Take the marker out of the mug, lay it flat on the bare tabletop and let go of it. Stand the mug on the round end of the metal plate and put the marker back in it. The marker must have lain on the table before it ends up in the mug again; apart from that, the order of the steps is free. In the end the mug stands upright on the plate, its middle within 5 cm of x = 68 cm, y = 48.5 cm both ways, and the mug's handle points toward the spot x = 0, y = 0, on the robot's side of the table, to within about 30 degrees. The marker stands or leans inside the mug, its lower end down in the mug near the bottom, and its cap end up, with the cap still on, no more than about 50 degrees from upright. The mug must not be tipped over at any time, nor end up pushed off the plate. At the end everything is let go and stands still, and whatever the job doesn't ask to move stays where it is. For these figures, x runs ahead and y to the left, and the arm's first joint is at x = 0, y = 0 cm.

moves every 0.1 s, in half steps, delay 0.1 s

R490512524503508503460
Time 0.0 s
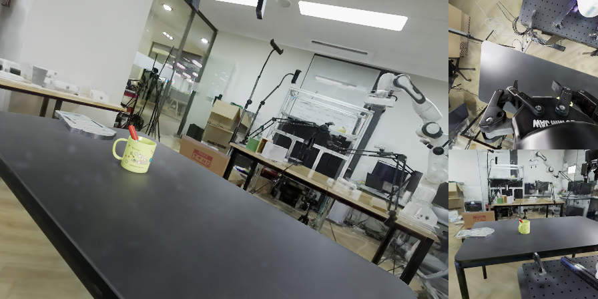C509 R489477334515599493405517526087e396386257

R481524549503516506460
R472534572505524509460
R469540589505528511471
R470540593505530511480
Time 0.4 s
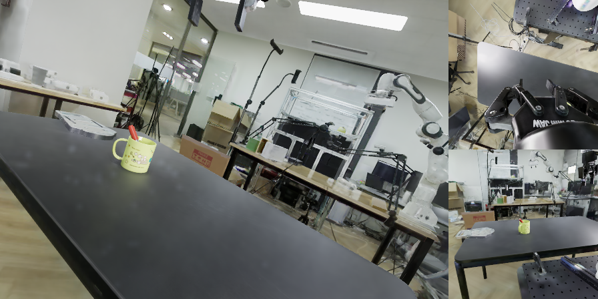C509 R485482342511599493407513536050e399385261

R473538596505530511490
R476536596505532511500
R476536596505532511500
R476536596503532511500
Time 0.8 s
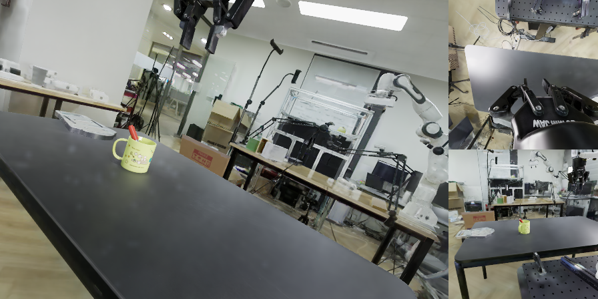C509 R481488352505600494412508547045e403384268

R473536596503532511500
R473538596503532511500
R473538596503532511500
R473538596503532511500
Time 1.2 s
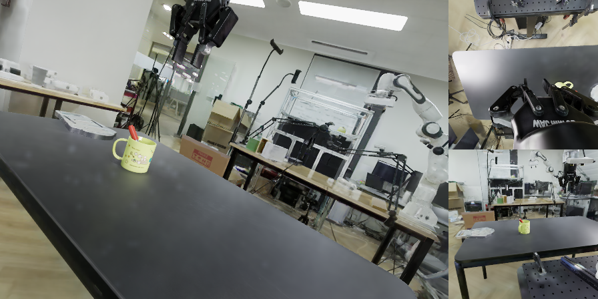C509 R476493364499600494420503560045e409384277

R473538596503532511500
R473538599501532513500
R471538597501532513500
R473538599501532513500
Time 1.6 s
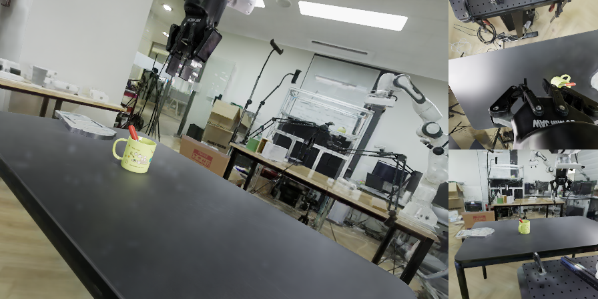C509 R470500378493600495431498572045e414386288

R473538599501532513500
R471540597500532514500
R471540597498530513500
R471540597498530513500
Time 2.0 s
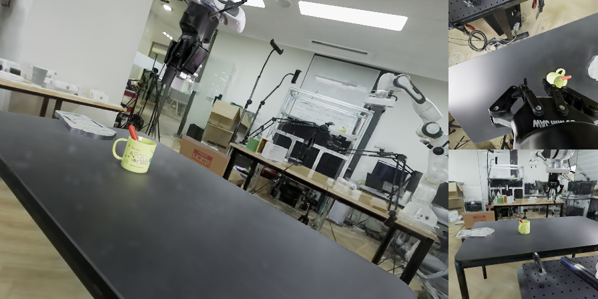C509 R466505388487599496441495580045e418388297

R471540597498532513500
R470540598497532514500
R470540598497532514500
R470540598496532513500
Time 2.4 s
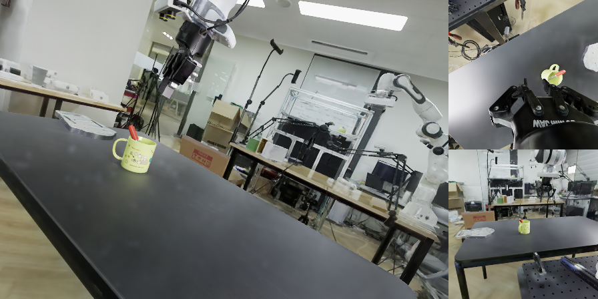C509 R461511402480598498455493589045e423394308

R468540597494532514500
R467540596494532514500
R467540596493530515500
R467540593493530515500
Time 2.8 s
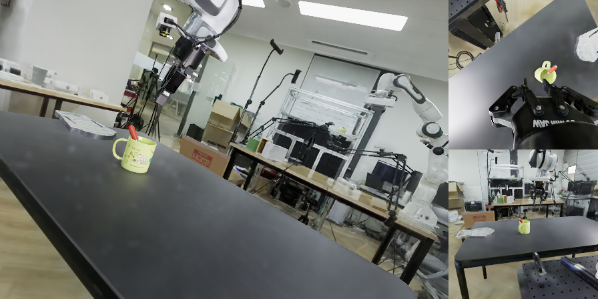C509 R457518414475597500469492595045e426400317

R466538591491530517500
R463540588490530518500
R460542586488530520500
R471530562490522515500
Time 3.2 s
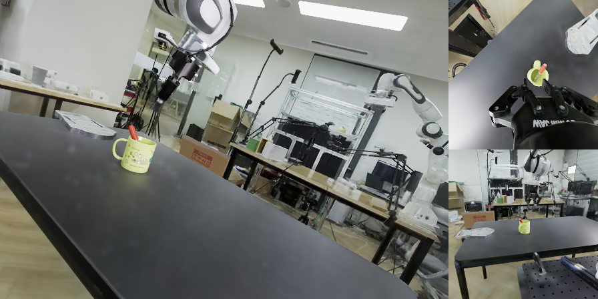C509 R452523425470595501481493598045e428406325

R472534555491522514500
R472532546491522514500
R471530542491522514500
R477520531491516511500
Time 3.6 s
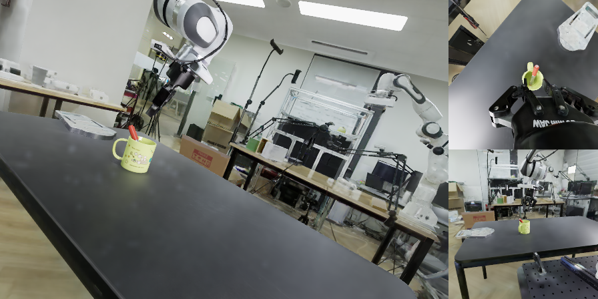C509 R449529432466594501492496600045e430413331

R478520524493512510500
R478518518493512510500
R479518512493512510500
R479516510493510510500
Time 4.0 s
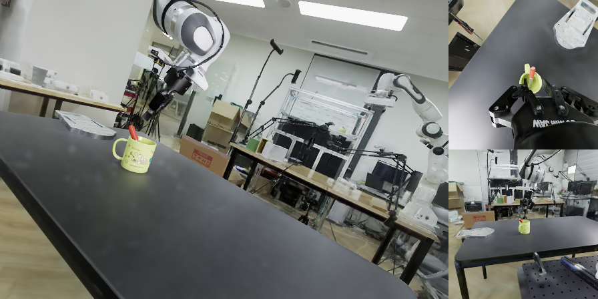C509 R448533434464593501496497600045e431416334

R480514511494510508500
R481514510494510508500
R481514510496510510500
R481512510496508510500
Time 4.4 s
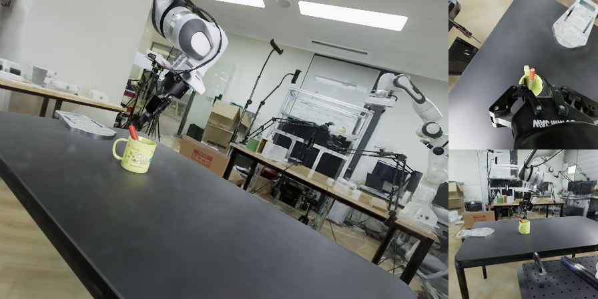C509 R446535434462592501500499600045e431418335

R484508510496506507500
R489502508497506506500
R490498507497504506500
R490496507499504504500
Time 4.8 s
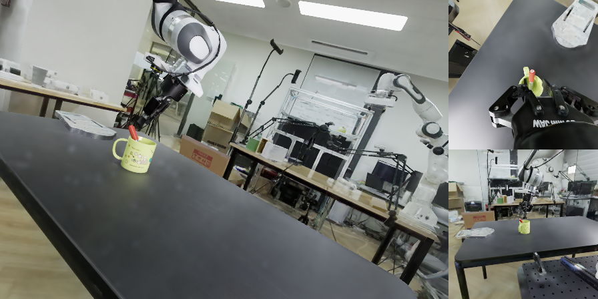C509 R445537435461592501501499600045e431419336

R491496505499504504500
R491496505499504504500
R493498504
R493498501
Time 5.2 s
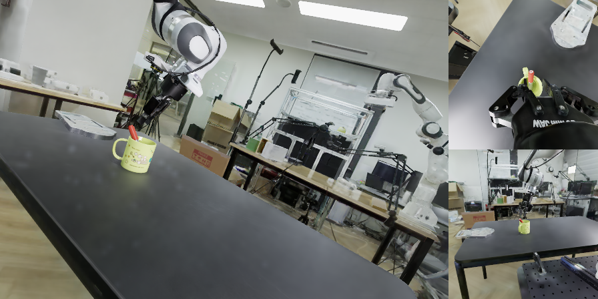C509 R445536436460592502503499600045e431419336

R496500499
hold
hold
hold
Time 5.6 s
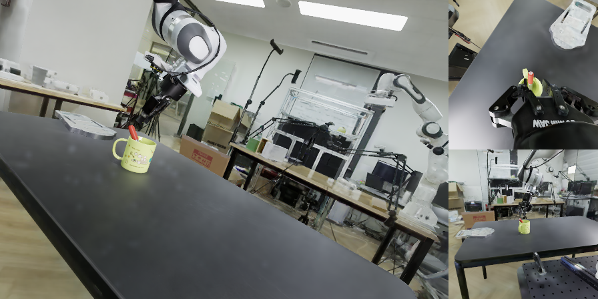C509 R444536436459591501503500600045e431419336

hold
R493516498500494500500
R486528497500490500500
R482538495500488500500
R482538495500486500500
R484534498501486499500
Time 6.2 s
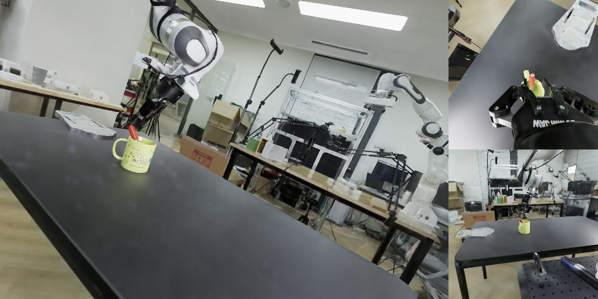C509 R441540435458591499501502600045e431421337

R492526500503486497500
R494522500503486497500
R497520500504488496500
R497520500504488496500
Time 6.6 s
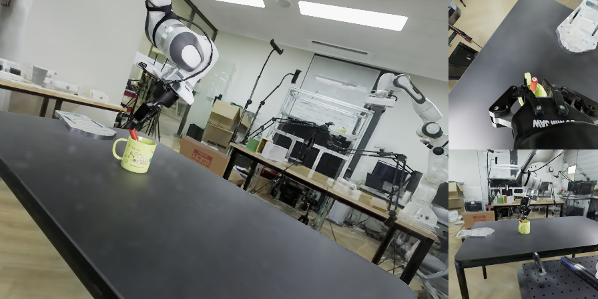C509 R439544434458590497497502600045e430423339

R497522500504488496500
R501518501504488496500
R506514503504490496500
R507508504504492496500
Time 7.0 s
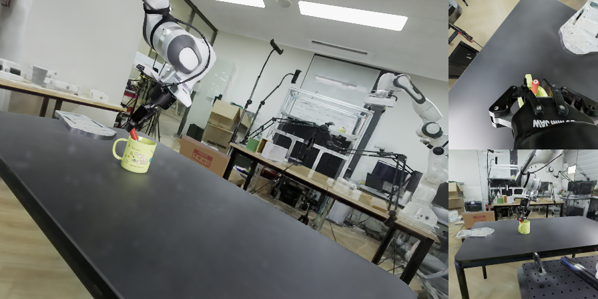C509 R437546434457590496495502600045e430424339

R508506503504492496500
R508504503504492496500
R507504502504492496500
R507504502504494496500
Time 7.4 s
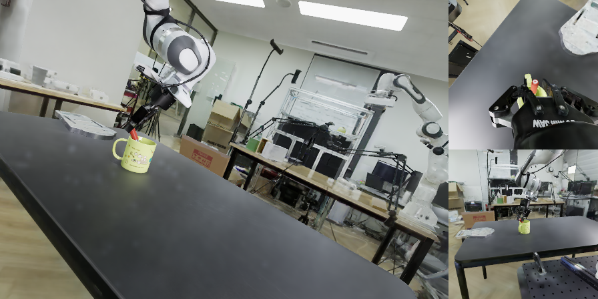C509 R438546434458591496493502600045e430424340

R506504500504496496500
R506504500
R504504499
R501502496
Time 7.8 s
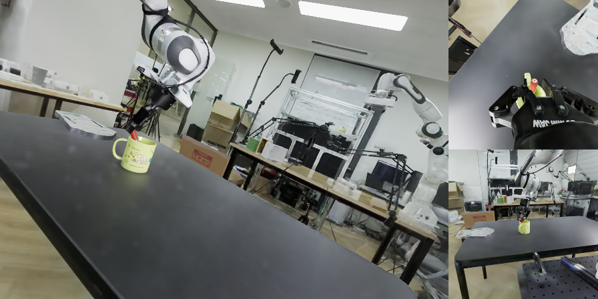C509 R439546435459591496491500600045e431424340

R500502494
R500500494
R497498494
R499498496
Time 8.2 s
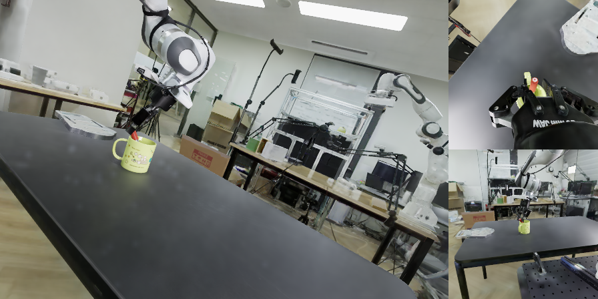C509 R439547435459591497492500600045e431424340

R497496497
R497496497
R499494499
R500494497
R500494497499500499460
R500496497499500499460
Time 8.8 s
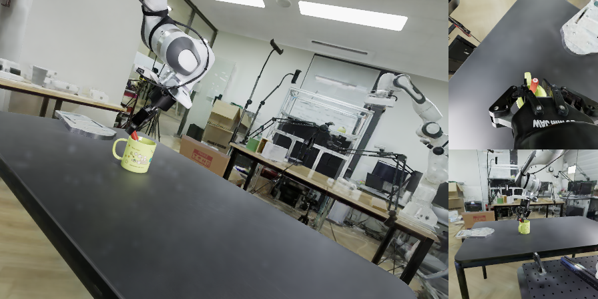C509 R439547435459591497492500600041e431424340

R500498497497500500460
R500500497497500500468
R500500497497500500479
R500500497497500500482
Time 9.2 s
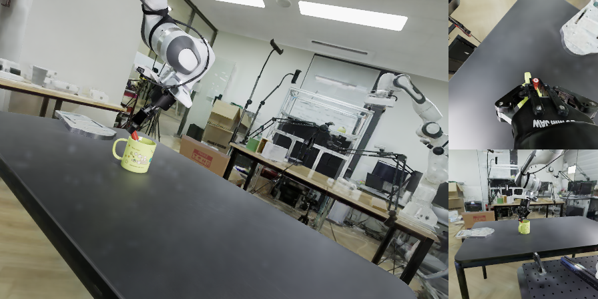C509 R439546435459591497491500600018e431424339

R500500497499500501482
R499500499499500501482
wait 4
R496486499
R493472498
R490446498
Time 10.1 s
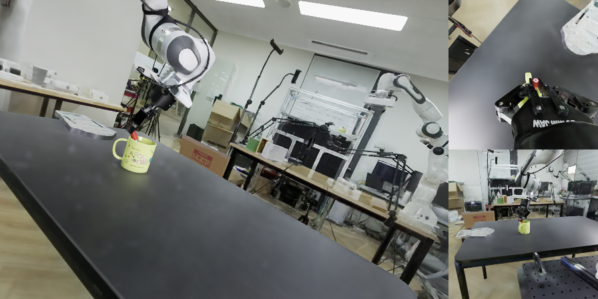C509 R438546434459591496491501600018e430423339

R484424498
R480402497
R476388492
R472382488
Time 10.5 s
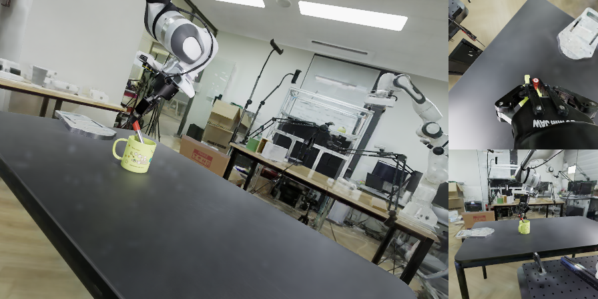C509 R436534434458591496491500600017e429418336

R472382485
R479418487
R487456490
R495488491
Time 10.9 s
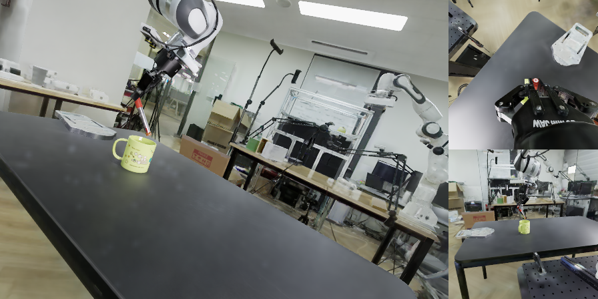C509 R433518433458591496491500600017e426411331

R497504494
R497508497
R499504501
R501500504
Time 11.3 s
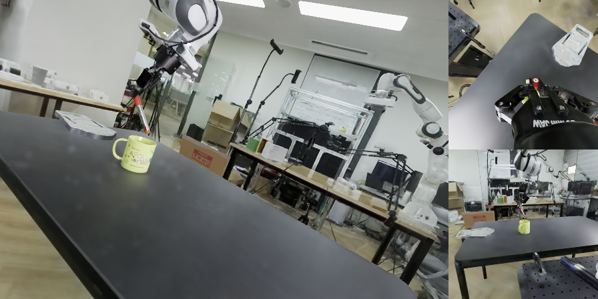C509 R433519432458591495491501600017e426410330

R500500506
R500498506
R500498506
R500500506
R501500504
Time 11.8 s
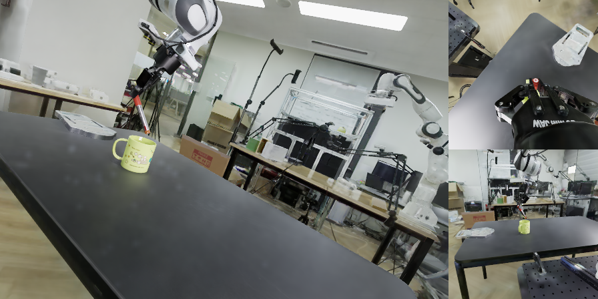C509 R433519433459591496491501600017e426410330

hold
hold
hold
hold
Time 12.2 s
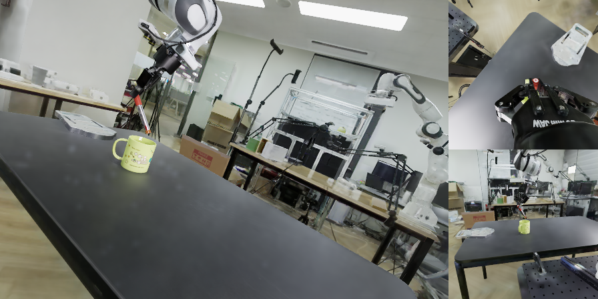C509 R433519433459591496492501600017e424409330

R475502500495506486490
R448504500489514472490
R424510501487518460490
R409514501485520456490
R414522497485520453490
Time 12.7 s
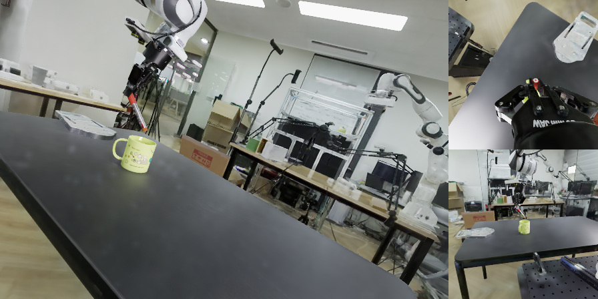C509 R422521434477597492501508600017e417408331

R427528496488522453490
R438538496490524452490
R443544499491524453490
R446552502491524453490
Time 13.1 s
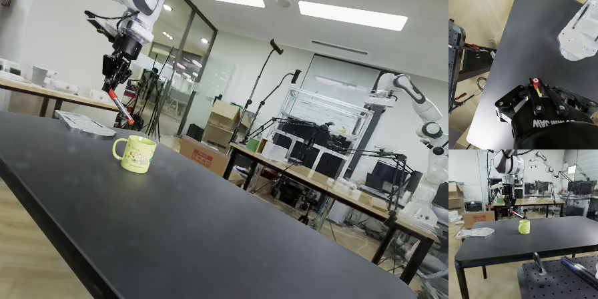C509 R410525432501599488515512598017e405408332

R446562507494524453490
R447572512494524453490
R450578517494522453490
R456582520495520457490
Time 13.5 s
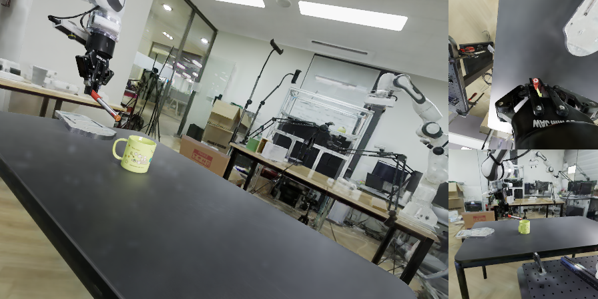C509 R401533431519597486527509596017e396412335

R463586519494518459490
R471590519495516463490
R477592519494514467490
R481594518495512472490
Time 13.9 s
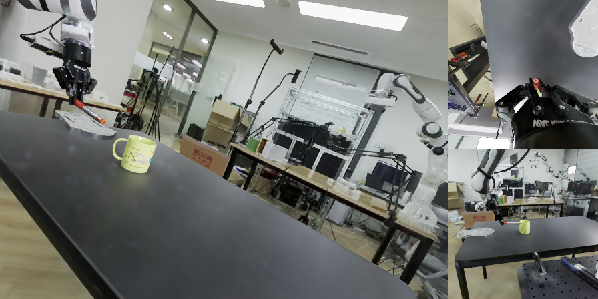C509 R394546432536592483536503593017e386423341

R486596517495510477490
R495570515495506483490
R500566514495504486490
R501560513495504489490
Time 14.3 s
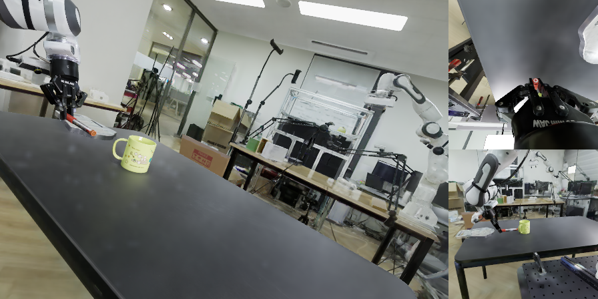C509 R392558433542589482539500592017e382433345

R501558510495504491490
R501544507495502491490
R501542507493502493490
R501538507494502494490
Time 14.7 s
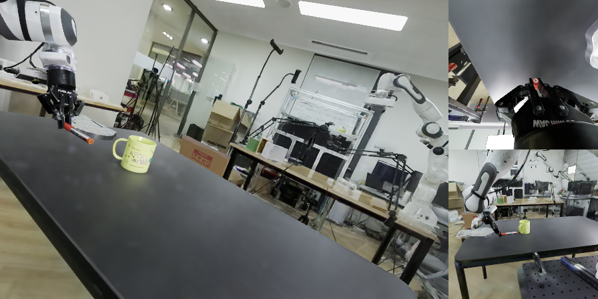C509 R392563433543588482540499592017e380438347

R501536507494502494490
R501534504493500496490
R503532503494500497490
R501532501494500497490
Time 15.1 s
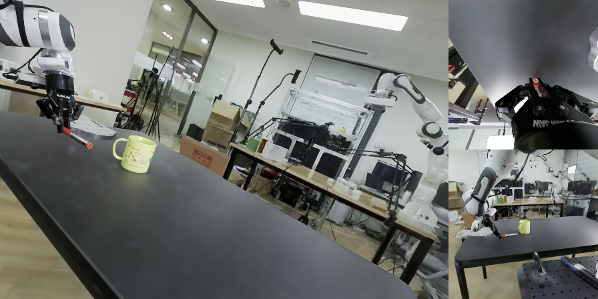C509 R392567433544588482540499592017e380441348

R501532501494500497490
R501532504
R500526506
R500522506
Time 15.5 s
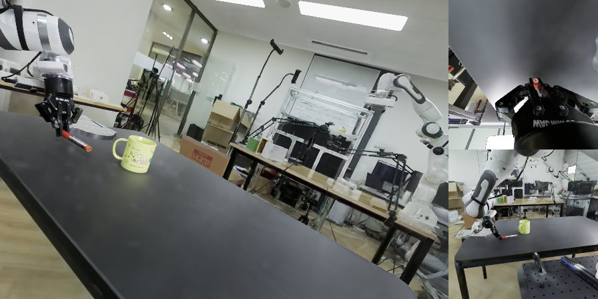C509 R392569433545588481540499592017e380442348

R500518506
R501514504
R501514504
R501512501
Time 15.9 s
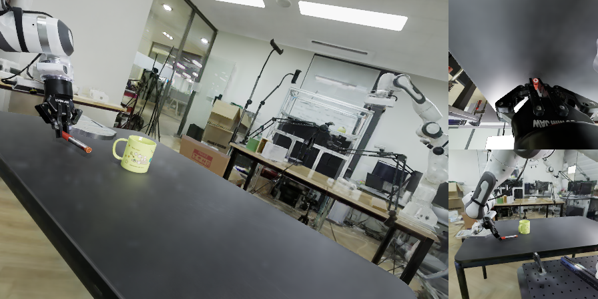C509 R392570434545587481540499592017e380444349

R500508500
hold
hold
R497496500
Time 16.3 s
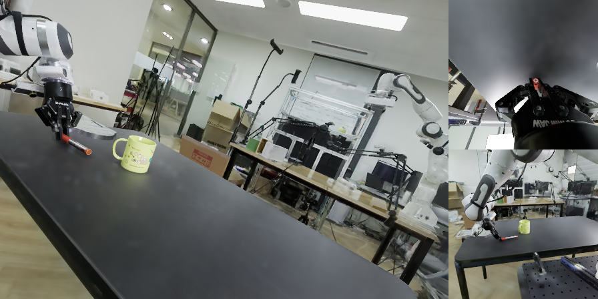C509 R392571434546586480540500592017e379446349

hold
hold
hold
R499500496
hold
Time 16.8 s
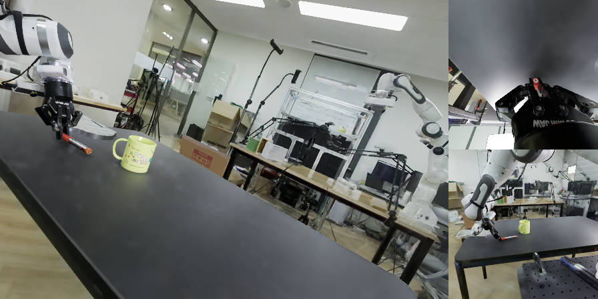C509 R392571434546587480540500592017e379447349

hold
hold
R501498499500500500527
R501498499500500500527
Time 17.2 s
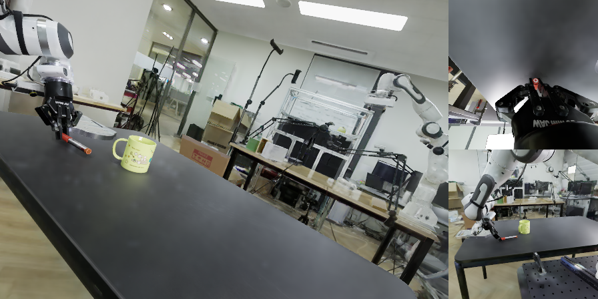C509 R392571434545587480540501592017e379447349

R500498497500500500527
R500496497500500500518
R500494497500500500509
R500492497
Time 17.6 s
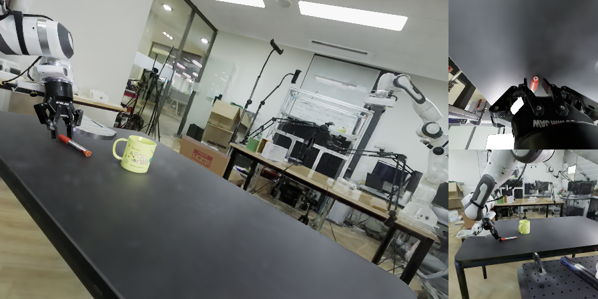C509 R392571434545587480540501592045e379446349

R496468499
R493442501
R504420499501500501500
R513406496501500504500
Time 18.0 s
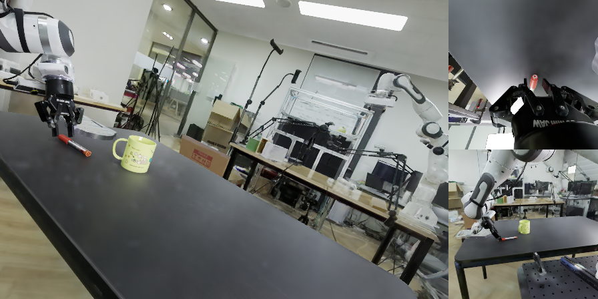C509 R392567435545587480540500592045e380443349

R538416485501498507500
R563432476501498510500
R578450469503498511500
R585462470505496514500
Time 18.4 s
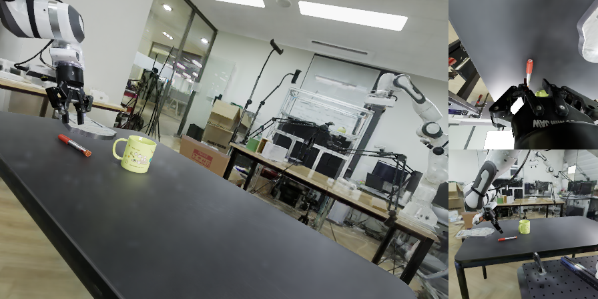C509 R399555435543588480540501592045e384434346

R585468470508494517500
R581468472508494517500
R578466472508494517500
R577466473510494516500
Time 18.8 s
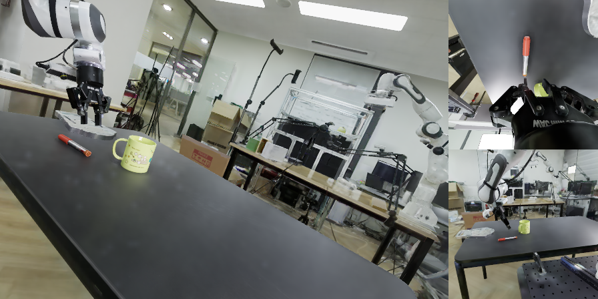C509 R414551432538591482538503592045e391425344

R575466475510492516500
R574466476510492516500
R573466477511494517500
R571466479511494517500
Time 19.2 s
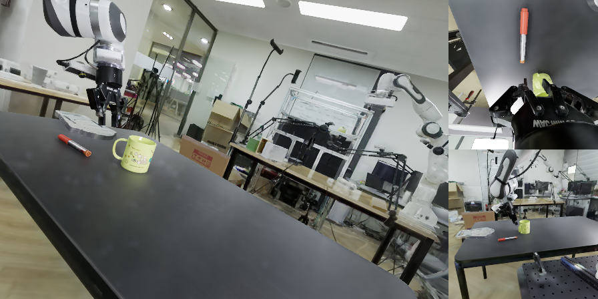C509 R429546429531594485536503593045e399418340

R548474484510494513500
R541478485508494511500
R533484488508494511500
R530486491510494510500
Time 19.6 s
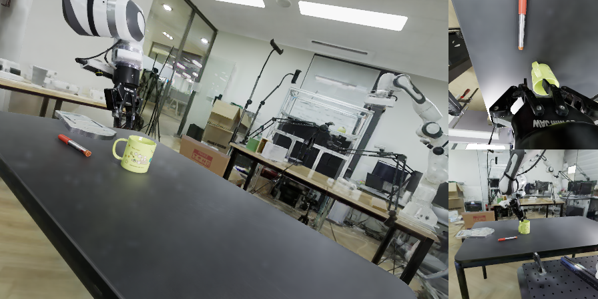C509 R437543427527595487534503594045e404414337

R524488493508496509500
R520494495508496509500
R514500497508496509500
R511504500508496509500
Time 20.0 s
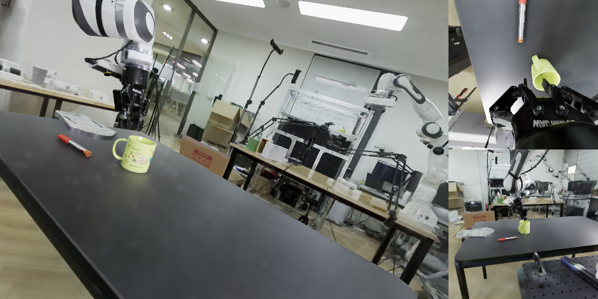C509 R442542425524596489533503594045e406412336

R508504500507496507500
R508504500508496506500
R507502502508496506500
R507502502508496506500
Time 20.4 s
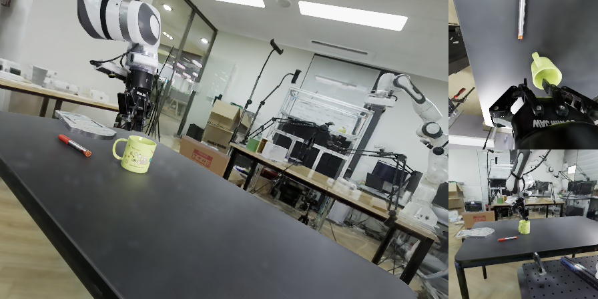C509 R445544425522597490532503595045e409412336

R504500501508496506500
R499498504507498504500
R493498504507498504500
R490496504506498503500
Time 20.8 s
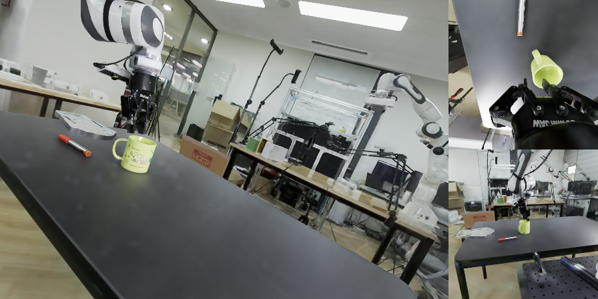C509 R447544424521597490532503595045e410412336

R489496505506498503500
R490496504506498503500
R493496504
R496496501
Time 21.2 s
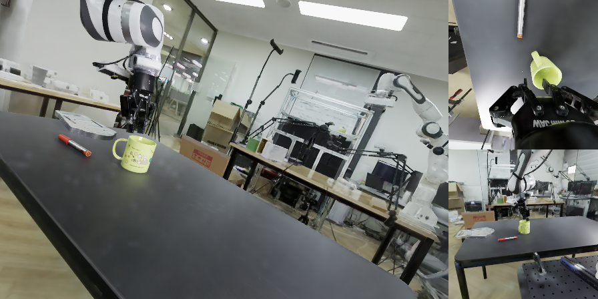C509 R446544425520598492531501595045e410412335

hold
hold
hold
hold
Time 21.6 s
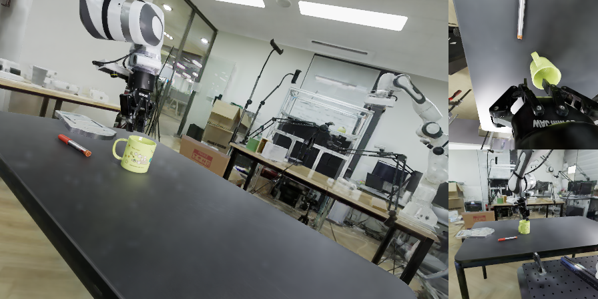C509 R446543425519598493531501595045e410411335

hold
R506520500
R508534500
R511544500
R513548502
R511546503
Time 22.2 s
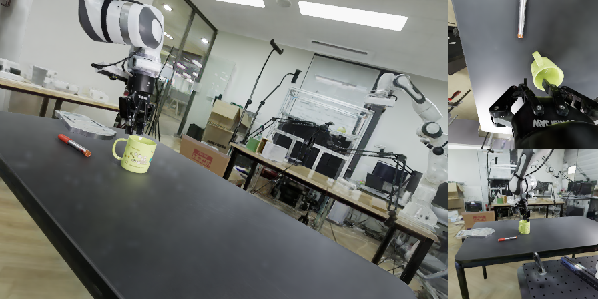C509 R447547424519598493531501595045e411412336

R508540506
R508536509
R507532510
R507530510
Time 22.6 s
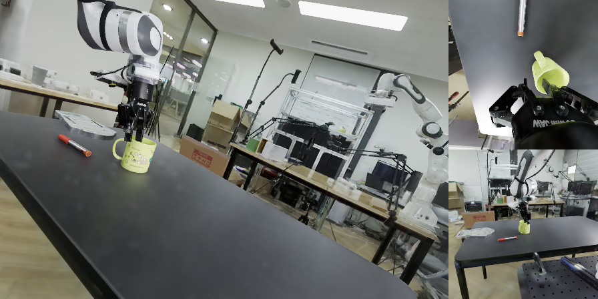C509 R447551423519598493531501595045e411414337

R508530511
R508524511
R507520513
R505514511
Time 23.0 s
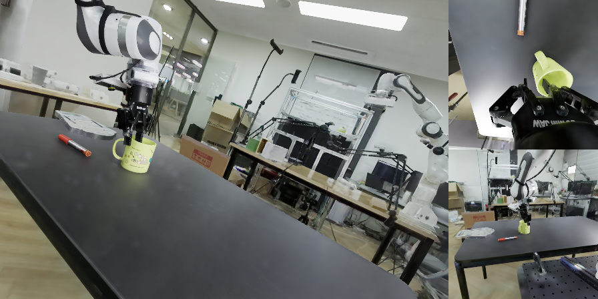C509 R448553423519598493531501595045e411415338

R504512513
R504512513
R504512513
R504510513
R504508513
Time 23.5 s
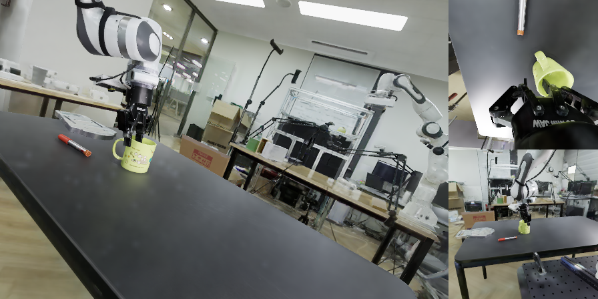C509 R448554423519598493531501595045e411416339

R503506509
R503502506
hold
hold
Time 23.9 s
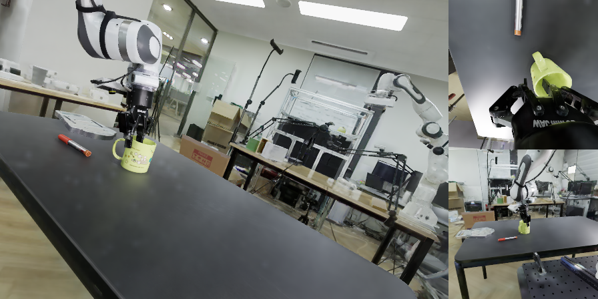C509 R448555425520598493531500595045e411417340

R501496496
R500498494
R500498494
R499498493
R497498494
R497498494
R497498494
R497498494500500500460
R497498494500500500460
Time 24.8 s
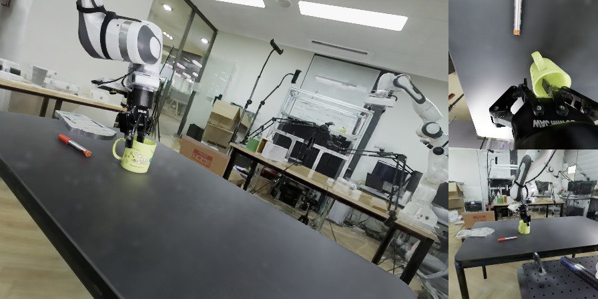C509 R448555425520598493531500595041e411418340

R497498494500500500460
R497498494500500500469
R499496496500500500479
R499496496500500500489
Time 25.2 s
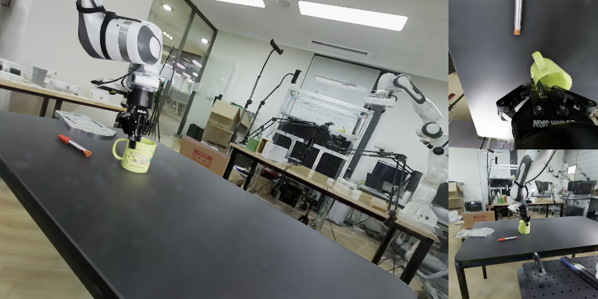C509 R448555425520598493531500595006e411418340

R499496496500500500494
R499496496500500500494
R499496499500500500494
hold
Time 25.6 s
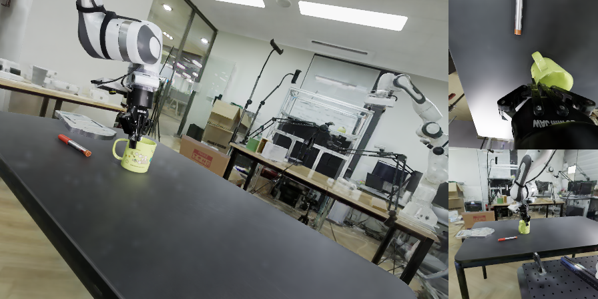C509 R448555424519598493531501595006e411417340

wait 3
R500478503
R500460503
R488432511
R478410518
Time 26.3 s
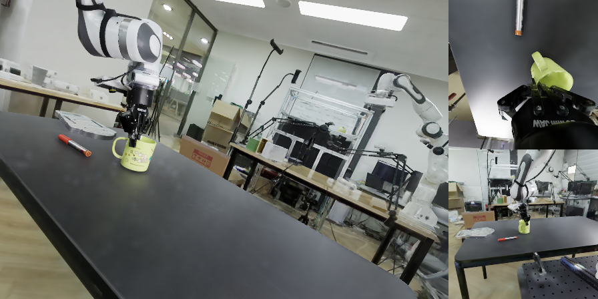C509 R448552425519598493531501595006e411415338

R481424518
R488450514
R498476507
R506496503
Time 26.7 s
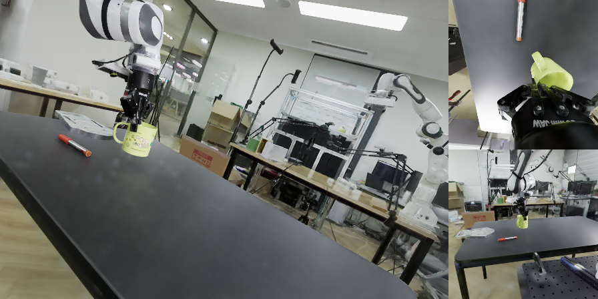C509 R444542426519598494530500595006e410411335

R508502503
R507502504
R508500506
R507500507
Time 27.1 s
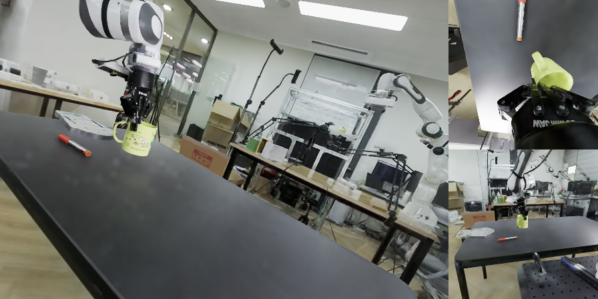C509 R445543426519598493530501595006e410411335

R504500507
R503500509
R501502507
R501502507
R501502507
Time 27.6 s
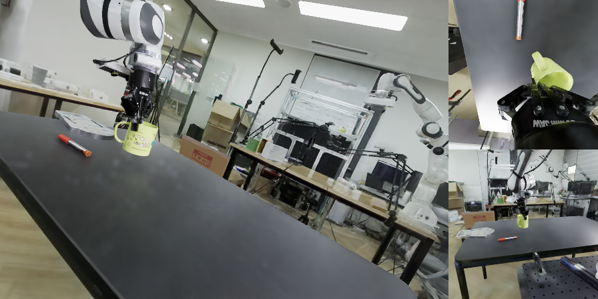C509 R445542426519598493530500595006e410411335

R501504504
R500502503
hold
hold
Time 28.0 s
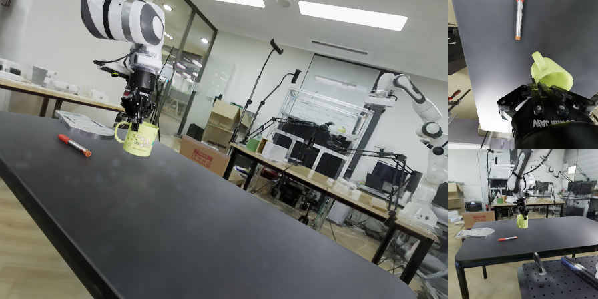C509 R445543427520598493530501595006e410412335

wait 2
R483494519499486501494
R464488540500470503494
R447486557500454506494
R439486567500446506494
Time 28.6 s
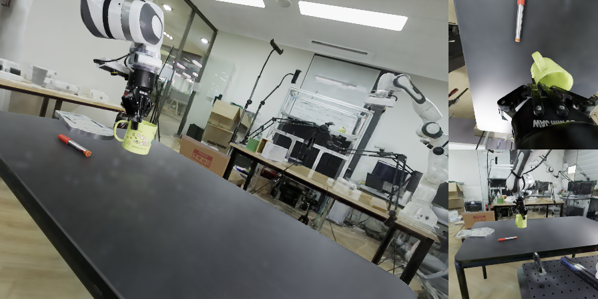C509 R442541431519598495521501598006e409412336

R441488568499442504494
R445492570499442504494
R449496568497442503494
R452500571499440501494
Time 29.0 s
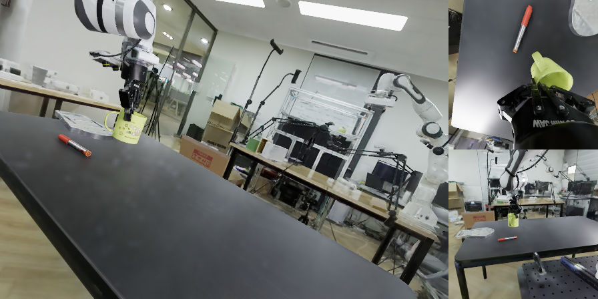C509 R430539442516599501491501600006e408415338

R453502573500440500494
R453504573500440500494
R453506576501440499494
R453506576501440499494
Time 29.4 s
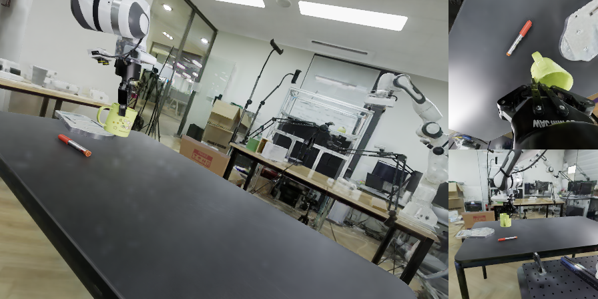C509 R421539451513599505464500593006e408420342

R452506577503440497494
R452506577501440496494
R453504578503440494494
R452504580503440494494
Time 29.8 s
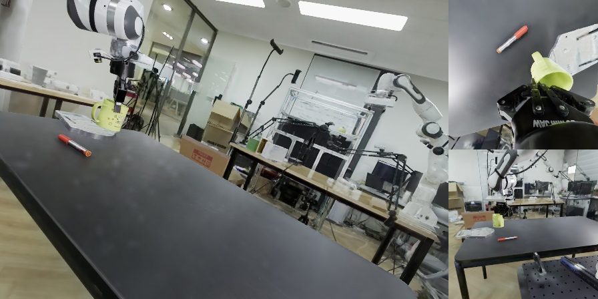C509 R413539460511599509442499582006e407425345

R452508580504440493494
R452510580504440493494
R456520576504446493494
R463526569504452493494
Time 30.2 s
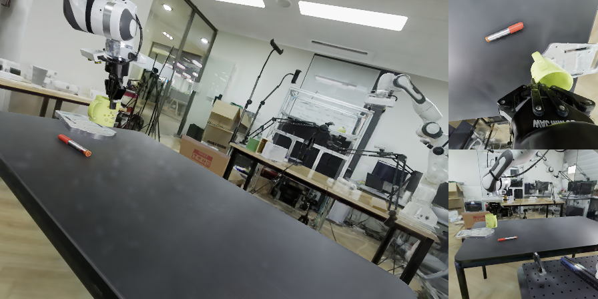C509 R404540469509599514422499563006e406433349

R472528560504460493494
R484522546504470493494
R492524535503478494494
R495524527503484494494
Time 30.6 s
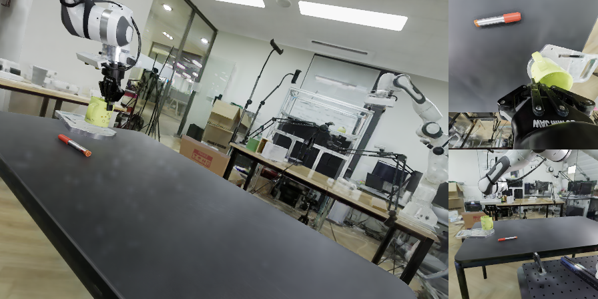C509 R400544476508598516413499550006e405441352

R498522521503488494494
R498522518503490494494
R497520517503490494494
R497518517504490496494
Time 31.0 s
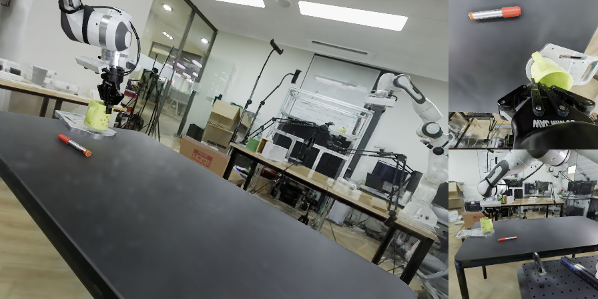C509 R399547477508598516412499548006e405444353

R497518517504490496494
R498516516504490496494
R498512516504490496494
R500506514504492496494
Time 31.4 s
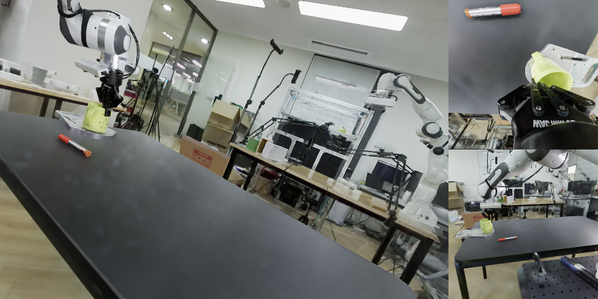C509 R399550477508598516411499546006e405446354

R500502514504492496494
R500502511504492496494
R500502511504494496494
R500502511504494496494
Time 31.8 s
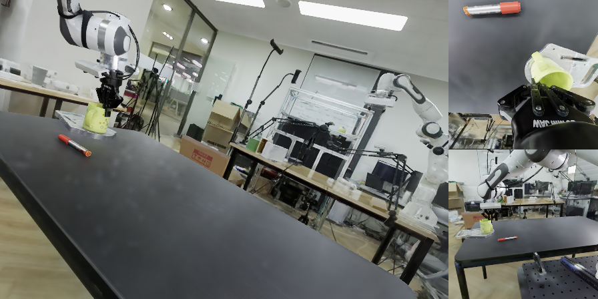C509 R399550478508598516411500545006e405447354

R500502508503494497494
R500502508
R500502506
R501504504
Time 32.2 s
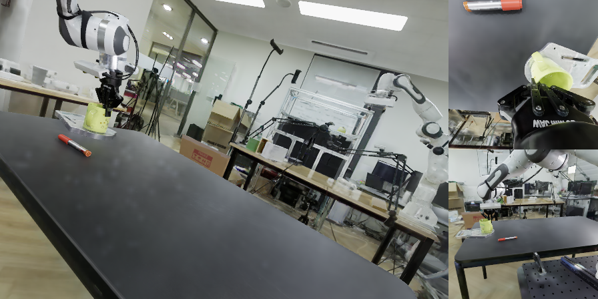C509 R399550479509598517410501543006e404448354

hold
hold
hold
hold
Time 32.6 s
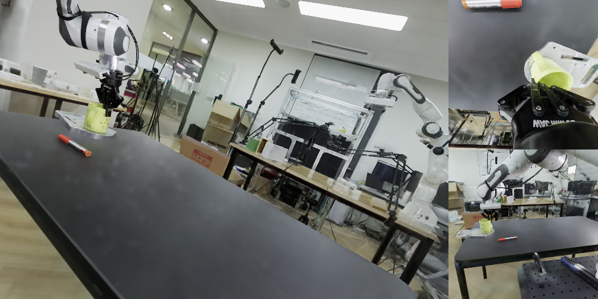C509 R399550479509598518410500543006e405448354

hold
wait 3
R500500497500500500539
R500500497500500500539
R500500497500500500536
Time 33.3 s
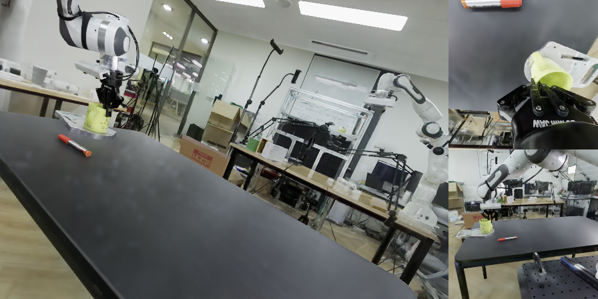C509 R399550479509598518410500543018e405448354

R499498496500500500527
R499496496500500500517
R499494496500500500508
R497470489
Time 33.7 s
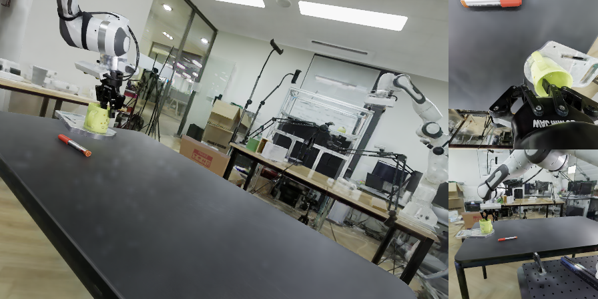C509 R399550479509598519410500543045e405448354

R495446483
R491422473497496497500
R488404459494494494500
R483420436486480488500
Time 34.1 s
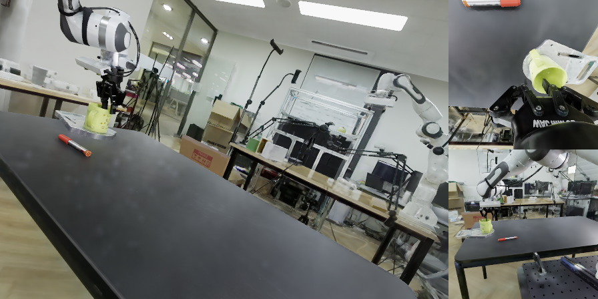C509 R397543480509597521409499542045e405444353

R480440416481468483500
R476470403475460480500
R478488399472456477500
R481498399472454477500
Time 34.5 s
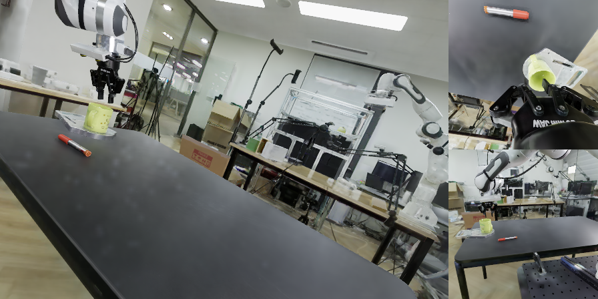C509 R393537473513598516403508524045e403435350

R482500403472454477500
R483498405471454478500
R485496406471454478500
R488494409471454478500
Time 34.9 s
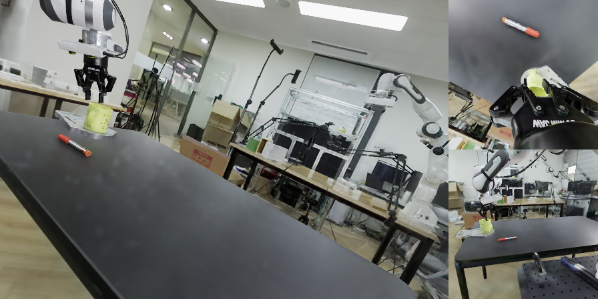C509 R389540462520598508402520495045e401431348

R487494412469454480500
R490496415469456480500
R493498421468456481500
R497502425468456481500
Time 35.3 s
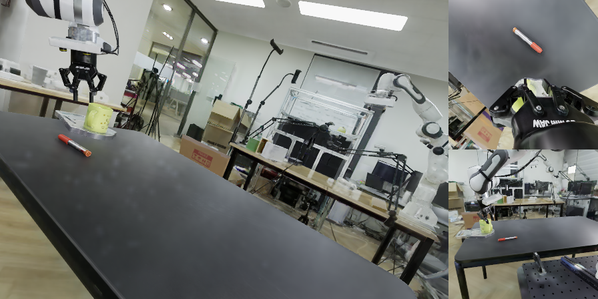C509 R386543453526596500408525469045e399429347

R498506429469456482500
R498510435468456484500
R500514439466456485500
R502520445466456485500
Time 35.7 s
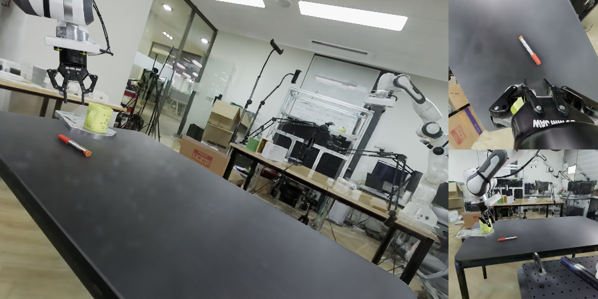C509 R384545446532594494419525447045e397429347

R504526452465456487500
R505534459465456487500
R506538466463456488500
R508538476465460489500
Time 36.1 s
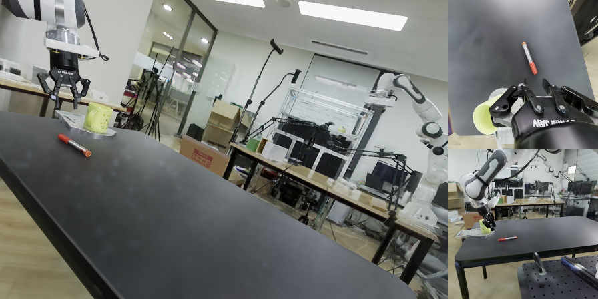C509 R385552438540591487437516424045e395433348

R507536485469466491500
R509530492473472492500
R507522496479478493500
R507516499482482493500
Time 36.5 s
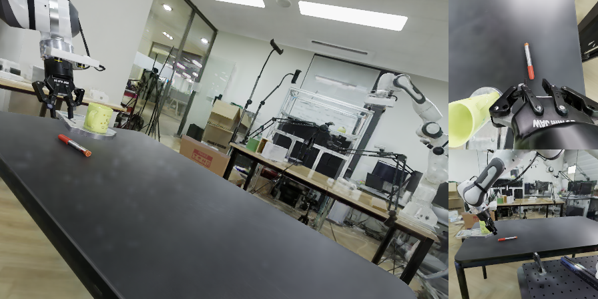C509 R386557436543588483449508414045e394438350

R506510500485486493500
R506508500485488493500
R504508499486488494500
R504510499486488494500
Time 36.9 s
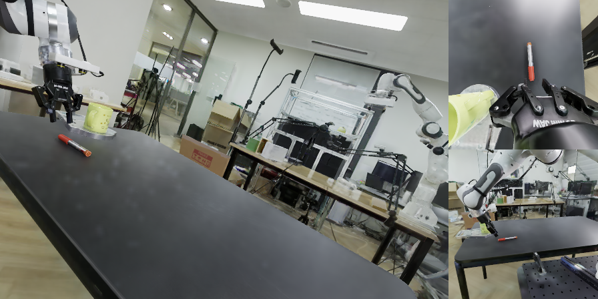C509 R386560436546587481456503410045e393442351

R503504500489492494500
R503498500492496494500
R501494501494498494500
R500490500494500494500
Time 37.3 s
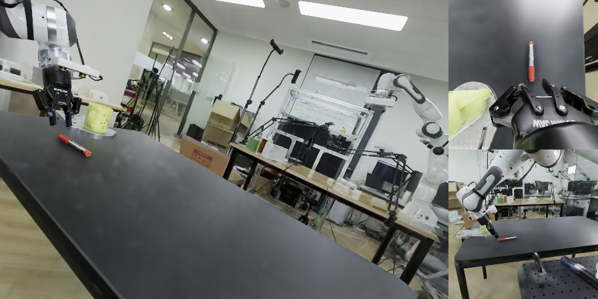C509 R387562436547586480460500408045e393444352

R501488499497500494500
R501488499497502494500
R500490500
R500494500
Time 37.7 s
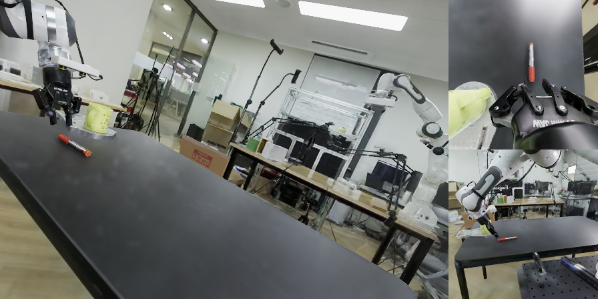C509 R387561436548585478460500408045e392445352

hold
hold
R504502499
R503502500
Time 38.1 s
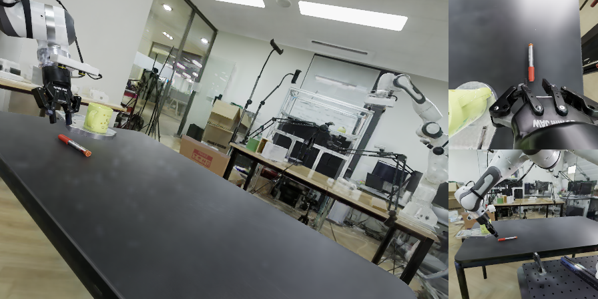C509 R387561436549585478459499409045e392446352

hold
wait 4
R510514496
R516528493
R521536490
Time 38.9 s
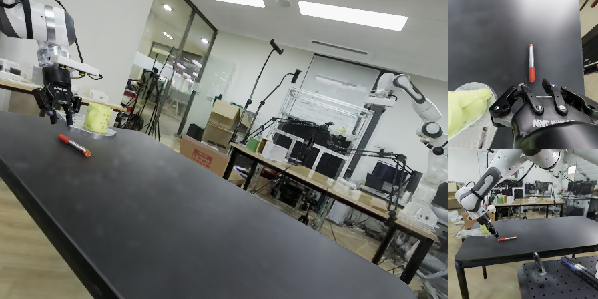C509 R388562435550584477459499409045e392447352

R520540492
R516538493
R513532496
R510526496
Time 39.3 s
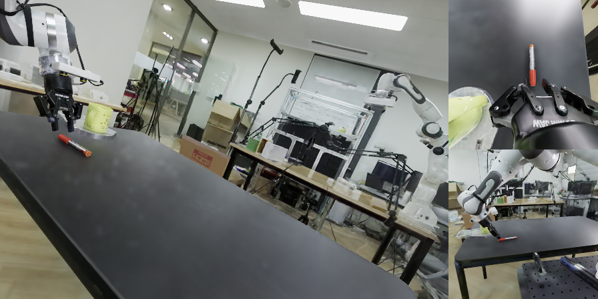C509 R390566434550583477459499409045e392448353

R510524496
R510524496
R511524495
R510520496
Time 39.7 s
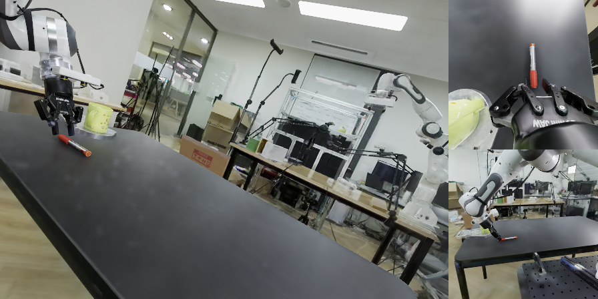C509 R392569434550583476459499409045e392449353

R507514496
R504510499
R501508499
R501506499
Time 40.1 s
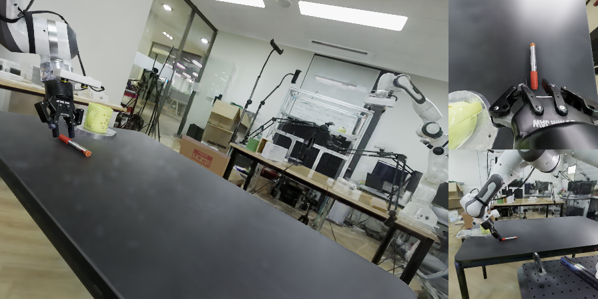C509 R392570434550584476459499409045e393450353

R501506499
R501504496
R501500496
R500496494
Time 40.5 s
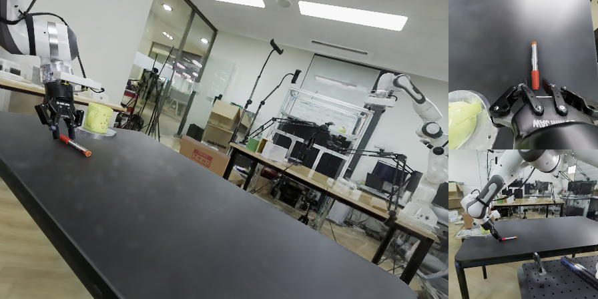C509 R393572434549584478460500409045e393449353

R499492496
R497490497
R497494497
hold
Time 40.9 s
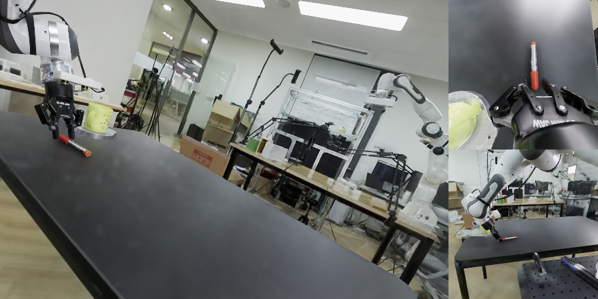C509 R392570434548585478459500409045e394448353

hold
hold
hold
R501502504
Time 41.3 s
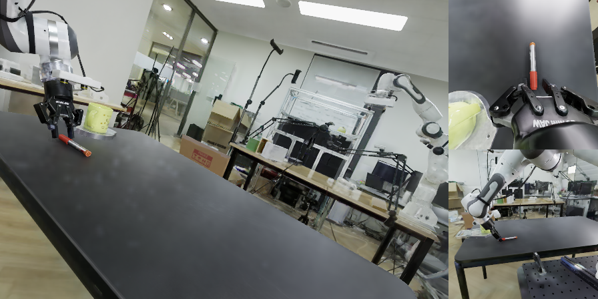C509 R392570433548585478459500409045e394448353

R501502504
R501502504500500500460
R500502503500500500460
R500502503500500500460
R500502503500500500469
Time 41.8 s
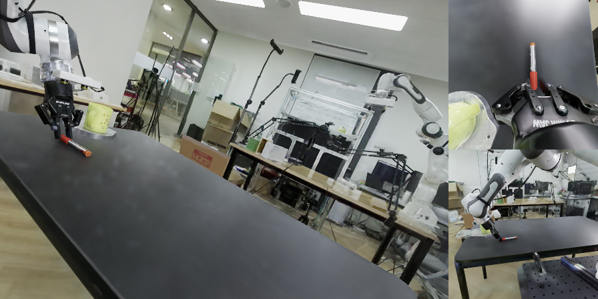C509 R393570433548585478459500409019e394448353

R500502503500500500479
R500502503500500500483
R500502503500500500483
R500502503500500500483
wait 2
R500502503
hold
R500474503
R500446503
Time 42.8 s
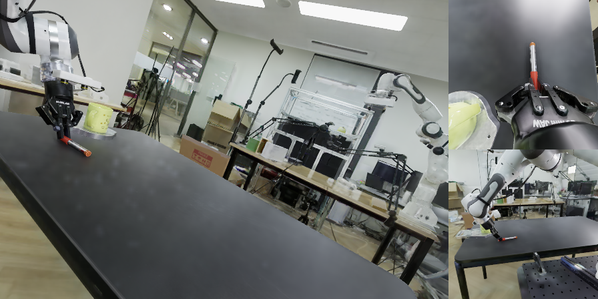C509 R393570434548585478459500409017e394447353

R500418503
R499396499499500501490
R499384496500502503490
R496384487
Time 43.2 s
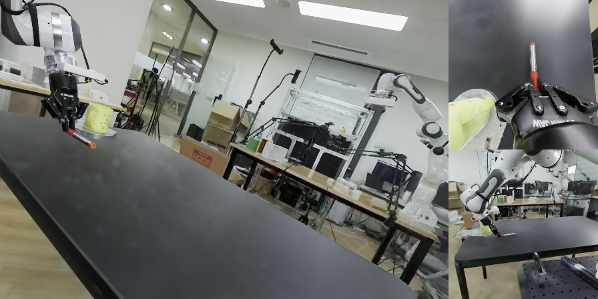C509 R392560439548586482459504409017e394443352

R496388482498502507490
R496392479497504508490
R496394482497504511490
R495396483498506513490
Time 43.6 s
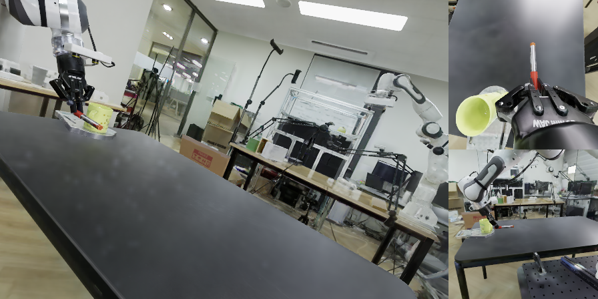C509 R392544443546588485457508410017e396434349

R493398490503506514490
R492400491503506514490
R490404496504506516490
R489406500505506517490
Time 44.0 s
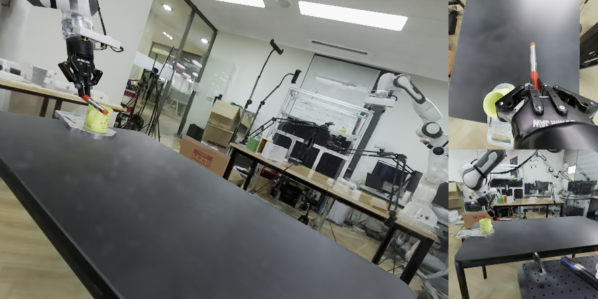C509 R392530447540591490453511412017e398428346

R487410507508506520490
R486412514510508521490
R484414524512508524490
R482416531515508524490
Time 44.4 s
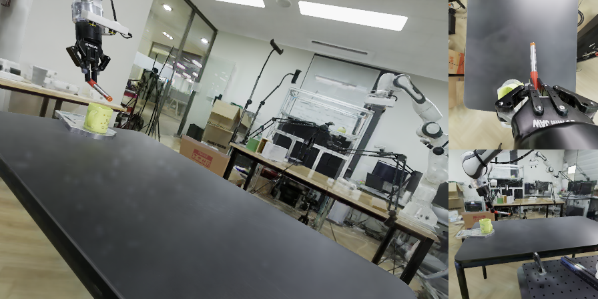C509 R391518452533594495448514416017e400423344

R481416535515508524490
R480418536515508524490
R477420542515508527490
R477422545516510529490
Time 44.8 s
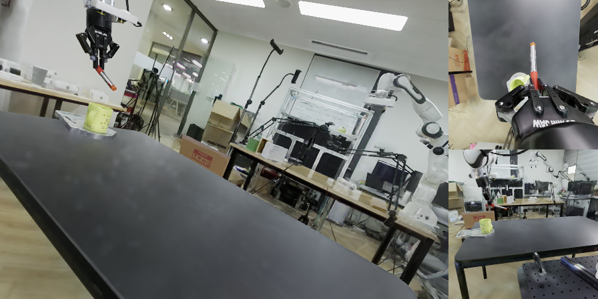C509 R390507459525597502443516420017e402421342

R476428553519510531490
R478432558521512533490
R476444565523514539490
R472454572525516540490
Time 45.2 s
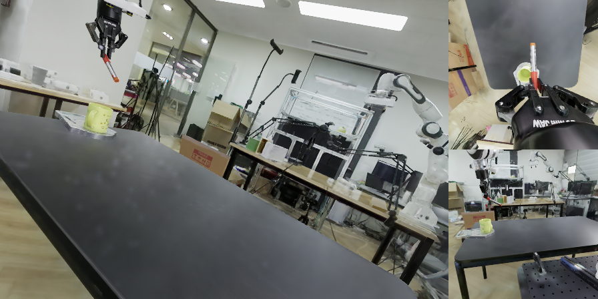C509 R388497468511599512436517425017e405421342

R472480577526518544490
R470502581525520546490
R469530580522520546490
R472550577520520544490
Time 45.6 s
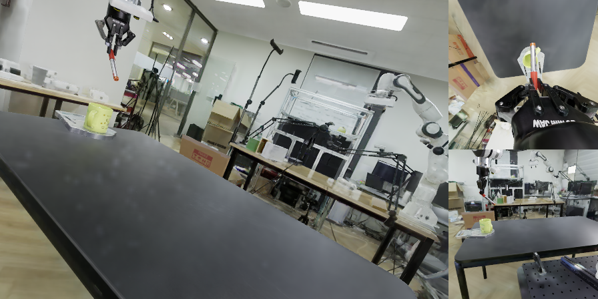C509 R386496481492596528425513435017e409425345

R472558566519516540490
R475556555515514536490
R477546542511510528490
R478526526507506521490
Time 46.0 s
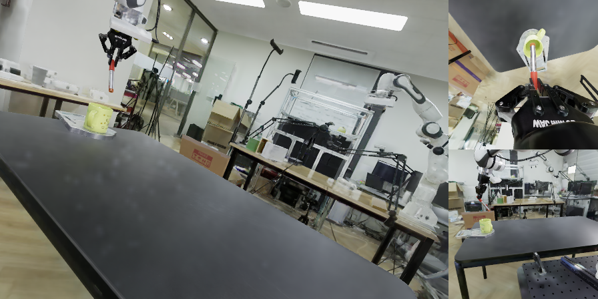C509 R385506489481591536420507441017e412431348

R480516519505506517490
R480512517504504516490
R481512515504504516490
R486512514503504514490
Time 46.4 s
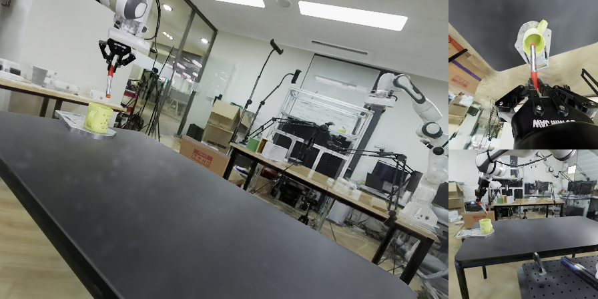C509 R383508491478590538419505442017e413434349

R487512512504502513490
R487512512504502513490
R486512511504502513490
R486510511503502511490
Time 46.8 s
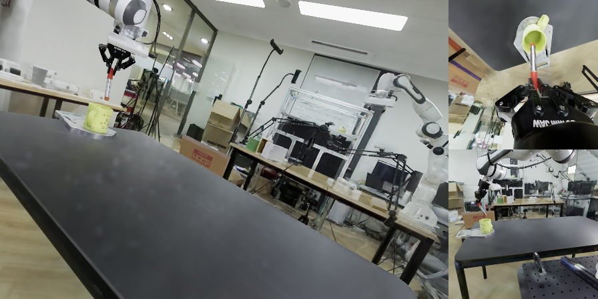C509 R383511493476588540417503444017e413436350

R487506507501500510490
R487500504500500508490
R487494504501498507490
R489492503501498507490
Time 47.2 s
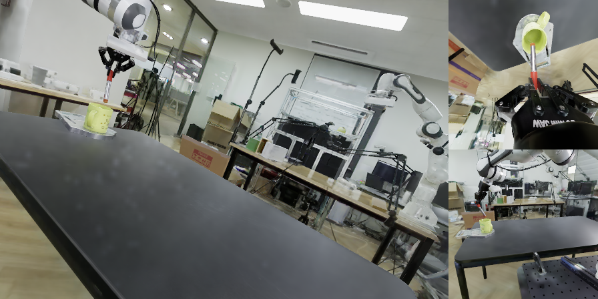C509 R383513494475588541417502444017e413438350

R487492501501498507490
R487494501500498506490
R492496500
R494498500
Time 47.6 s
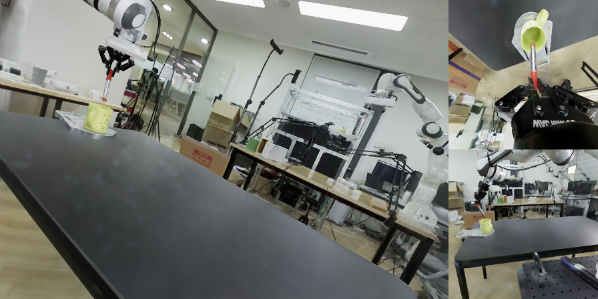C509 R382512494473587541417500445017e413438350

hold
hold
hold
hold
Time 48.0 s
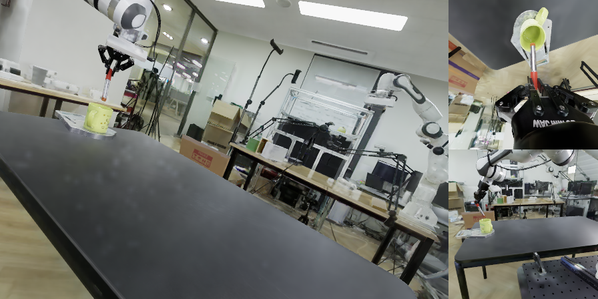C509 R382512494472587541417500444017e413438351

R503530494
R504560490
R506568489
R509580486
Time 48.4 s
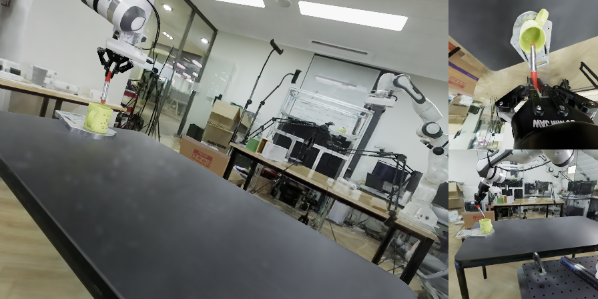C509 R382517494472587540418499443017e414440351

R510580485
R509572483
R507550485
R506540486
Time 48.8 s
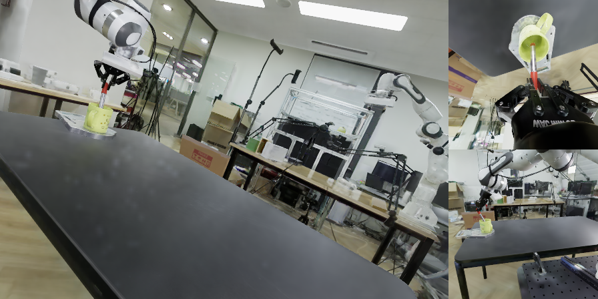C509 R382529492471587540418498444017e415444352

R507532487
R507532487
R509530486
R509528486
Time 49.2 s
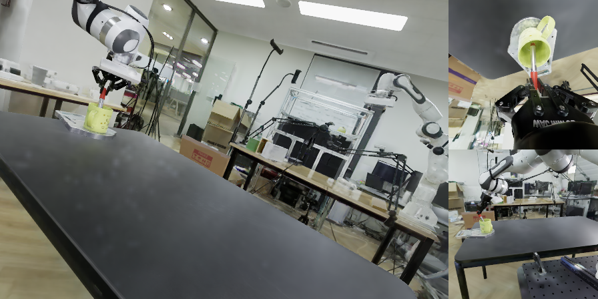C509 R383533492471587540418498443017e415446353

R507526487
R507522487
R507522487
R509522489
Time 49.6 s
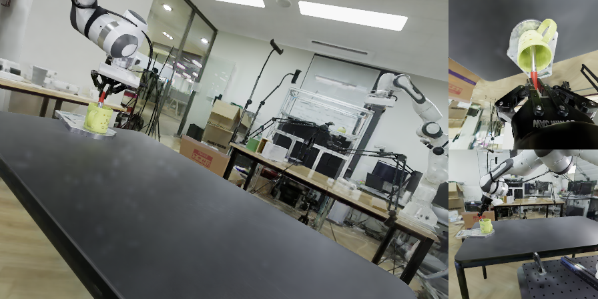C509 R383536491471587540418498443017e415447353

R507516490
R507510490
R506504492
R506502492
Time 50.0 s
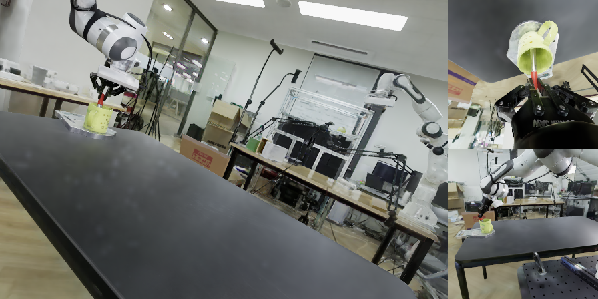C509 R383538491471587540417498444017e416448353

R506502492
R506502492
R506502492
R504500490
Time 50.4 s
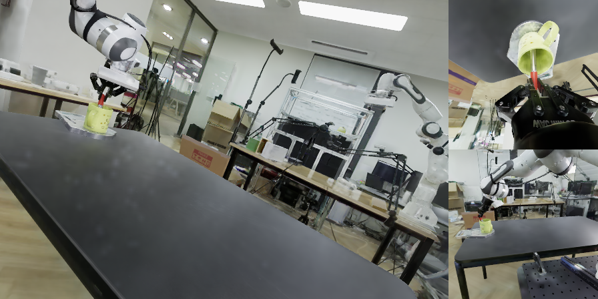C509 R383538491471586541417499444017e416447353

R504500490
R504500490
R503500492
R501500496
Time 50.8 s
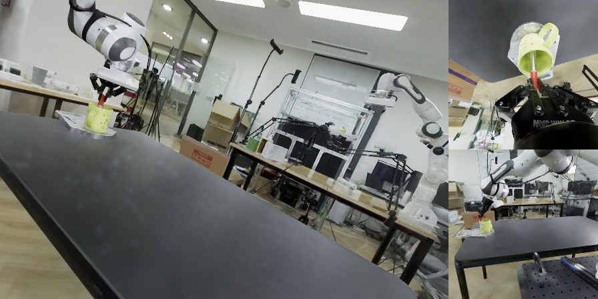C509 R384538490472587541417500444017e416446353

hold
hold
hold
R499498501501502501540
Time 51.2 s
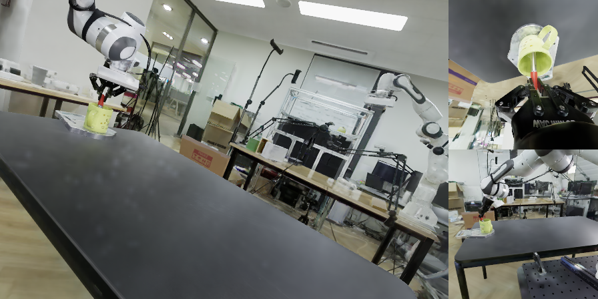C509 R384538490472587541418500443017e416446353

R499496501501502501540
R499496501501502501540
R499494501500502500540
R501492501500502500534
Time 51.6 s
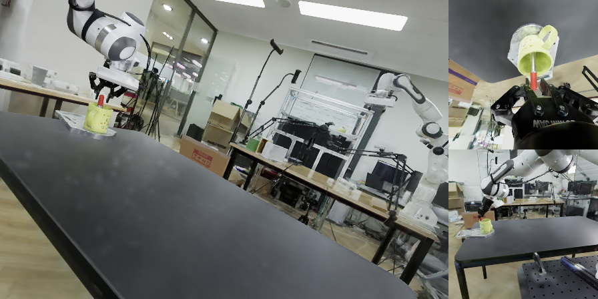C509 R384538490472587541418500443045e416446353

R500490500500502500524
R503478497499502501515
R504468493499502501506
R510440485
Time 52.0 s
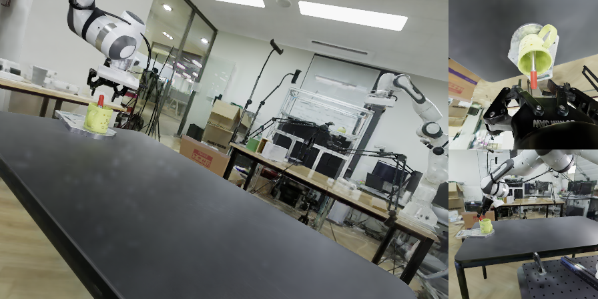C509 R384536490472587541418501443070e416443352

R513416476
R515396469
R513384462
R506414463494500503500
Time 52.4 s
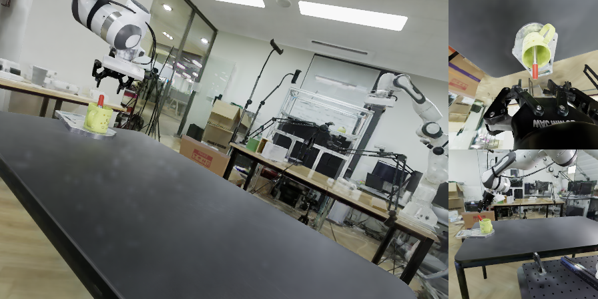C509 R388521489474586544417503444070e418435349

R498450466493500504500
R491482473493500504500
R486500480494500506500
R486504488494500506500
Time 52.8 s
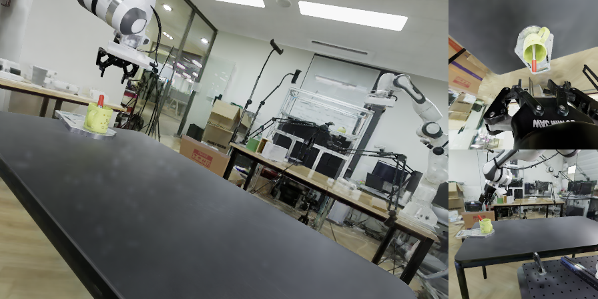C509 R389517486474587543417503444070e419429346

R489500494496500507500
R490494498497500506500
R494494500
R497496500
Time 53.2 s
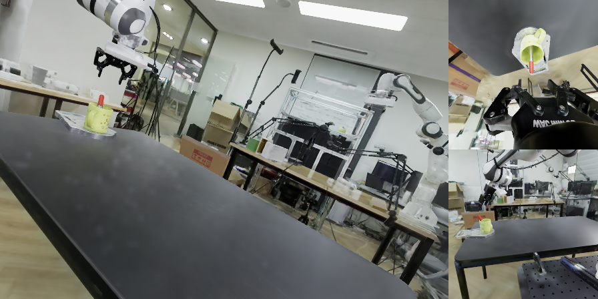C509 R387518485472587541417500444070e419429346

R500496503
R500498503
R501498504
R500498506
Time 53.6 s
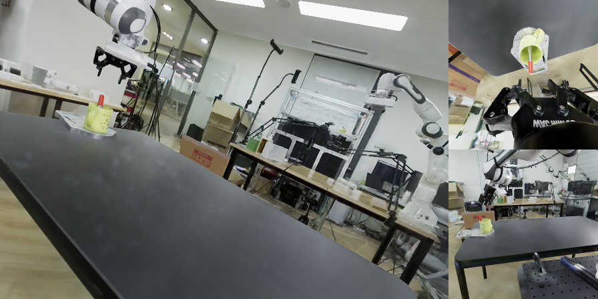C509 R387517484472587541417499444070e419429346

R500498506
R500500506
R499500504
R499502504
R500502503
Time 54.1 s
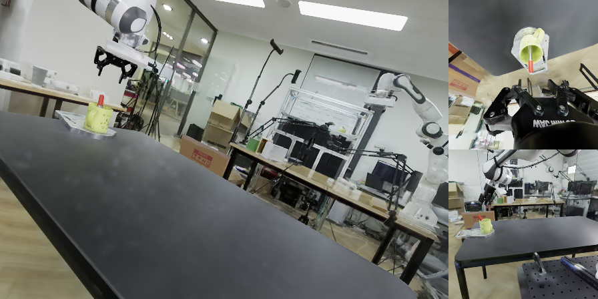C509 R388517485472587541417500444070e419429346

R499504501
R499504501
R499504501
R499504501
R499504501
R497502503
R499502504
hold
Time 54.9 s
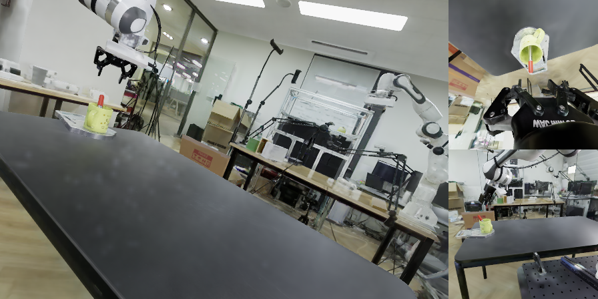C509 R387517484472587541417500444070e419429346

hold
hold
hold
hold
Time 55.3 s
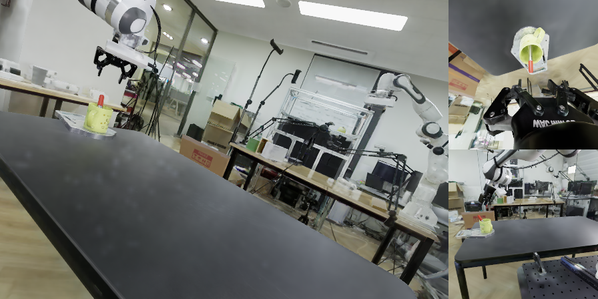C509 R387517485472587541417500444070e419429346

done
